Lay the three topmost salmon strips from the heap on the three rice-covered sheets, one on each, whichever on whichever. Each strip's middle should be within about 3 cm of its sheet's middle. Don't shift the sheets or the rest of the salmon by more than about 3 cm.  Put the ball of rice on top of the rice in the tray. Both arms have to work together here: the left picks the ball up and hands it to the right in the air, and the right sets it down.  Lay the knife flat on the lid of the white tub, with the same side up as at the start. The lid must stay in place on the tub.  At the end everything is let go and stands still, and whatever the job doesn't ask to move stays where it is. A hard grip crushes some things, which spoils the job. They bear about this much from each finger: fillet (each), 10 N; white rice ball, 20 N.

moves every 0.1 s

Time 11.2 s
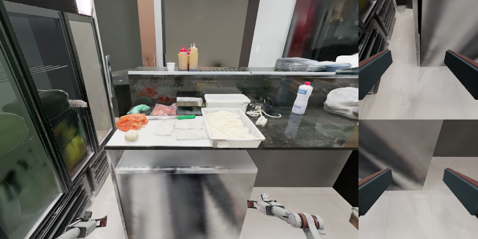C526 R602696405501566575600499500077e607656258 L400704388499565576600502499079e395658240 E500526

L500500501e499500502 B500500501
R501498501 L505500506498502500500e499499510
R501498501 L507500512496505502500e496498521
L507497518495507503500e494497530
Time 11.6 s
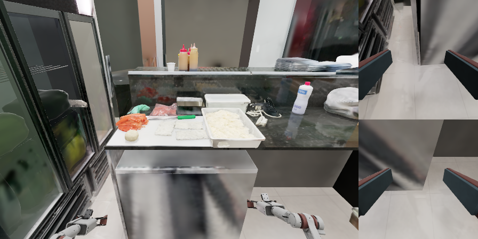C526 R602696405501566575600499500077e607656258 L400705390500568574600504496079e393658243 E500526

L509494520493509503500e492494537
L510490523492512503500e489491544
L511486525491515504500e487487550
L512480525491517504500e486482554
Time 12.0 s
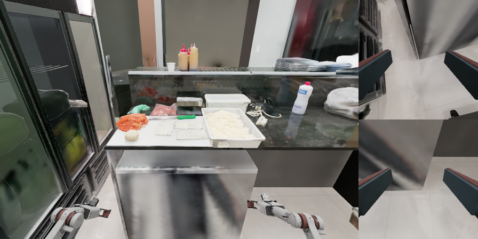C526 R602696405501566575600499500077e607656258 L403702399510579561596509473079e387653263 E500526

L513473523491519504500e485477555
L512466519491521504500e484472557
L512458516491524503500e483466557
L510450512492526503500e483461556
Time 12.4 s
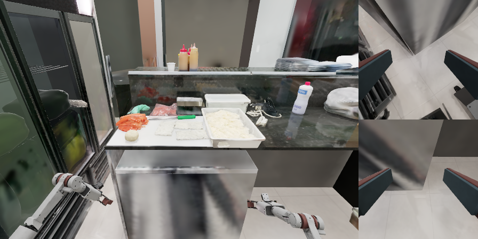C526 R602696405501566575600498500077e607656258 L408688404523588542580507440079e380640286 E500526

L509441507493527502500e483456553
L507436501494528501500e483453548
L505430497496529500500e484450544
L502427492497529499500e485449538
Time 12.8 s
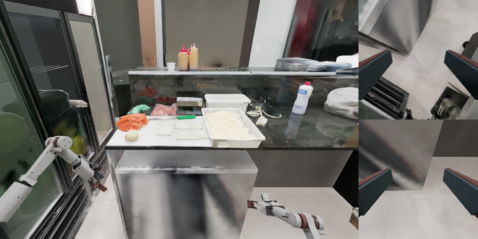C526 R602696405501566575600498500077e607656258 L410661402536591520545501411079e372621305 E500526

L500427487498528498500e485450533
L498428484499526497500e486451527
L496432482500524497500e488454522
L496437481501522497500e490458517
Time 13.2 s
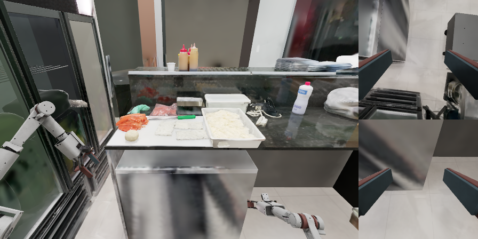C526 R602696405501566575600498500077e607656258 L409635395544590504511499401079e366603315 E500526

L496445482501520497500e492463513
L495456486501516497500e494469510
L497468489501511498500e496478507
L499481494500506499500e498487504
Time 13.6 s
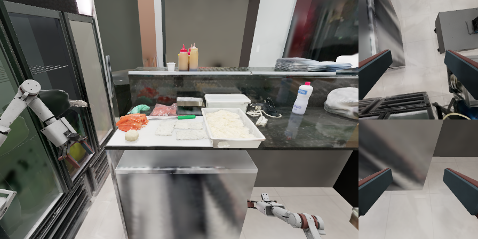C526 R602696405501566575600498500077e607656258 L406616388547588493486500401079e363591319 E500526

L501493498e500494502
L503498500
L503499500
L503498500
L502499500
L502499500
L502499500
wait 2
R481491504501500505500e494500504
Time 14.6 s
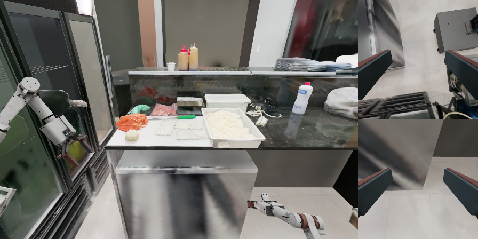C526 R601696405500566575600500499077e605655259 L406615387547588493485500401079e363589320 E500526

R431466511502499520500e477500513
R373429514504497537500e456498522
R334389507504494548500e439493528
R399427500502495528500e462494518
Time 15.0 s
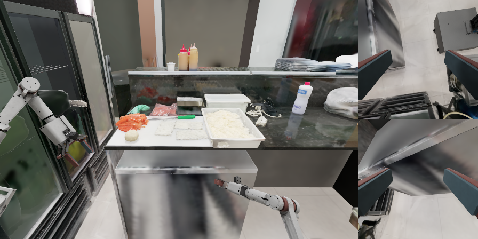C526 R550664409464554576587550505077e588654266 L406615387547588493485500401079e363589320 E500526

R397410487501491529500e459490518
R422433487499492524500e469492514
R407403473500488528500e459487516
R384369447497482538500e447481518
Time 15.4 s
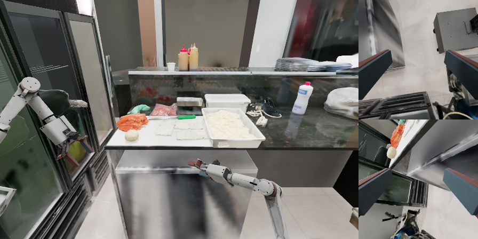C526 R509625397433533566554583515077e574650272 L406615387547588492485500401079e363589320 E500526

R430413465500488521500e466487511
R457438468499491514500e476489507
R460440466499490515500e478490505
R480469483501495507500e488495502
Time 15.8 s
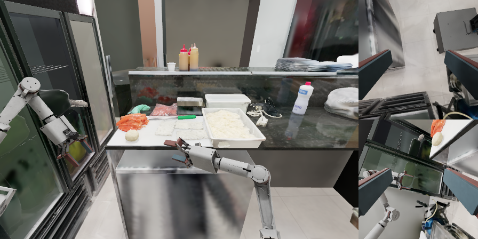C526 R489596384418515555531593521077e562645276 L406615387547588492485500401079e363589320 E500526

R498496498
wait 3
B505499500
B510497501
B514496501
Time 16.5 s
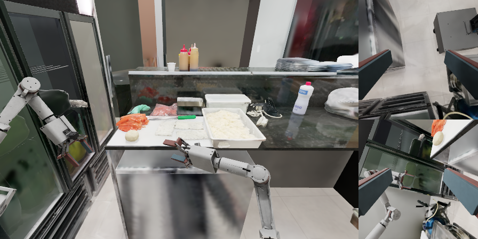C526 R488596384418515555530593521077e561645277 L406615388547588492485500401079e363589321 E500526

B517495501
B518494501
B518494501
B518493501
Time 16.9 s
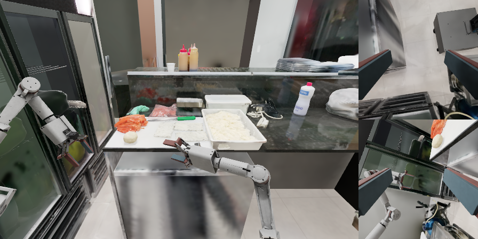C526 R487598384417515554530593521077e561647278 L405617387547588493485500401079e362592320 E500526

B518493501
B518494501
B518494501
B518494501
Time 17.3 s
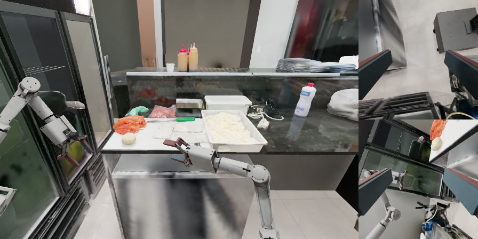C527 R485601388418515555531593520077e558649281 L403620392547588492484500401079e360594325 E500526

B518494501
B518494501
B518494502
B518493502
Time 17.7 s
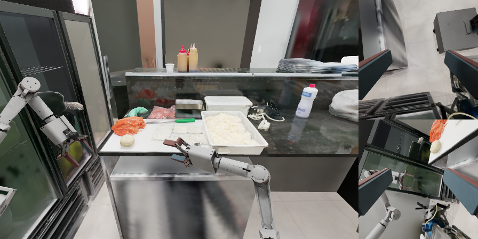C526 R487597385417515554530593521077e561646279 L405616388547588493485500401079e363591321 E500526

B518493501
B518493501
B518494501
B518494501
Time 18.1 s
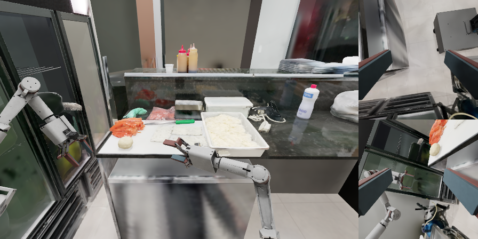C526 R486594384418515555531593520077e558643276 L404613388547588492484500401079e360588321 E500526

B518494501
B518494502
B518494502
B518494501
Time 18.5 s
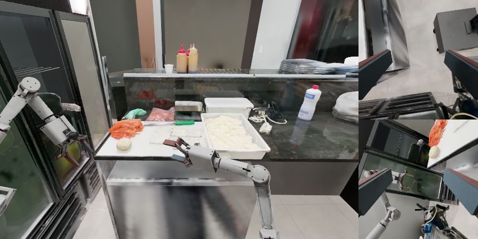C527 R487598383418515555531593520077e559646275 L405617387547588492484500401079e361591320 E500526

B518493501
B518493501
B518493501
B518494501
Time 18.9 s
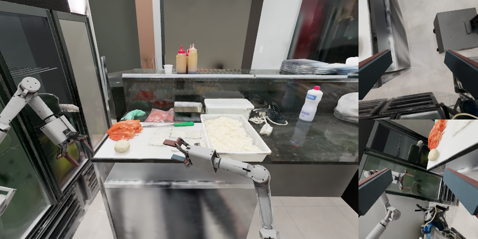C526 R487597380418515555530593521077e560646273 L405616384547588492484500401079e362591316 E500526

B518494502
B518494502
B518494501
B518494501
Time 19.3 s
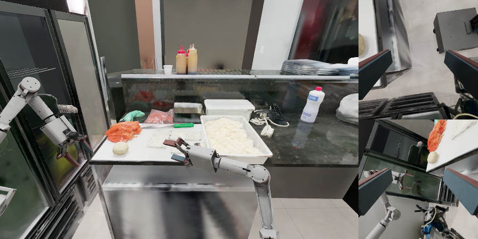C526 R487596383418515555531593520077e559645276 L406615388547588492484500401079e362589321 E500526

B518494501
B518493501
B518493502
B518493502
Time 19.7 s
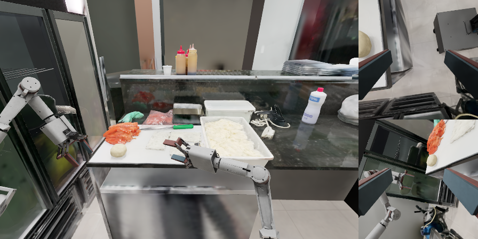C526 R488597383418515555531593520077e560646275 L406617387547588492483500401079e362591321 E500526

B518494501
B518494501
B518494501
B518494501
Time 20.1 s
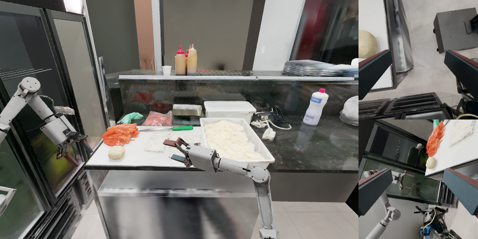C526 R486597383418515555531593520077e559646276 L404617387547588492484500401079e361591320 E500526

B518494501
B518494501
B518493501
B518493502
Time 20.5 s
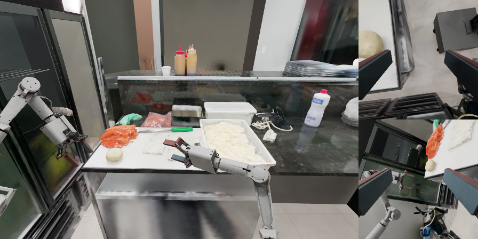C526 R487597386418515555531593520077e559645279 L405616390547588492484500401079e361590323 E500526

B518493502
B518494501
B518494501
B518494501
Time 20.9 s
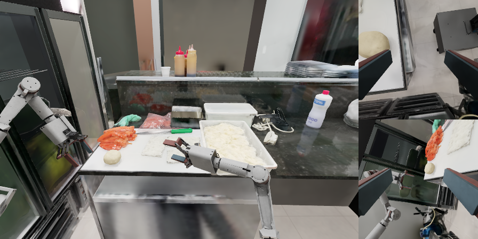C526 R487598389418515555531593520077e558647281 L405617393547588492484500401079e361592327 E500526

B518494501
B518494502
B518494502
B518493502
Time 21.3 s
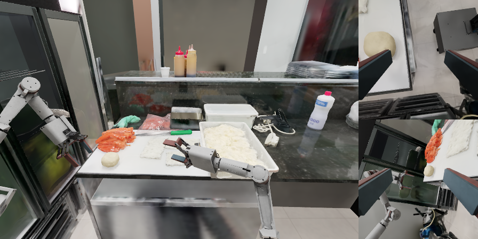C526 R488598385418515555530593521077e561647278 L406618388547588492485500401079e363592321 E500526

B518493501
B518493501
B518494501
B518494501
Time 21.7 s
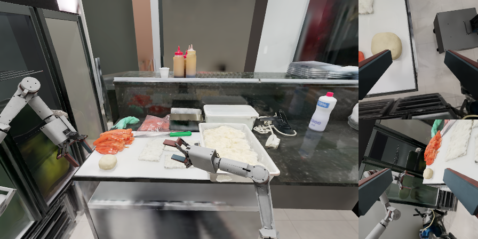C526 R487597384418515555531593520077e559646276 L405616388547588492484500401079e361591321 E500526

B518494501
B518494501
B518494501
B518494502
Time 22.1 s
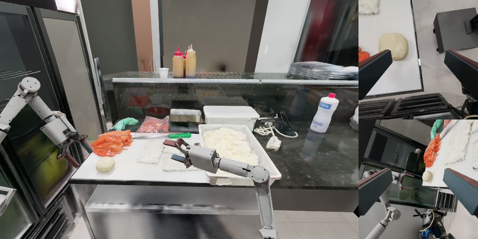C526 R485596386417515555530593521077e558645279 L403616389547588492485500401079e360590322 E500526

B518493502
B518493501
B518493501
B518494501
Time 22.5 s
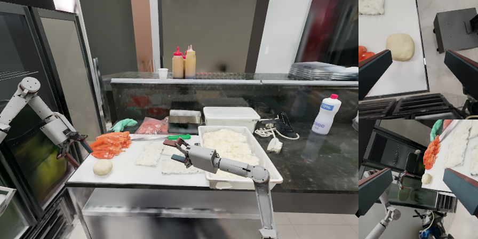C527 R486601385417515554530593521077e560650278 L404620387547588493486500401079e362595320 E500526

B518494501
B518494502
B518494502
B513495501
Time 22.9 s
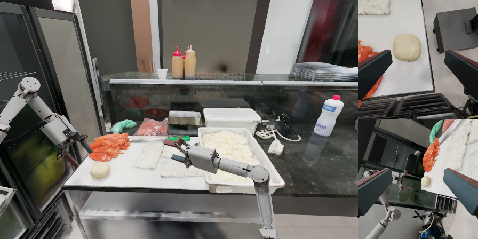C526 R490596386418515555531593520077e562645278 L408615390547588492484500401079e364589323 E500526

B509496501
hold
hold
hold
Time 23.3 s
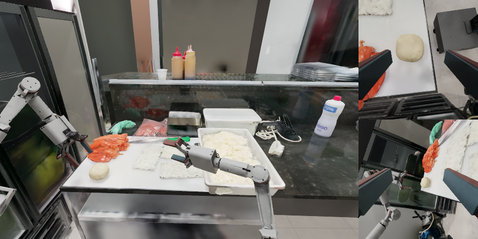C526 R487600380418515555530593521077e560649273 L405619384547588492484500401079e362594317 E500526

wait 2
L503510505e504503501
L509528515e511508503
L510531515500501500500e512508503
L506516506e506504502
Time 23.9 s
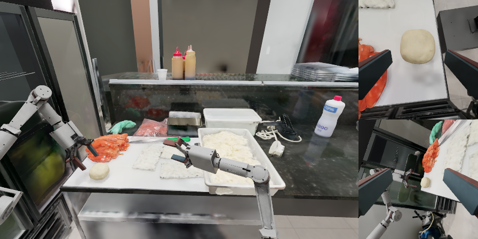C526 R487600380418515555530593521077e560649273 L408628389547588492484500401079e365596317 E500526

L502503501
hold
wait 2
L503505499
L506510499
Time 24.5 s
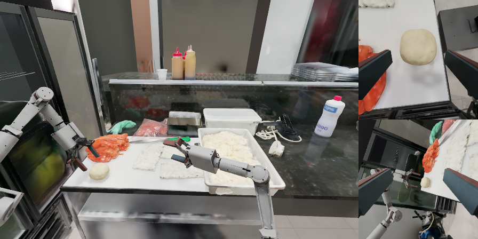C526 R487600380418515555530593521077e560649273 L408630389547588492484500401079e365597317 E500526

L508512499
L507511499
L506511498
L506511498
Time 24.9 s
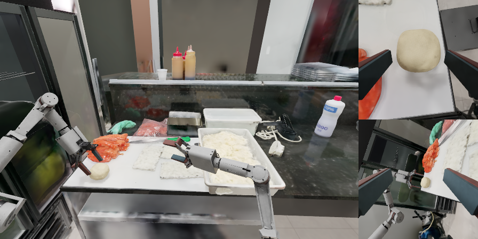C526 R487600380418515555530593521077e560649273 L411635388547588492484500401079e366601316 E500526

L504508499
L504507499
L505508499
L504509499
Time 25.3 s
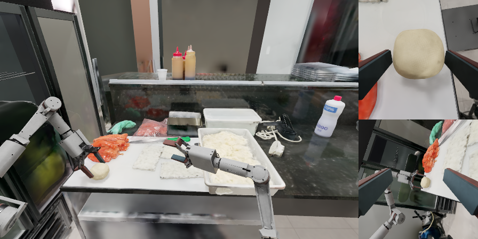C526 R487600380418515555530593521077e560649273 L413638388547588492484500401079e367603316 E500526

L502505500
L502504499
L503505499
L503506499
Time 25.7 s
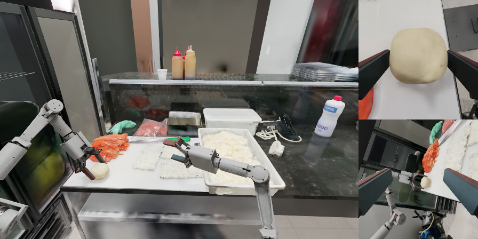C526 R487600380418515555530593521077e560649273 L414641388547588492484500401079e368604315 E500526

L503505500
L503504500
L501502499500501500495
L500501499500501500495
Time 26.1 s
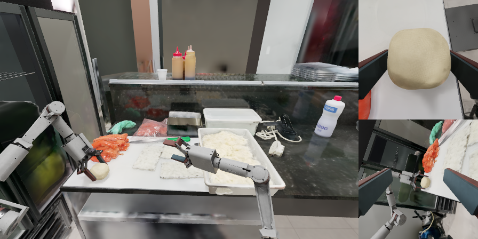C526 R487600380418515555530593521077e560649273 L415642388547588492483500401077e368605315 E500526

L500500500500500500492
L500500500500500500492
L500500500500500500492
L500500500500500500492
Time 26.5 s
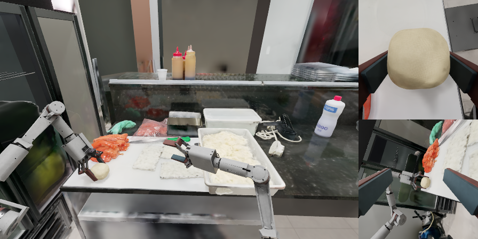C526 R487600380418515555530593521077e560649273 L415642387547588492483500401068e368605315 E500526

L500500500500500500492
L500500500500500500492
L500500500500500500492
L500500500500500500495
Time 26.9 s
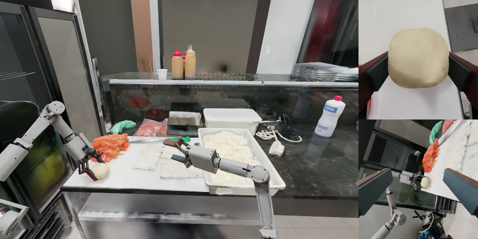C526 R487600380418515555530593521077e560649273 L415642388547588492483500401065e368605315 E500526

L500500500500500500495
L500494500500500500506
L500488500
L500486500
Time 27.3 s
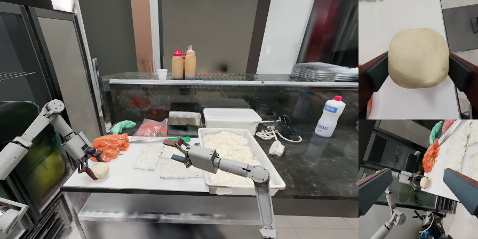C526 R487600380418515555530593521077e560649273 L415640387547588492483500401065e368604315 E500526

L500489501
L500495501
hold
hold
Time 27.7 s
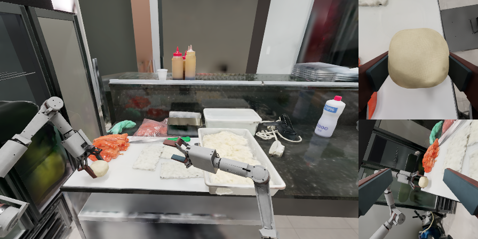C526 R487600380418515555530593521077e560649273 L415638387547588492483500401065e370604316 E500526

hold
L517496503502499499500e509504502
L559485508505497496500e533515506
L604468508509495490500e561525508
L626448502511492484500e578529504
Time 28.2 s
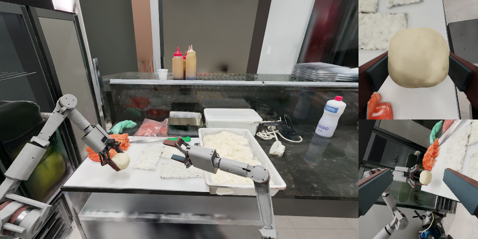C526 R487600380418515555530593521077e560649273 L439630391553585502489509401065e382609318 E500526

L621435493509490480500e582526498
L597435487507491479500e572518494
L558455489504494485500e547511493
L521483494501498494500e519503497
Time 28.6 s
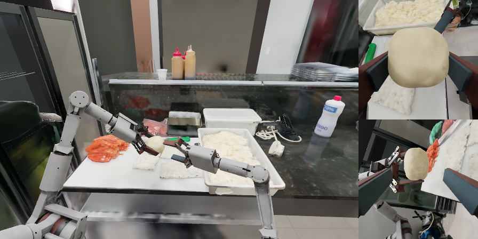C526 R487600380418515555530593521077e560649273 L480605388572567519507519402065e411617317 E500526

L503497498
hold
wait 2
R494500503500500500495
R489500506500500500495
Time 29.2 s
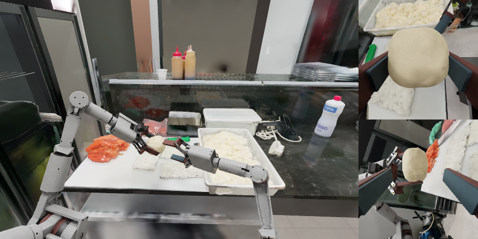C526 R486601380418515555530593520077e559649273 L480605387573566519508519402065e411617317 E500526

R488500507500500500495e517500513
R488499507500499500492e523501516 Le489498502
R489502507501499498493 Le487498502
R491500506500500499495
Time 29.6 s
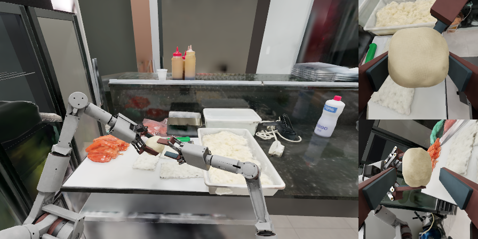C526 R481601384418515554531593520068e564648278 L479605388572566519508519402065e408617317 E500526

R491501505e513499510
R489501507e517499512
R489504507
R489502507501500500495 Le489497502
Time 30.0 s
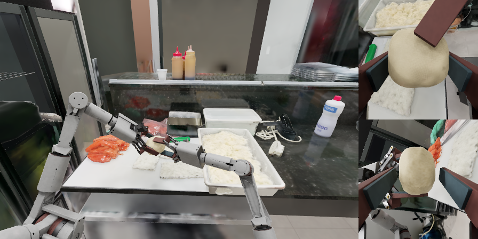C526 R476601387418515555531593520067e567647282 L480605387573566519508519402065e408617317 E500526

R489502506501500500495 Le489497502
R491502505500500500495e511497511
R493501504e516497512
R498502502500500499492
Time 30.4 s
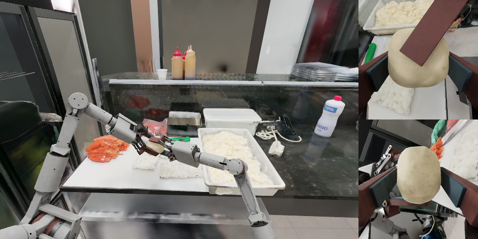C526 R473602389418515555531593520061e570646284 L479605387572566519508519402065e406617317 E500526

R500501500500500499495
R500500500500500500492
R500500500500500500492
R500500500500500500492
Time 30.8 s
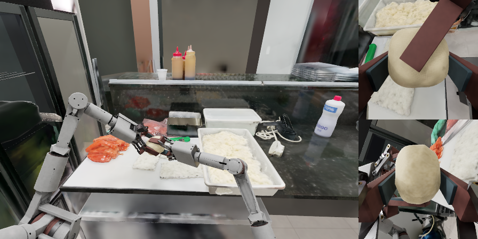C526 R473602389418515555531593520053e570646285 L480605387573566519508519402065e406617317 E500526

R500500500500500500492
R500500500500500500492
R500500500500500500492
R500500500500500500492
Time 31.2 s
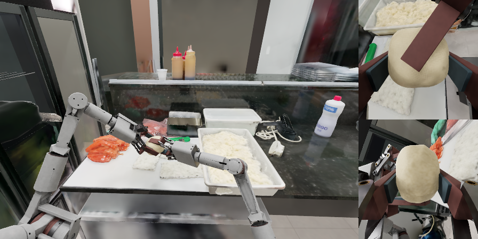C526 R473602389418515555531593520046e570646285 L479605388572566519508519402065e405617317 E500526

R500500500500500500492
R500500500500500500492
R500500501500500500495
R500500500500500500506
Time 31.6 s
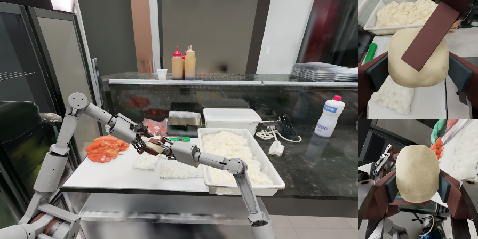C526 R473602389418515555531593521045e570646285 L479605388572566519508519402065e405617317 E500526

L500500501500500500514
L500500500500500500513
L500500500500500500509
hold
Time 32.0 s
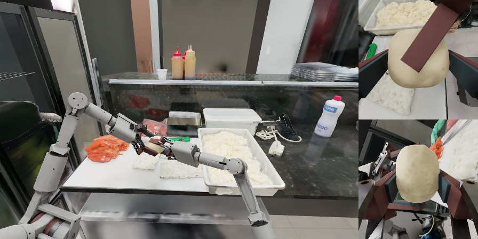C526 R473602389418515555531593520045e570646285 L479605388573566519508519402076e405617317 E500526

hold
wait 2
R500498500 L498497499
R500497500 L497493499
R500497500 L497493500
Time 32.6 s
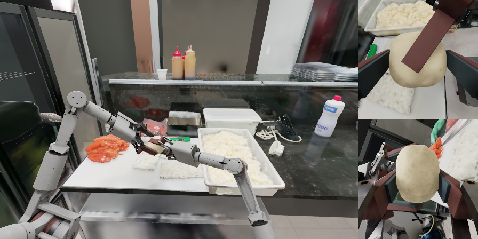C526 R473602389418516555531593520045e570646285 L479603387573566519508519402076e405616318 E500526

R500498500e511498507 L496494500
R499498500e513498508 L497494499
R500499500 L497495500
R501498500 L497496500e493496502
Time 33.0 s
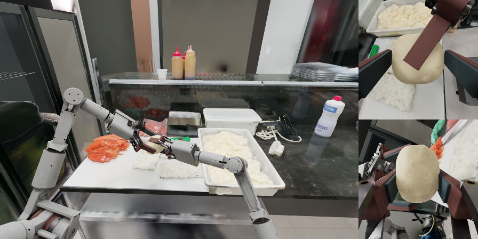C526 R473601389418516555531593520045e573646287 L478601387573566519508519402076e405615318 E500526

R500498500 L498496499e494496502
L497496500
R500498500e509498505 L498496500
Re510498506 L497497500
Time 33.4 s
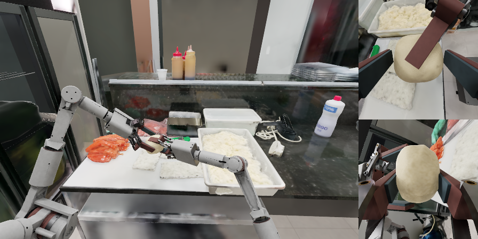C526 R473601389418516555531593520045e575645288 L477599387573566519508519402076e403614319 E500526

R501499500 L498497500
R500499500 L498496500
R500498500 L498496500
R500498500 L498497500
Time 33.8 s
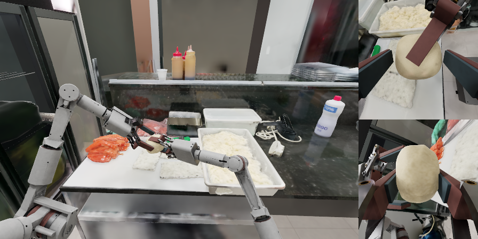C526 R473600389418516555531593520045e576645289 L476598387573566519508519402076e403613319 E500526

R500498500 L498496499
Re507498505 L498496499
Re508498505 L498497500
hold
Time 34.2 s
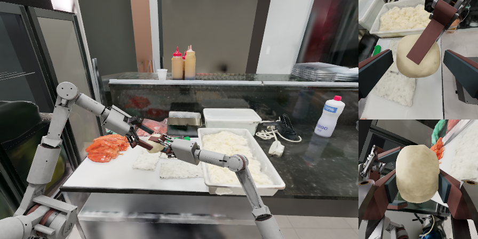C526 R473600389418516555531593520045e577645290 L475597386573566519508519402076e402612320 E500526

hold
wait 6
R502500503500500499500e500499502
R507503509502501495500e500497505
R514506517505502491500e500494508
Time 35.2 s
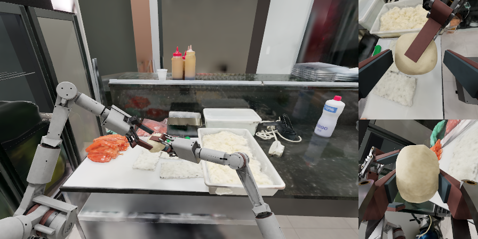C526 R475601391419519556536590522045e577643292 L475596386573566519508519402076e402612320 E500526

R522508525507502487500e501491511
R530511531508502482500e500488515
R537512535508502479500e500485518
R544511537508501478500e500483519
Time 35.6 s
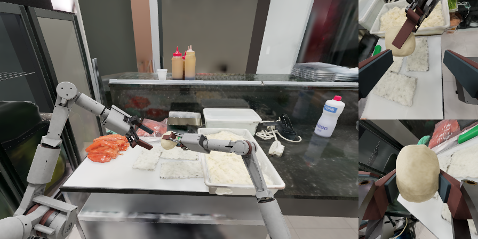C526 R486606403427532560558576530045e577639297 L475596386573566519508519402076e402612320 E500526

R549511536507500476500e501481520
R553511534506500475500e501478521
R556509530504498475500e501477521
R558509524502496475500e501475521
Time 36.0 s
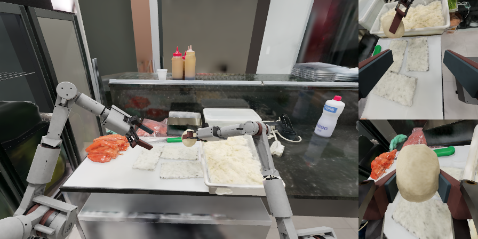C526 R513613418444555562583540539045e578628307 L475596386573566519508519402076e402612320 E500526

R557506518500495477500e501475520
R554505511498494479500e501475519
R550503505497493480500e501475517
R545503500496492482500e501476516
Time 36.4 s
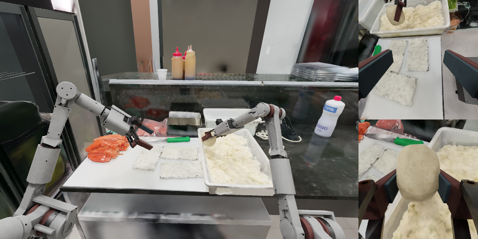C526 R536617422459573555587513548045e578618315 L475596386573566519508519402076e402612320 E500526

R539501496495491486500e501477514
R532499492495491489500e501479512
R526498491495492491500e501482510
R520498492495493493500e501484508
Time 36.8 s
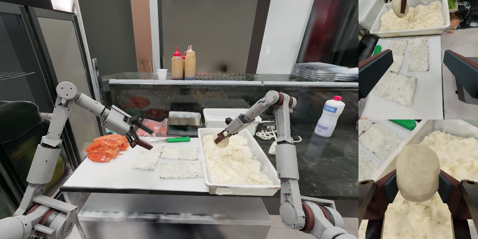C526 R549617418466583543581502559045e578610320 L475596386573566519508519402076e402612320 E500526

R514498494497495495500e501488506
R507498497499497497500e500494503
R502499499e500497501
hold
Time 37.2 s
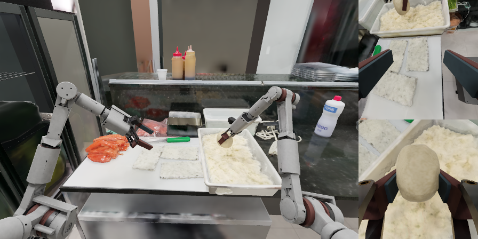C526 R552616417468585541579500562045e579608321 L475596386573566519508519402076e402612320 E500526

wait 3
R500506500
R500511500
R500513500
R500514499
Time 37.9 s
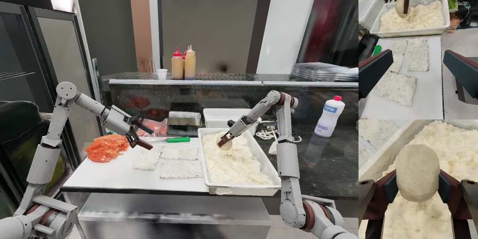C526 R552621417467586540579501562045e579610320 L475596386573566519508519402076e402612320 E500526

R500514499
R500514500
R501513500
R501513500
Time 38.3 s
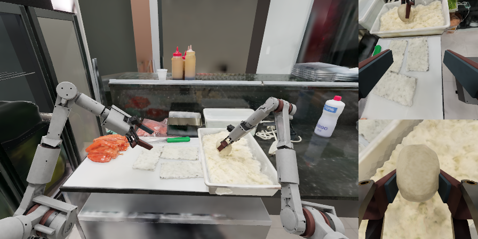C526 R552626417467585540579501562045e579613318 L475596386573566519508519402076e402612320 E500526

R500508500500500500520
R500502499499500500520
R500500499499500500514
hold
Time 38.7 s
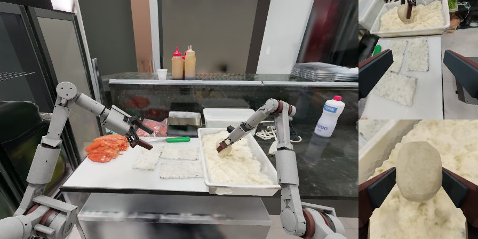C526 R552627417467586540578501562063e579614318 L475596386573566519508519402076e402612320 E500526

hold
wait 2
R500484500
R500468500
R500461501501500500495
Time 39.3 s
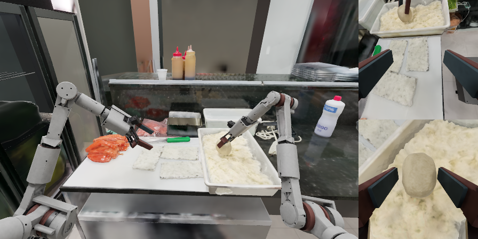C526 R552619417467586540578501562063e578609320 L475596386573566519508519402076e402612320 E500526

R500461501501500500495
R500462501500500500492
R500462500503501501492
R498475500499500501492
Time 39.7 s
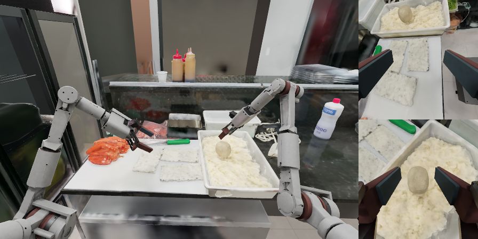C526 R554605422467585542579500561054e578600327 L477596391573566519508519402076e404611323 E500526

R500492501498499500492
R500498501499499499492 L500503500
R500500500499500499495 L500507500
L500507500
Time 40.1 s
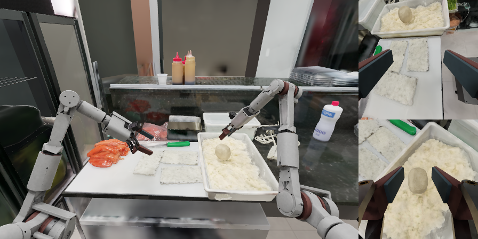C526 R554607421467585541578500562046e578600327 L476599390573566519509519402076e403613321 E500526

L500505500
L500503500
L500503500
L500502500
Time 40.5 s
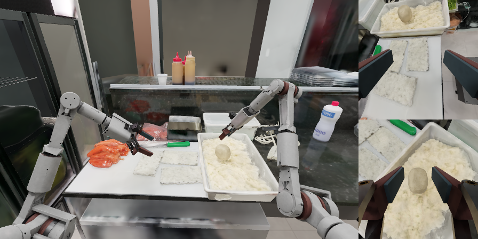C526 R553607421467585540578500562046e578600327 L476601390573566519508519402076e403614320 E500526

hold
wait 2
L497504503500501503500e498496502
L487516510499502509500e493487507
L471528518498503516500e486478512
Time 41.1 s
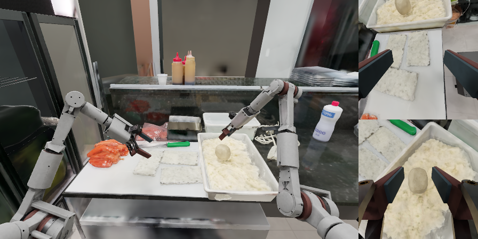C526 R553607421467585540578500562046e578600327 L474605392569570518506519402076e402612321 E500526

L454535523498504522500e481469515
L438536524496505526500e478462516
L423533522494504527500e477457515
L417523517493502525500e477459512
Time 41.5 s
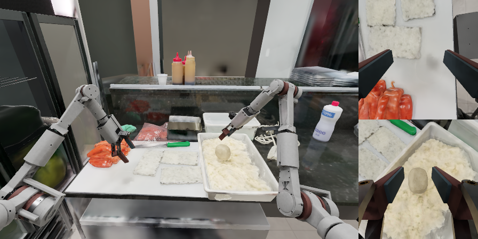C526 R553607421467585540578500562046e578600327 L444622402535594506491510401076e392595328 E500526

L420514510493501521500e480463509
L434505505494501516500e484470506
L460501502496500510500e491481503
L485500500498499503500e497493501
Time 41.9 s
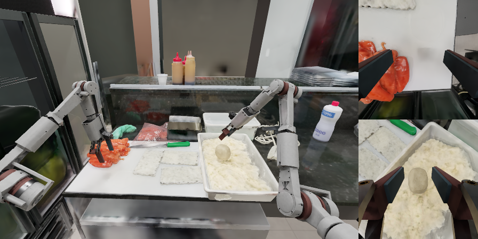C526 R553607421467585540578500562046e578600327 L420625403515599499489500401076e386585330 E500526

L498499500
hold
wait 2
B505498501
B510497502
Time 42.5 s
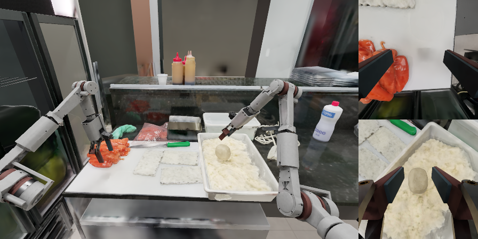C526 R553607422467585540578500562046e578600327 L420625403515599498489500401076e386584331 E500526

B514496503
B517495504
B518495505
B518494505
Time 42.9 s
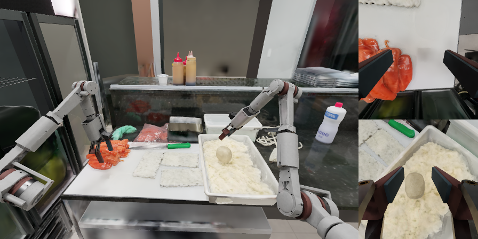C526 R554610424468585541579500562046e578603329 L421628407515599498488500401076e386587334 E500526

B518494505
B518494505
B518494505
B518494505
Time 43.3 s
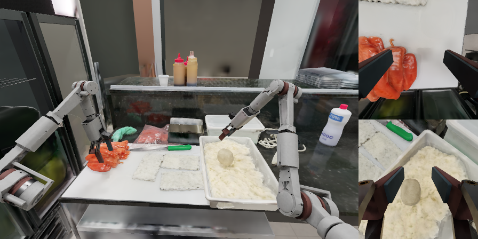C526 R557606421468585541579500561046e579598326 L423624405515599498487500401076e388583333 E500526

B518494505
B518495505
B518495505
B518495505
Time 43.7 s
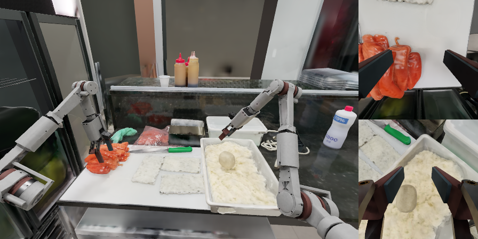C527 R553608419468585540578500562046e577600325 L419626402515599498489500401076e385584329 E500526

B518494505
B518494506
B518494505
B518494505
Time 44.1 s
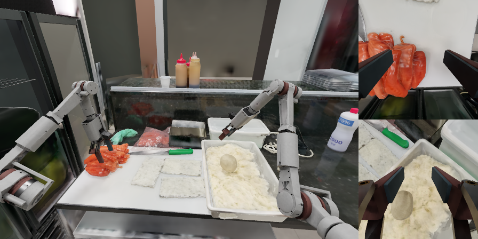C526 R554607421468585541579500562046e578599326 L421625404515599498488500401076e386584331 E500526

B518494505
B518494505
B518494505
B518494505
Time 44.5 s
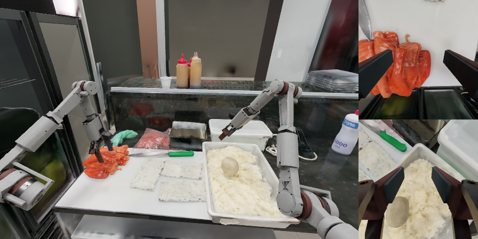C526 R554609423468585541579500561046e576601328 L420627407515599498487500401076e385586335 E500526

B518495505
B518495505
B518495505
B518494505
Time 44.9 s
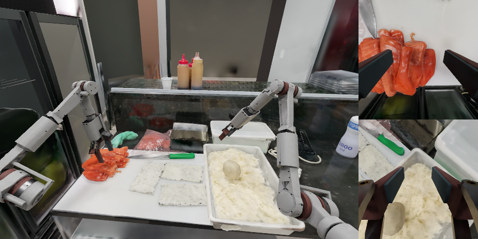C526 R550606423468585540578500562046e574598328 L417624405515599498489500401076e383583332 E500526

B518494505
B518494505
B518494505
B518494505
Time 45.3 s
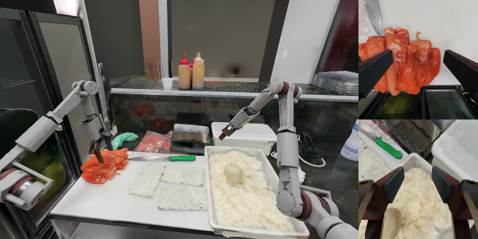C526 R553607422468585541579500562046e576599328 L419625406515599498488500401076e384584333 E500526

B518494505
B518494505
B518494505
B518494505
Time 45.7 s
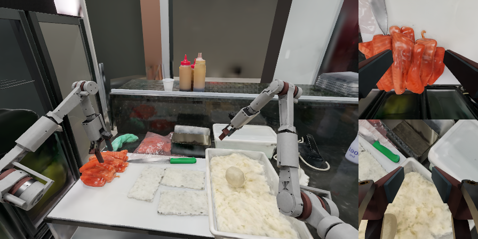C527 R555609421468585541578500562046e578601326 L421627403515599498488500401076e387586331 E500526

B518495505
B518495505
B518495505
B518494506
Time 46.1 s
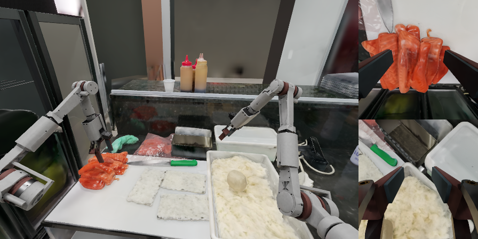C527 R553608421468585540578500562046e576601326 L419626403515599498489500401076e385585330 E500526

B518494505
B518494505
B518494505
B518494505
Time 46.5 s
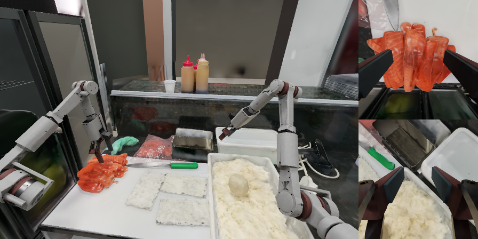C526 R551606420468585541578500562046e575598326 L418624403515599498488500401076e383583330 E500526

B518494505
B518494505
B518494505
B518494505
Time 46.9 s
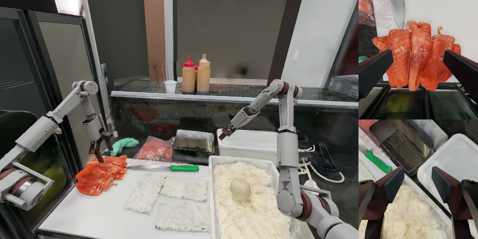C526 R553605421467585540578500563046e578598327 L419624403515599498490500401076e386582329 E500526

B518494505
B518495505
B518495505
B513496504
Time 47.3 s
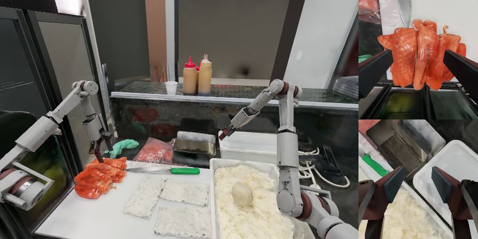C527 R551609421467585540578500562046e574602326 L417627404515599498489500401076e383586331 E500526

B508497503
hold
hold
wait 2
R499499501501499500500e501500500
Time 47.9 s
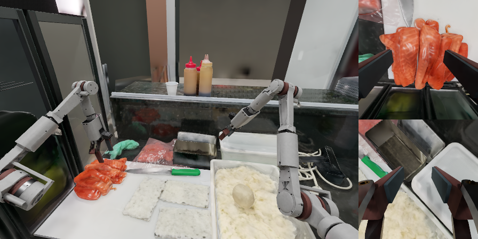C526 R548605423467585540578500563046e573598328 L414623404515599498490500401076e381582331 E500526

R494498502502497500500e503501500
R488496504504494499500e505502500
R483495505506491499500e508503500
R478496504507489499500e510505500
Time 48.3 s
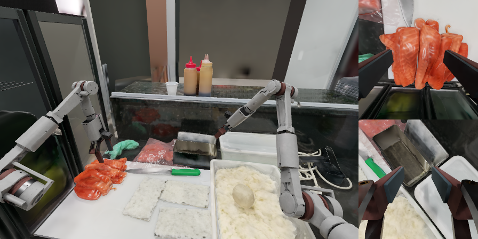C526 R541603424463582543570495571046e575599329 L414623404515599498490500401076e381582331 E500526

R473498503508488498500e512506500
R468500500508486498500e514506500
R466504497508484498500e516506500
R465509494507483499500e518506499
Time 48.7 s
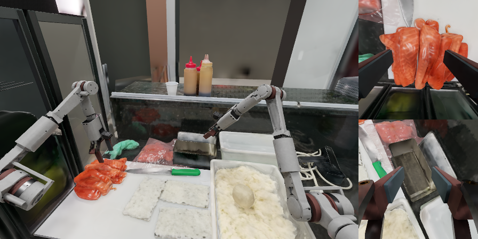C526 R526603424454577543552485584046e581601328 L414623404515599498490500401076e381582331 E500526

R464514490505483499500e519506499
R464518485504483500500e520506499
R466522482503483501500e521507498
R470527479501485501500e520506497
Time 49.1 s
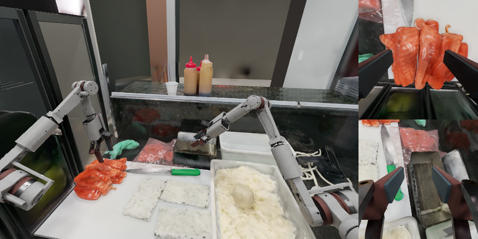C526 R510611416442574534530480593046e590604328 L414623404515599498490500401076e381582331 E500526

R475528478499486502500e520506497
R479529478498487503500e520505497
R483529478497490503500e519505496
R488528479497491503500e518504496
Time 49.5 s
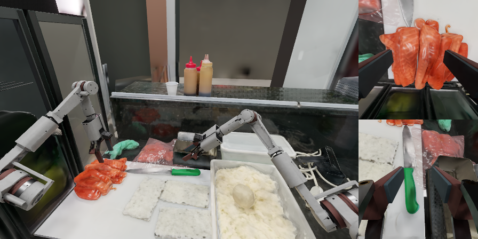C526 R501622406433571520513484598046e598607327 L414623404515599498490500401076e381582331 E500526

R491525481497492503500e516503497
R495522485496495502500e513502497
R497518488497496502500e511502498
R498512490498497502500e509502498
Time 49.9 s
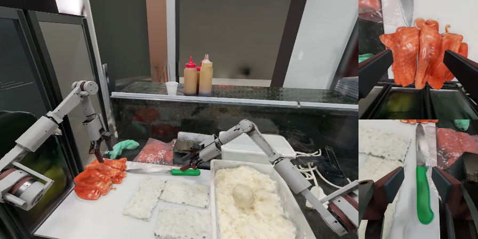C526 R498630400429569512506489599046e603608326 L414623404515599498490500401076e381582331 E500526

R499507494e505501499
R500503498e502500500
hold
hold
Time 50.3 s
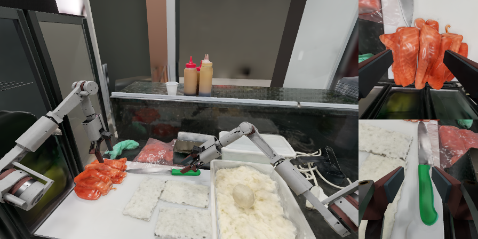C526 R498632400429569511505490599046e604608325 L414623404515599498490500401076e381582331 E500526

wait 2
R492509508499499500500
R484518516
R487515513499499501500
R492511505e479506498
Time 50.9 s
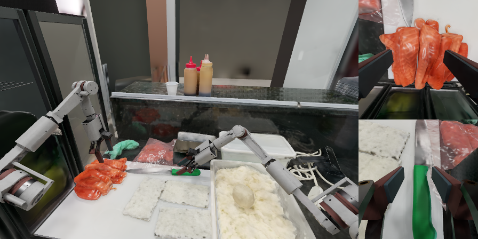C526 R494638404428569509504491599046e598608326 L414623404515599498490500401076e381582331 E500526

R495512503e481509496
R493511501
R496512501
R498506501500500500470
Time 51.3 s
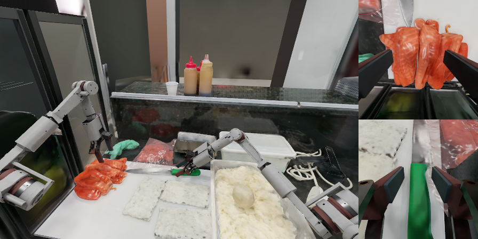C526 R492643405428569509504491600041e593610325 L414623404515599498490500401076e381582331 E500526

R500502500500500500470
R500500500500499500480
R500499500500500500486
R500500500500500500486
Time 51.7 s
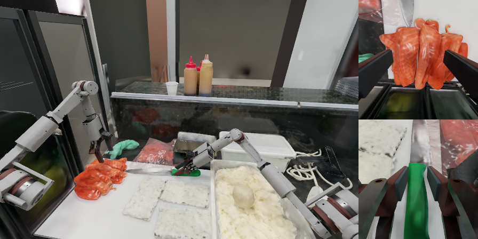C526 R492643405428568509503491600031e593610325 L414623404515599498490500401076e381582331 E500526

R500500500500500500486
R501487497
R502475493
R501484496e496500500
R500494500e492502499
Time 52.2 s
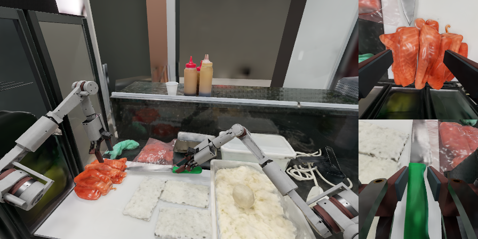C526 R493637403428569509503491600031e593610325 L414623404515599498490500401076e381582331 E500526

R499497500
hold
hold
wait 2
R498492499e496498501
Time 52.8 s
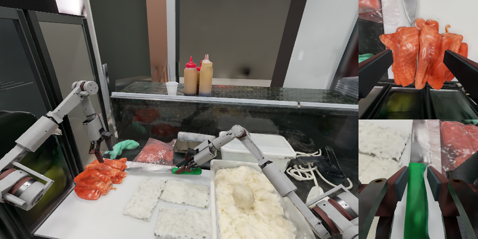C526 R493638403428569508503491600031e592610325 L414623404515599498490500401076e381582331 E500526

R494475496501499500490e486495503
R492455494502498500490e476491504
R493444494e470488505
R497445494500501501490e470487504
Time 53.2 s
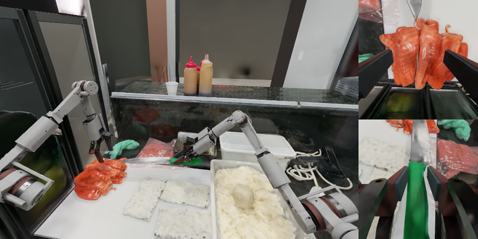C526 R491620401429570508502490599031e583607326 L414623404515599498490500401076e381582331 E500526

R502456493498502501490e475489502
R502471495e484493501
R500490499e494497500
hold
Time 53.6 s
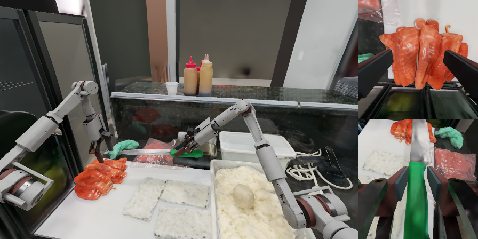C526 R492610399428569508503492600031e577605327 L414623404515599498490500401076e381582331 E500526

hold
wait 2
R512498506500502500490e504500500
R543497521501506500490e516501501
R582496536502511500490e530502501
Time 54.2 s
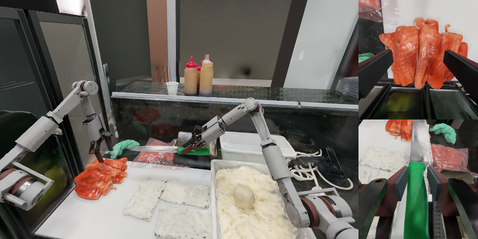C526 R505610405429569513509491599031e582605327 L414623404515599498490500401076e381582331 E500526

R617495542501516500490e542502499
R642496538501520501490e550502497
R655498528500521501490e554502494
R652500513499520500490e552499492
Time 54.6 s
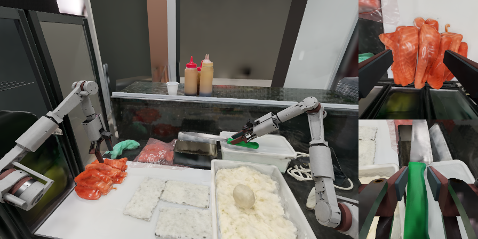C526 R565609420436570533537490592031e602605326 L414623404515599498490500401076e381582331 E500526

R636500500499519500490e547499490
R605501491499515501490e536500490
R563501492500509501490e522500493
R523500497500503501490e508500497
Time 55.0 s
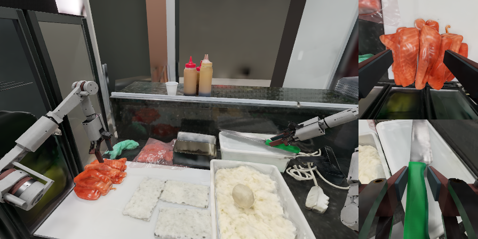C526 R602610419443570543553491584031e615605323 L414623404515599498490500401076e381582331 E500526

R504500499
hold
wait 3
R500504500
R500508500
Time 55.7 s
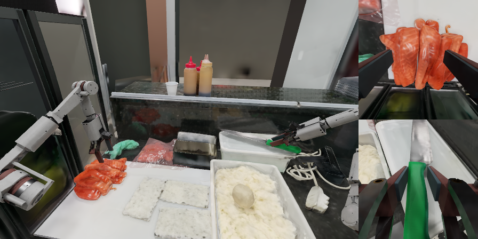C526 R603610419443569544553491584031e615606322 L414623404515599498490500401076e381582331 E500526

R500510500
R500510500
R500510500
R500509500
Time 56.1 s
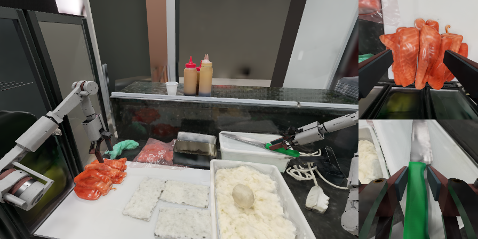C526 R603615419443569543553491584031e615608321 L414623404515599498490500401076e381582331 E500526

R500505500500500500518
R500501500500500500518
R500500500500500500514
hold
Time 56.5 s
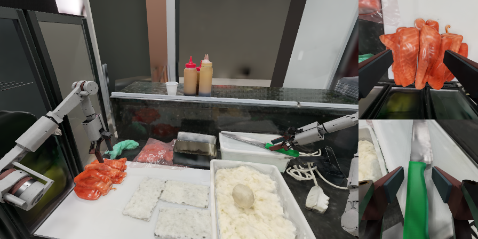C526 R603615419442569544553491584046e615608321 L414623404515599498490500401076e381582331 E500526

hold
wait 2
R506488495
R511476491
R514471490
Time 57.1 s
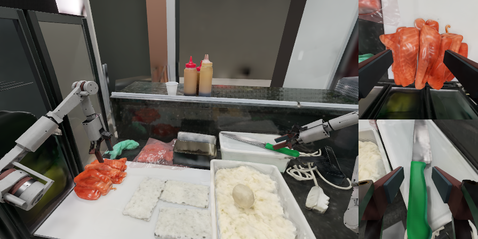C526 R606610416442569543552491585046e617606322 L414623404515599498490500401076e381582331 E500526

R514471490
R508483495
R502495499e506498499
Re505500498
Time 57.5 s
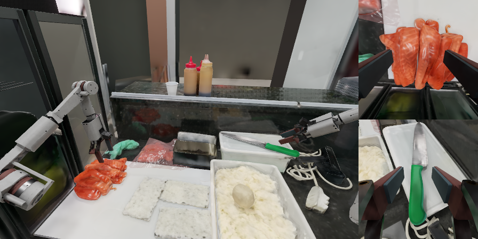C526 R609602414442569544553490584047e620603323 L414623404515599498490500401076e381582331 E500526

hold
hold
hold
L502501503500501501465
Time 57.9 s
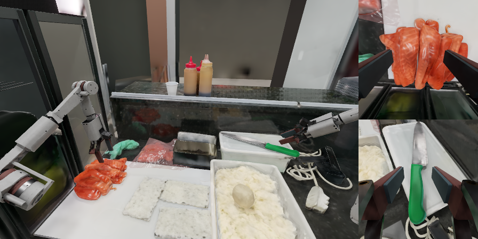C526 R609603414443569544553490584047e620603322 L414624404515599498489500401072e381582331 E500526

L504503505500501501465
L505503505500500500475
L504503505500501500493
L504502505
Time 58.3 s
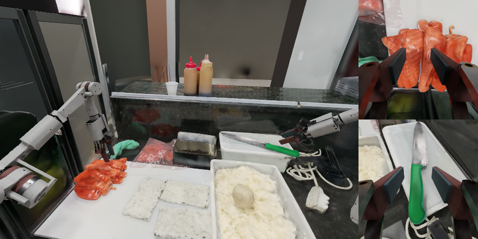C526 R609603414443569544553490584047e620603322 L416625406514599498488500401041e383581332 E500526

L504502504
L503502503e509503501
L503501503e510503501
L504501503
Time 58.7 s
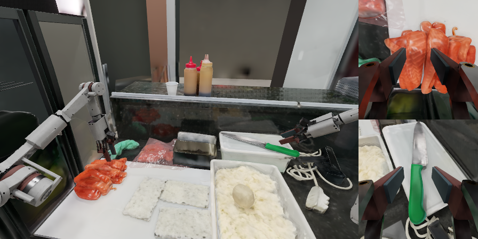C526 R609603414443569544553490584047e620603322 L417626408514599498488500401041e387580332 E500526

L503501503500501500500
L503502503
L503502503
L502501503
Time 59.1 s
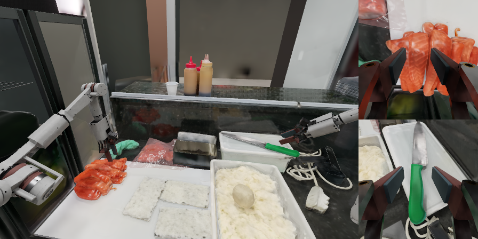C526 R609603414443569544553490584047e620603322 L418627409514599498487500401041e388580333 E500526

L502501503
L503501502e507502500
L503501502501501500500e508502500
L504501503
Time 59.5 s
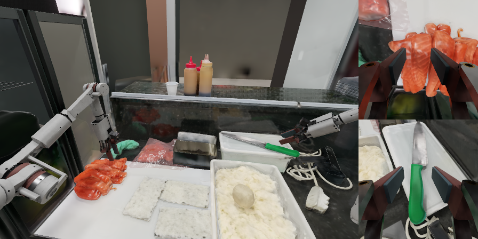C526 R609603414443569544553490584047e620603322 L419627411514599499486501401041e390579333 E500526

L502502503
hold
hold
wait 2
L505502499
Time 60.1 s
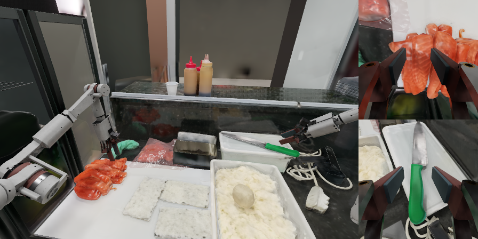C526 R609603414443569544553490584047e620603322 L420628411514599499486501401041e391579333 E500526

L511505497
L508503498
L507504498499500500500
L510505497
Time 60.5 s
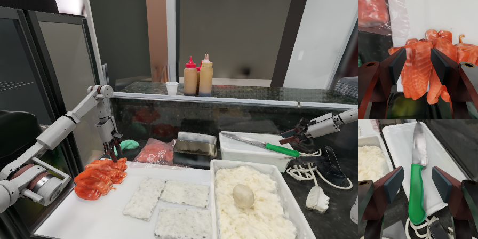C526 R609603414443569544553490584047e620603322 L424630410514599498486500401041e393581333 E500526

L508503498
L503506499
L500508500
L500509500
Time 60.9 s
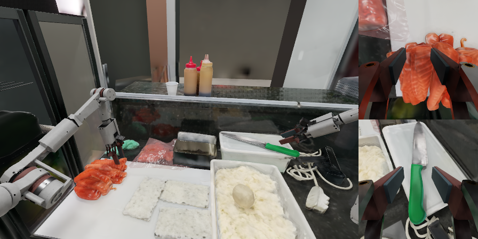C526 R609603414443569544553490584047e620603322 L425632410514599498486500401041e394582333 E500526

L500509500e506507498
L497510500e505508498
L495511500
L497506505
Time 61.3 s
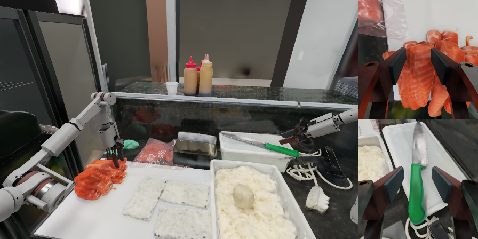C526 R609603414443569544553490584047e620603322 L424637410514599498486500401041e395585332 E500526

L501501510
L501499507
L501499503
L494499502
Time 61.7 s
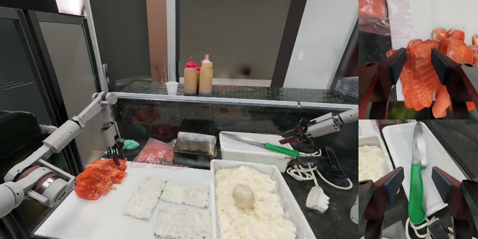C526 R609603414443569544553490584047e620603322 L424637413514599498486500401041e396582333 E500526

L488499502
L491500501
L490500500
L488500498
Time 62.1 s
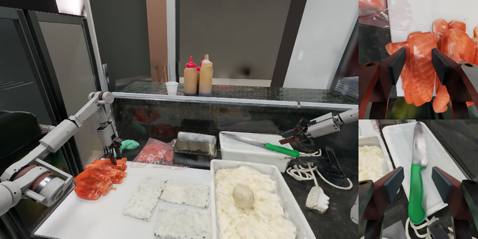C526 R609603414443569544553490584047e620603322 L420637413514599498486500401041e394582333 E500526

L490499499
L490500501
L488500502
L491499501
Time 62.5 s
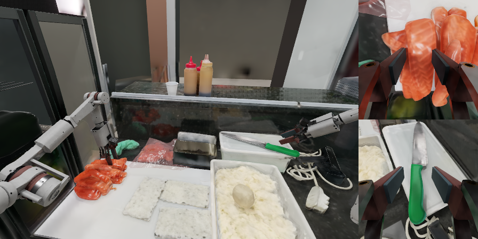C526 R609603414443569544553490584047e620603322 L415637413514599498486500401041e391582333 E500526

L492499501
L490500502e501498500
L491500501e502499500
L497499500500500499495
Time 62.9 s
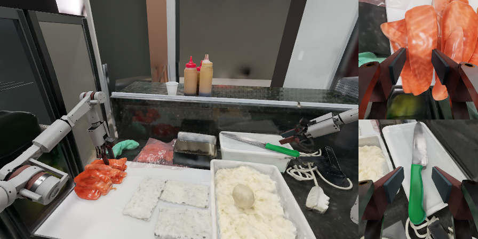C526 R609603414443569544553490584047e620603322 L411637414514599498486500401040e391581333 E500526

L500500500500500499495
L500500500499500500495
L500500500499500500495
L500499500500500500495
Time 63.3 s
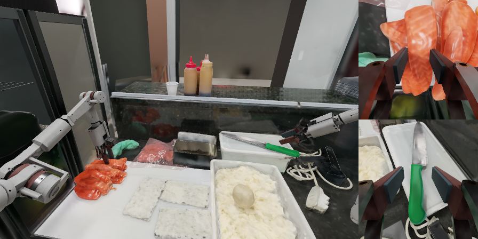C526 R609603414443569544553490584047e620603322 L411637414515599497486499401034e391581333 E500526

L500499500501500500495
L500500500500500500495
L500500500499500500495
L500499500500500500495
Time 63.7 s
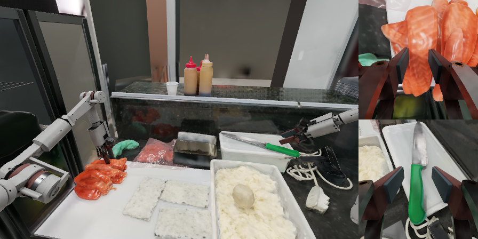C526 R609603414443569544553490584047e620603322 L412637414515599498486500401030e391580333 E500526

L500499500501500500495
L500500500500500500495
L500494500499500500508
L500487500
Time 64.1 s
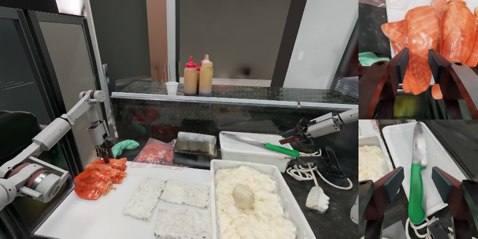C526 R609603414443569544553490584047e620603322 L411636414515599497486499401030e391579333 E500526

L500486500
L500486501
L500485501
L500485500
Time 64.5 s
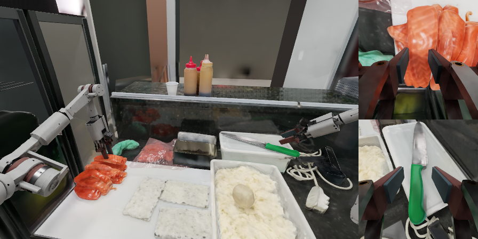C526 R609603414443569544553490584047e620603322 L411629414514599497486499401030e391576334 E500526

L500488500
L500494501
hold
hold
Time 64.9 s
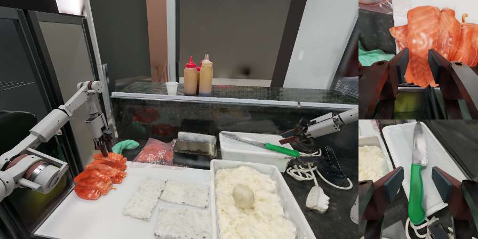C526 R609603414443569544553490584047e620603322 L411627414514599497486499401030e392574334 E500526

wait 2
L506499500e501503500
L523499501502500501500e506504500
L546500501503499501500e513505501
L566501497503500501500e520504501
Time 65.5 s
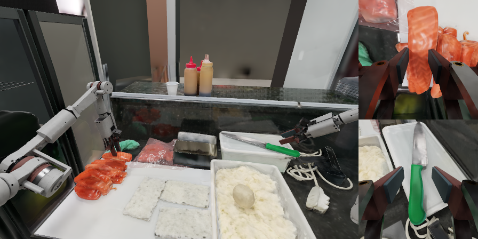C526 R609603414443569544553490584047e620603322 L425626414514599500488502401030e396575334 E500526

L582503489503501501500e525504501
L594505479502502500500e528504500
L600510467e531503500
L600512455500503500500e531504498
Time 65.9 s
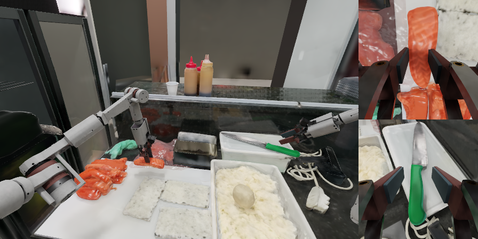C526 R609603414443569544553490584047e620603322 L467629404514599502487504401030e408576335 E500526

L592515445499504500500e529505497
L580516441498503500500e527504497
L564515444497503500500e523503497
L546513455497503500500e518502497
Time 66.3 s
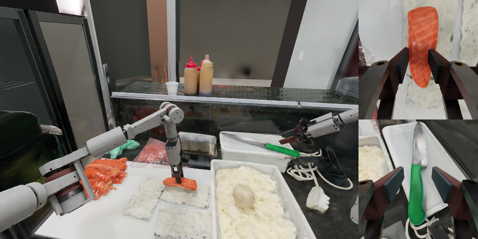C526 R609603414443569544553490584047e620603322 L499636381515599498483501402030e418578334 E500526

L525508473e510501498
L508503490e503501499
L501500498
hold
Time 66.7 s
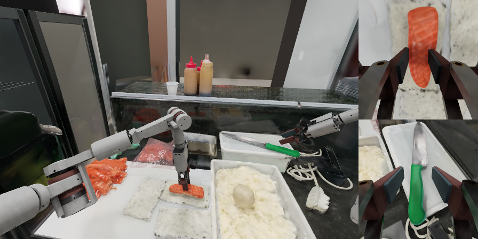C526 R609603414443569544553490584047e620603322 L504637376515599497481500402030e421579333 E500526

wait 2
L501505501
L502510501
L503512501e510519493
L503512501e513523491
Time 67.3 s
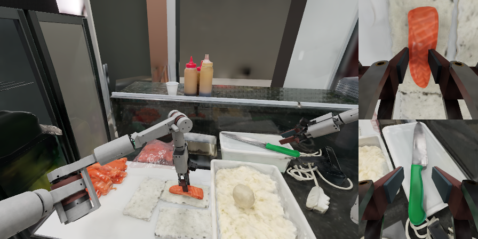C526 R609603414443569544553490584047e620603322 L504641377514599498482500402030e422583332 E500526

L504507498
L502502498500500500514
L501500499500500500510
L500500500500500500505
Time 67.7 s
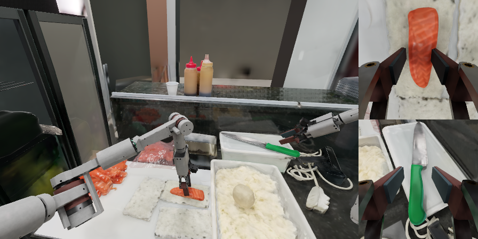C526 R609603414443569544553490584047e620603322 L505643377515599497482500402040e424585331 E500526

hold
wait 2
L500493500
L500487500
L500486500e508501497
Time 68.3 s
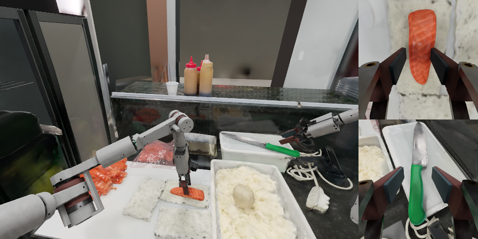C526 R609603414443569544553490584047e620603322 L504639377514599498482500402040e424584331 E500526

L500486500e509502497
L503486499
L501485500
L500485500
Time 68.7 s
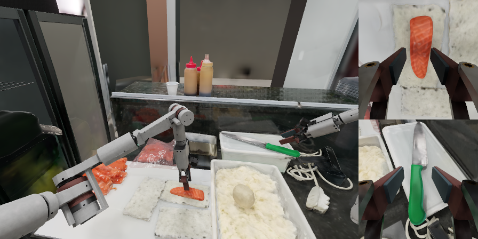C526 R609603414443569544553490584047e620603322 L505634377515599497482500402040e427583331 E500526

L500489501
L501495501
hold
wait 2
L494498505e497500501
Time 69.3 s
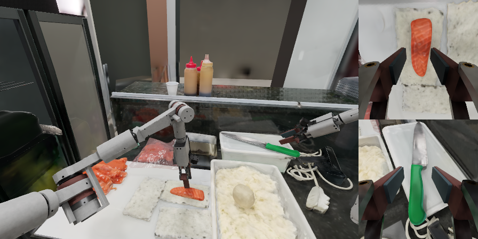C526 R609603414443569544553490584047e620603322 L505631377515599497482500402040e426582331 E500526

L477496519e490502502
L455494535502499500500e481504503
L432492547503498499500e471506504
L413492551502497499500e465506504
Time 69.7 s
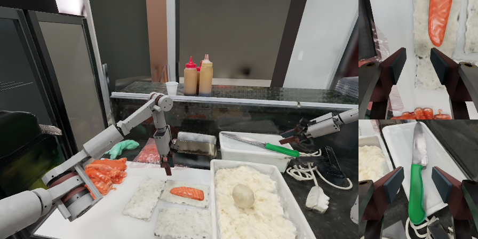C526 R609603414443569544553490584047e620603322 L486628390515599501482503402040e419583332 E500526

L397493549501496500500e463505503
L386495541500497501500e461505501
L382497529499496500500e460504500
L387499516498496500500e461505498
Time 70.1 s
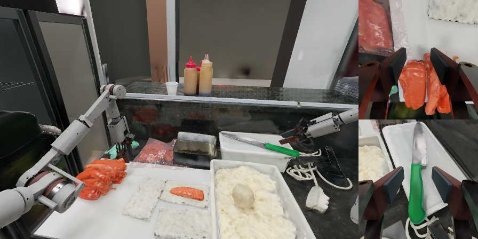C526 R609603414443569544553490584047e620603322 L432627408513599501486503401040e401586332 E500526

L396501506498496500500e465504497
L413502498498497499500e471504496
L436502495498498498500e478502496
L464501496e487501498
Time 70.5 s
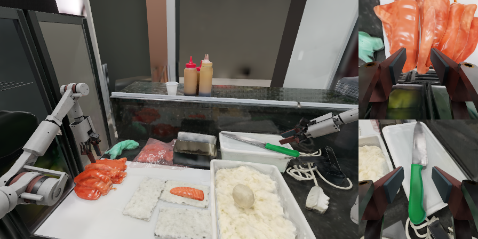C526 R609603414442569544553490584047e620603322 L398627407515599499490500401040e390587331 E500526

L487500498e495501499
L498500499
hold
hold
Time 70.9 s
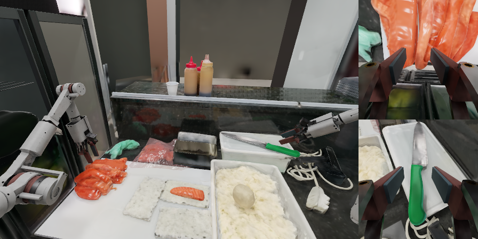C526 R609603414443569544553490584047e620603322 L396627406515599499490500401040e389587330 E500526

hold
L494500502
L488501503
L490501502
L491500502
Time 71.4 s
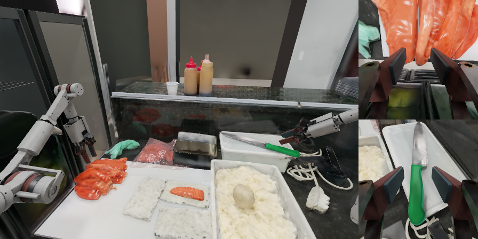C526 R609603414443569544553490584047e620603322 L393628407515599498490500401040e387586331 E500526

L488500503
L490500502
L490500502
L488501503
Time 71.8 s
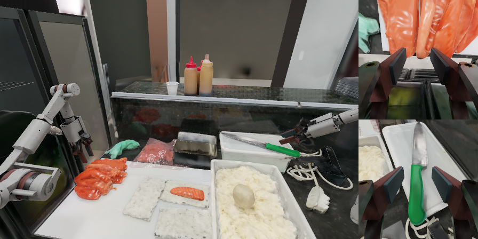C526 R609603414443569544553490584047e620603322 L388628408515599498489500401040e385584331 E500526

L491500502
L491500502
L488500503
L490500502
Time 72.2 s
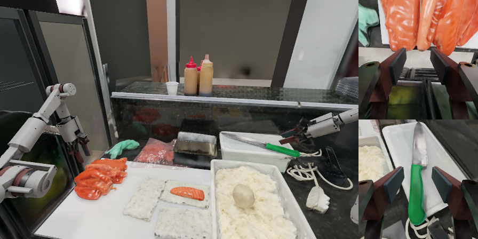C526 R609603414443569544553490584047e620603322 L384629409515599498490500401040e382582331 E500526

L490500502
L488500503
L491499502
L496505501
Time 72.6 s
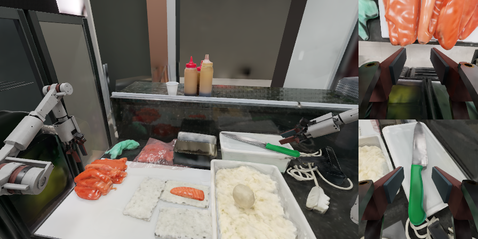C526 R609603414443569544553490584047e620603322 L381629410515599499490500401040e381580331 E500526

L499511500
L500507500
L500507500
L500509500
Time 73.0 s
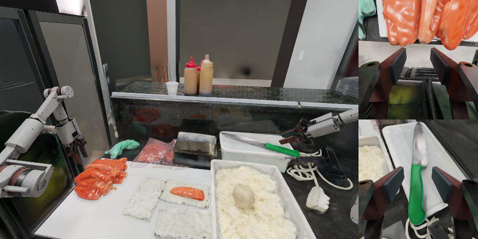C526 R609603414443569544553490584047e620603322 L380632410515599499490500401040e381581330 E500526

L500507500
L502506499e496503498
L504506499e496505498
L503507499
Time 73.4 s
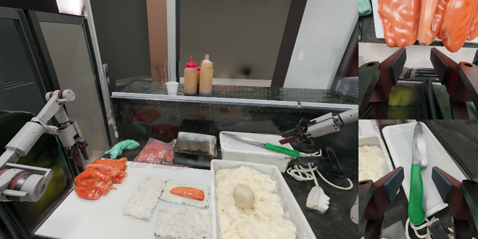C526 R609603414443569544553490584047e620603322 L381636410515599499489500401040e380584329 E500526

L502504500
L500501497
L499500495
L499500495
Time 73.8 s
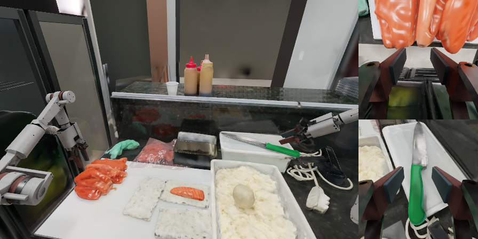C526 R609603414443569544553490584047e620603322 L382636409515599499489500401040e379586329 E500526

L500500495
L500500496
L499500498
L499500498
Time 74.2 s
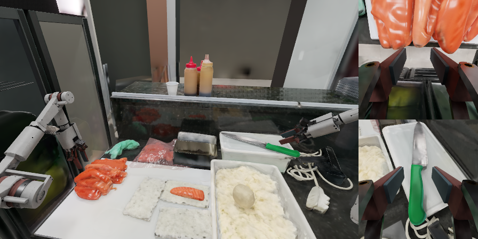C526 R609603414443569544553490584047e620603322 L382636407515599499489500401040e379588328 E500526

L502500498
L504500500
L504500500
L504499499
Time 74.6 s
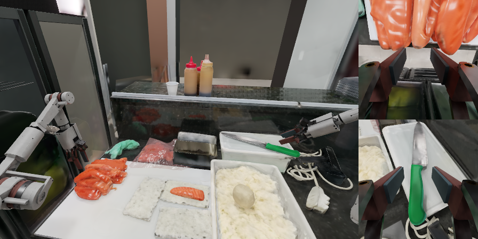C526 R609603414443569544553490584047e620603322 L382636407515599499490500401040e379589328 E500526

L504500499
L504500500
L504500500
L504500500
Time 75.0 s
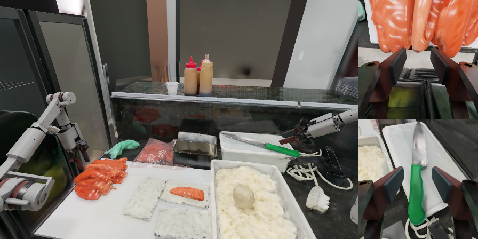C526 R609603414443569544553490584047e620603322 L384636407515599499490500401040e380590328 E500526

L502500500
hold
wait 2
L506499500
L512499500
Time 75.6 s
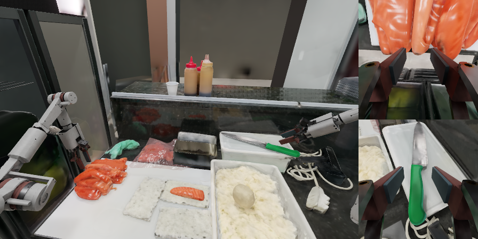C526 R609603414443569544553490584047e620603322 L385636407515599499490500401040e381590328 E500526

L510499500
L510500499
L512500499
L510500499
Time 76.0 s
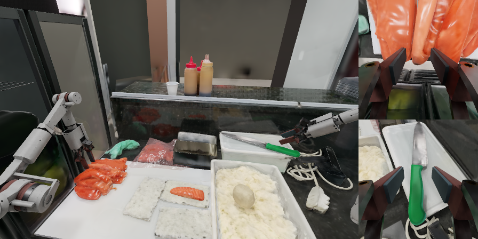C526 R609603414443569544553490584047e620603322 L391636406515599499490500401040e384591328 E500526

L510500499
L513500499
L510500499
L510500499
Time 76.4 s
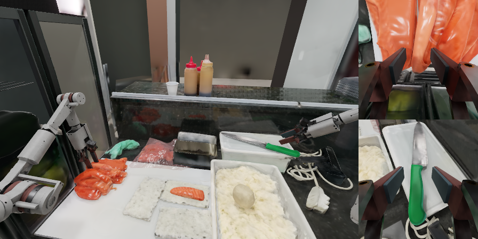C526 R609603414443569544553490584047e620603322 L395636406515599499490500401040e386593328 E500526

L512500498
L510500498
L510500499
L511500499
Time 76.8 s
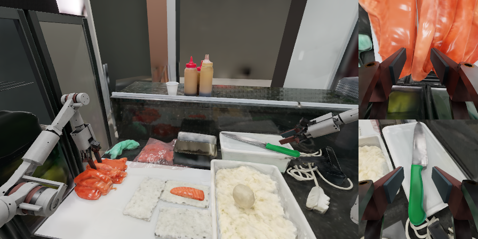C526 R609603414443569544553490584047e620603322 L400636406515599499490500401040e388594328 E500526

L510500499
L505500499500500500495
L501500500500500500495
L500499500500500500495
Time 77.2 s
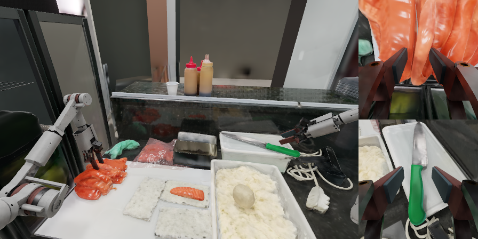C526 R609603414443569544553490584047e620603322 L401636405515599499490500401036e390595328 E500526

L500499500500500500495
L500500500500500500495
L500500500500500500495
L500499500500500500495
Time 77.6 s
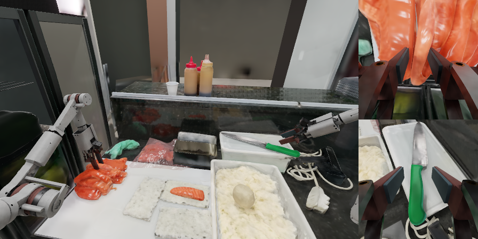C526 R609603414443569544553490584047e620603322 L401636405515599499490500401030e390595328 E500526

L500500500500500500495
L500500500500500500495
L500499500500500500495
L500500500500500500495
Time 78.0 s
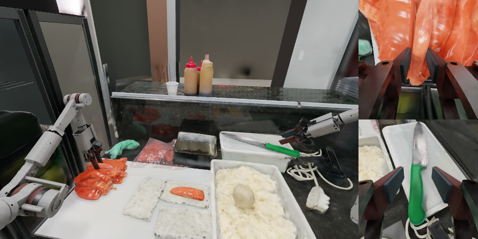C526 R609603414443569544553490584047e620603322 L401636405515599499490500401024e390595328 E500526

L500500500500500500495
L500500500500500500495
L500499500500500500495
L500500500500500500495
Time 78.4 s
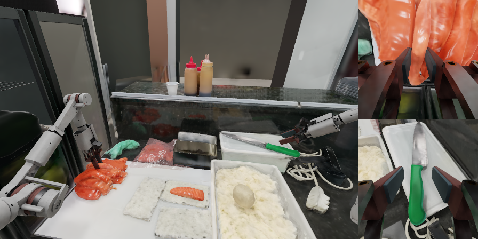C526 R609603414443569544553490584047e620603322 L401636405515599499490500401022e390595328 E500526

L500500500500500500495
L500494500500500500508
L501487500
L501485500
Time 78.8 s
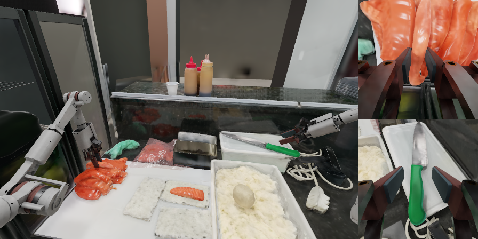C526 R609603414443569544553490584047e620603322 L402634405515599498490500401021e390593329 E500526

L500486501
L500486501
L500485500
L500487500
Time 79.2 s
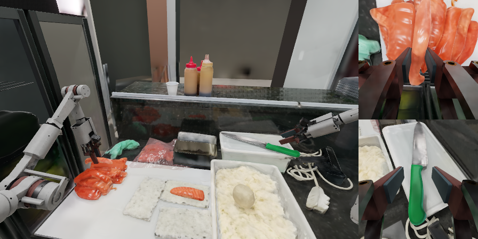C526 R609603414443569544553490584047e620603322 L402628405515599499490500401021e390590330 E500526

L500494501
L500498501
hold
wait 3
L503500500e501500500
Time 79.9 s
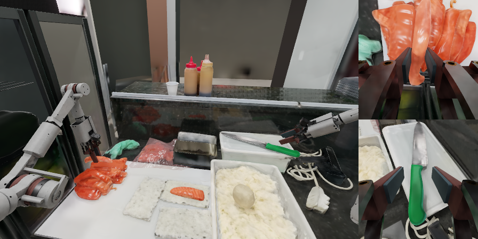C526 R609603414443569544553490584047e620603322 L402627405515599499490500401021e390589330 E500526

L511500500500499501500e503502500
L522499500501498502500e506504500
L534500499502498502500e509507499
L545501496503498503500e512509499
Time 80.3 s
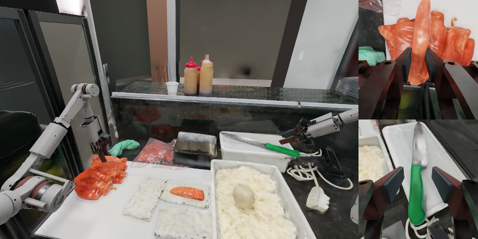C526 R609603414443569544553490584047e620603322 L411626405513599501493501400021e392590330 E500526

L555502491503498503500e515510498
L564504485502498502500e517510498
L570505479502499501500e518511497
L575507471502500500500e519512496
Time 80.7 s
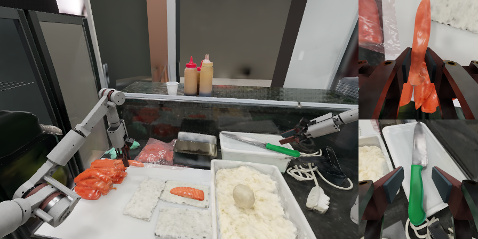C526 R609603414443569544553490584047e620603322 L442628398510599505498505400021e401595330 E500526

L577509461502500499500e519513495
L577511452e520513495
L572512446499501499500e521511495
L566511441498502498500e521510494
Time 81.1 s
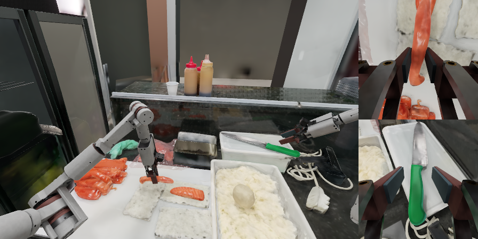C526 R609603414443569544553490584047e620603322 L475632378512599505498506400021e409600328 E500526

L558511439498502498500e518510494
L549511440497502499500e517508494
L539509444497503499500e515507495
L529507453498502499500e512506495
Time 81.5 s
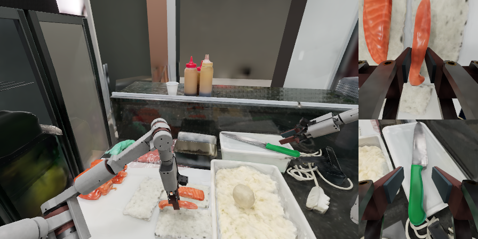C526 R609603415443569544553490584047e620603322 L495636353515599501496502400021e416603325 E500526

L520505464498501500500e509504496
L511503479e506502498
L503501493e501501499
hold
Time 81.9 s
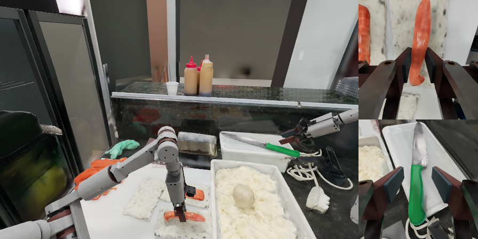C526 R609603415443569544553490584047e620603322 L500638346514599500495500400021e418605325 E500526

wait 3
L500505500
L499510499500501500500
L499511498
L499511499
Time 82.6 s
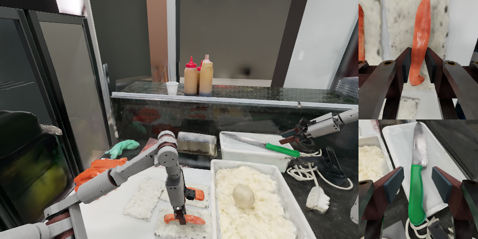C526 R609603415443569544553490584047e620603322 L500641345515599499495500400021e417606324 E500526

L499506500e502510494
L499501500499501499514e503507495
L501500499499500499510
L500500500500500500506
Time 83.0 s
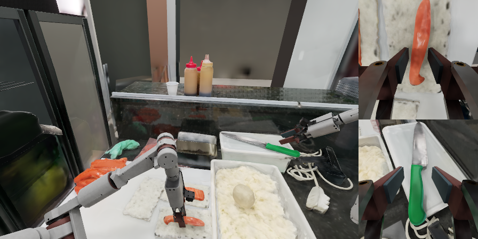C526 R609603415443569544553490584047e620603322 L499643345515599499494500400032e418609322 E500526

hold
hold
hold
L500493500500500500524
L500487500500500500524
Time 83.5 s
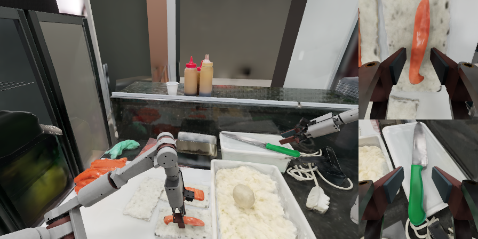C526 R609603415443569544553490584047e620603322 L499641345515599498494499400046e418608323 E500526

L500486500500500500516
L500486500
L501486500
L501485500
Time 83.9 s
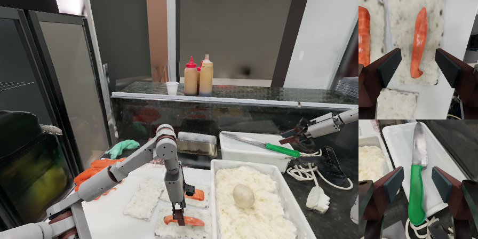C526 R609603415443569544553490584047e620603322 L499635345515599498494499400055e419605324 E500526

L500485500
L500489500
L501495501
hold
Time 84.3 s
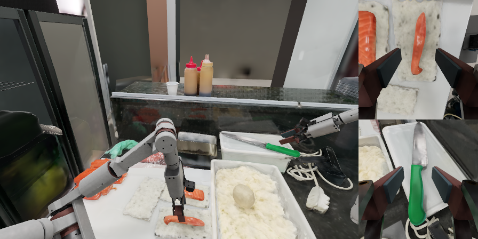C526 R609603415443569544553490584047e620603322 L499632345515599498494499400055e420603325 E500526

hold
hold
L498499503e499500500
L491497513501500500500e496500501
L483496525502500500500e492500501
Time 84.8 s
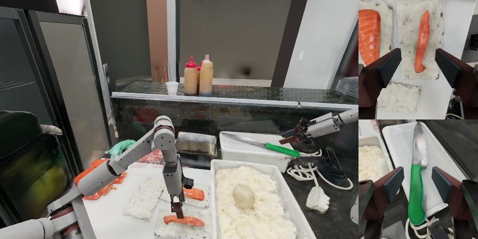C526 R609603415443569544553490584047e620603322 L498631347515599499493500400055e420603325 E500526

L474495535502500500500e488500502
L464494543503499500500e485500502
L455493548e483500502
L446493550502500500500e481500502
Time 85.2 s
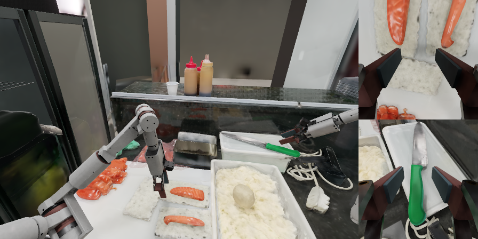C526 R609603414443569544553490584047e620603322 L480628368515599503493504400055e413603326 E500526

L438494549502500501500e480499502
L431495545e479499501
L426496539500499501500e478499501
L424498532500500501500e479499500
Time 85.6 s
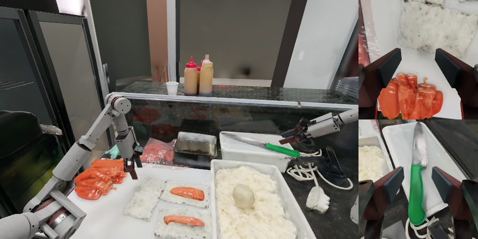C526 R609603414443569544553490584047e620603322 L453627384513599505492506400055e405603326 E500526

L424500525499501500500e479499500
L427501517498501500500e481498500
L432501511497500500500e483498500
L441502506497501499500e484498499
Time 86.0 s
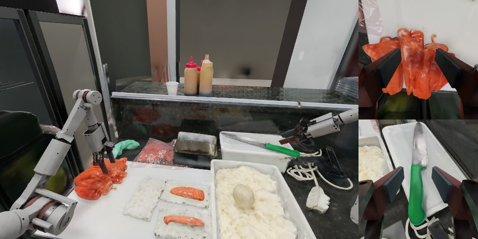C526 R609603414443569544553490584047e620603322 L418627392513599501489503401055e396603326 E500526

L449503501498501498500e486499499
L459503499498501498500e489500498
L471502498e492498499
L484501498e495499500
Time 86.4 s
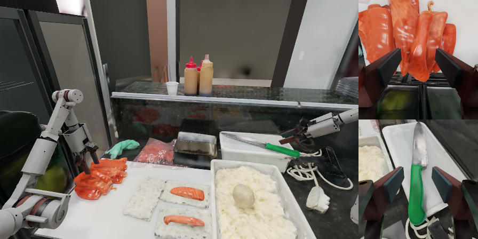C526 R609603414443569544553490584047e620603322 L402628391514599499488501401055e392603325 E500526

L494500500e498499500
hold
hold
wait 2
L500506499499498500500
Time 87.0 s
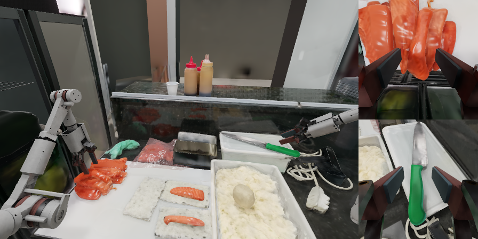C526 R609603414443569544553490584047e620603322 L401628391514599499488501401055e391603325 E500526

L500512498499496499500
L499510498499496499500
L499509499
L500512500
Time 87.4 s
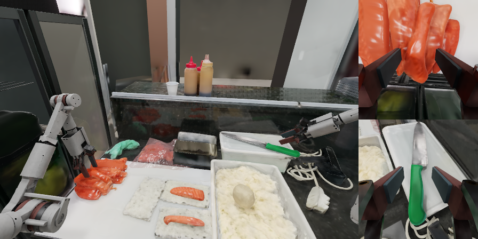C526 R609603414443569544553490584047e620603322 L400633391515599498493500400055e391605323 E500526

L500513500
L500511500
L500507500
L500503499500500500495
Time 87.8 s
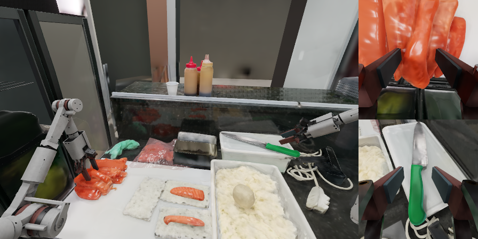C526 R609603414443569544553490584047e620603322 L400637391515599498493499400055e392608322 E500526

L500500499500500500495
L500500500500500500495
L500500501500500500495
L500499500500500500495
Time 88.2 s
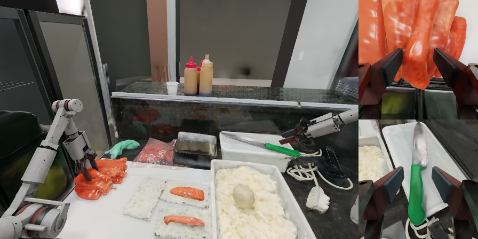C526 R609603414443569544553490584047e620603322 L400637391516599499493500400049e392608322 E500526

L500499500500500501495
L500500500500500500495
L500500500500500500495
L500500500500500500495
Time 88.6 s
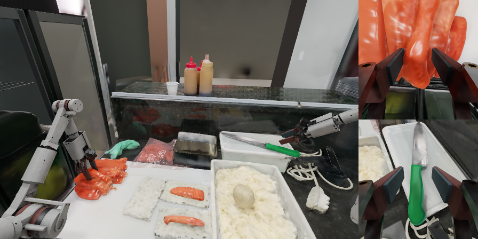C526 R609603414443569544553490584047e620603322 L400637391515599499493500400044e392608322 E500526

L500499500500500500495
L499499500500500500495
L500500500500500500495
L500494500500500500508
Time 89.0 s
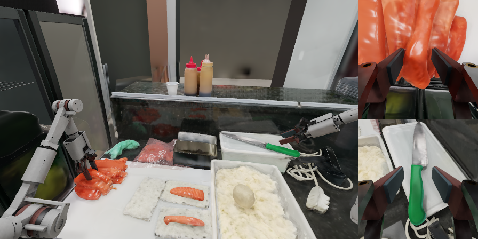C526 R609603414443569544553490584047e620603322 L400637391515599498493500400043e392608322 E500526

L500488500
L500485500
L500485501
L500486501
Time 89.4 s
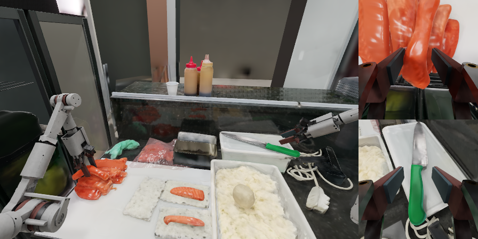C526 R609603414443569544553490584047e620603322 L400631391515599498493499400043e392605324 E500526

L500486500
L500487501
L500493501
L500498500
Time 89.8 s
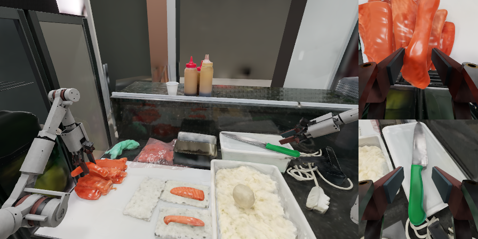C526 R609603414443569544553490584047e620603322 L400628391515599499493500400043e392602325 E500526

hold
hold
L504499501501503500500e500499501
L515497504502511501500e501496502
L528495506504520502500e503492504
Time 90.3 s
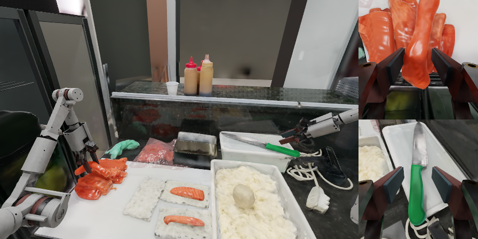C526 R609603414443569544553490584047e620603322 L405627392514599499481502402043e392601326 E500526

L541493506505529502500e504490506
L552495503504536502500e505486507
L559498498504541503500e506484508
L561502492503544503500e507484508
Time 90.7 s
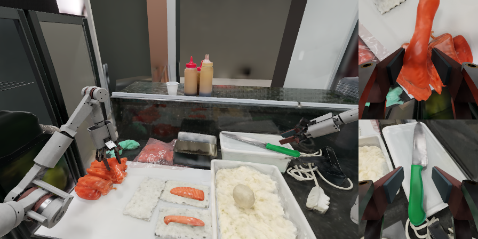C526 R609603414443569544553490584047e620603322 L425626393511599499436506423043e394597328 E500526

L561507484501545503500e508483508
L557511477500544504500e508484507
L550516472498542504500e508484506
L542519470497538503500e508486505
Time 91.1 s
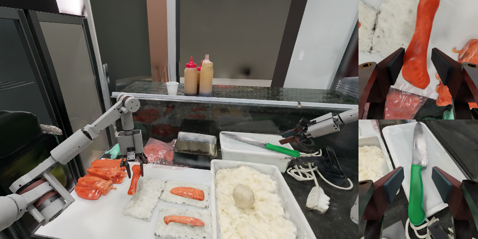C526 R609603414443569544553490584047e620603322 L453632383504600492401503488043e398589332 E500526

L532519470496532503500e507488504
L522517473495526503500e507489504
L515513480496519502500e505492503
L508508488498511501500e502495501
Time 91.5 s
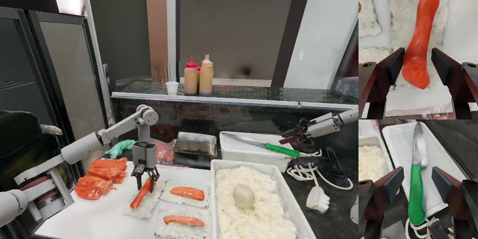C526 R609603414443569544553490584047e620603322 L462638373497599485403500524043e400585333 E500526

L502502496500504500500e500498500
hold
hold
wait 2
L499505501
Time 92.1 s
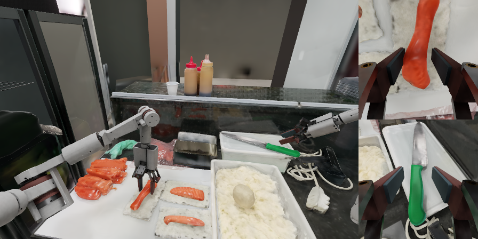C526 R609603414443569544553490584047e620603322 L463639372497599486404500526043e401585333 E500526

L499510502
L499511502e511518495
L499511502499499501500e514521493
L502508500499499500514
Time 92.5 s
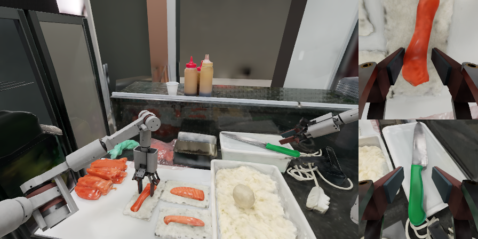C526 R609603414443569544553490584047e620603322 L462643373496599485403500525043e403591332 E500526

L502501500500500500510
L500500500500500500506
hold
hold
hold
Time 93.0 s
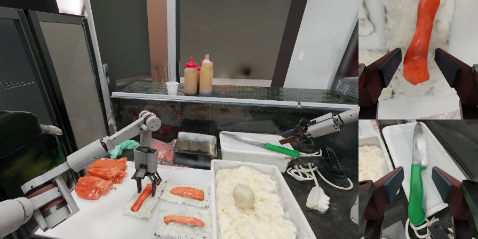C526 R609603414443569544553490584047e620603322 L462644373496599485403500525054e404591331 E500526

L500493500500500500512
L500487500500500500512
L500486500500500500508
L500486500e508501499
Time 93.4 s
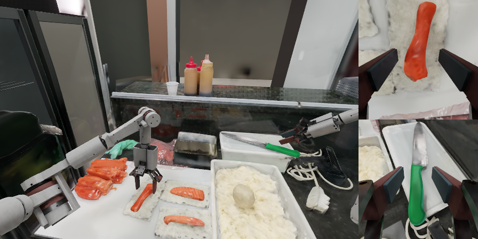C526 R609603414443569544553490584047e620603322 L462639373496599485403499525065e404589332 E500526

L500486501e509501499
L503486500
L501490500
L500490500500500500513
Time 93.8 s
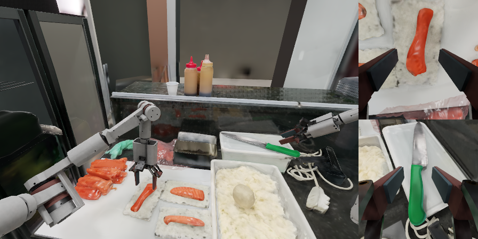C526 R609603414443569544553490584047e620603322 L462634373496599485403500526066e406588332 E500526

L500487500500500500513
L501486501500500500509
L501486501
L500485500e506498500
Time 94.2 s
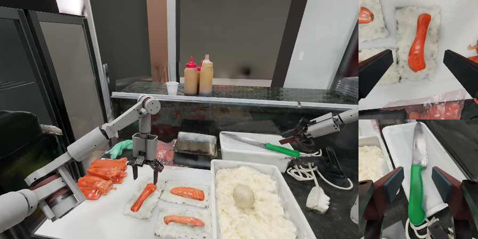C526 R609603414443569544553490584047e620603322 L462628373495599485403499525076e408585333 E500526

L500485500e507499500
L502491500
L501497500
hold
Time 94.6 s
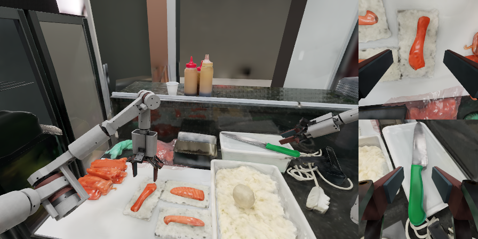C526 R609603414443569544553490584047e620603322 L462625373496599485403500525076e409584333 E500526

hold
hold
hold
hold
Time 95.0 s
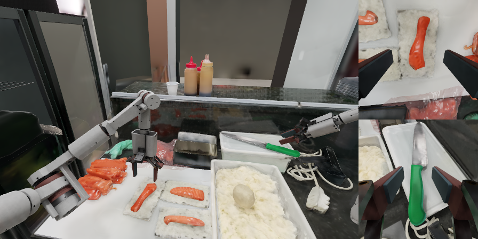C526 R609603414443569544553490584047e620603322 L462625373496599485403500525076e409584333 E500526

hold
hold
hold
hold
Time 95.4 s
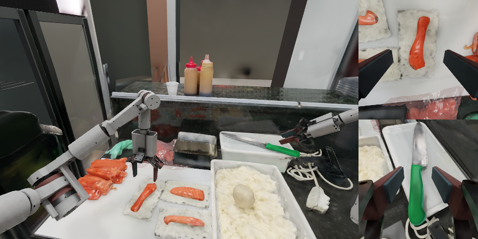C526 R609603414443569544553490584047e620603322 L462625373496599485403500525076e409584333 E500526

hold
hold
hold
hold
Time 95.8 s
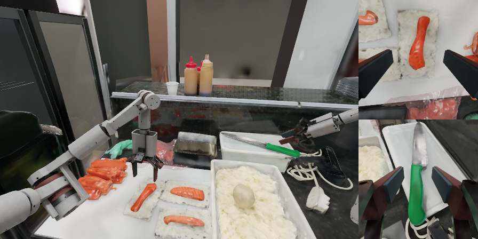C526 R609603414443569544553490584047e620603322 L462625373496599485403500525076e409584333 E500526

done
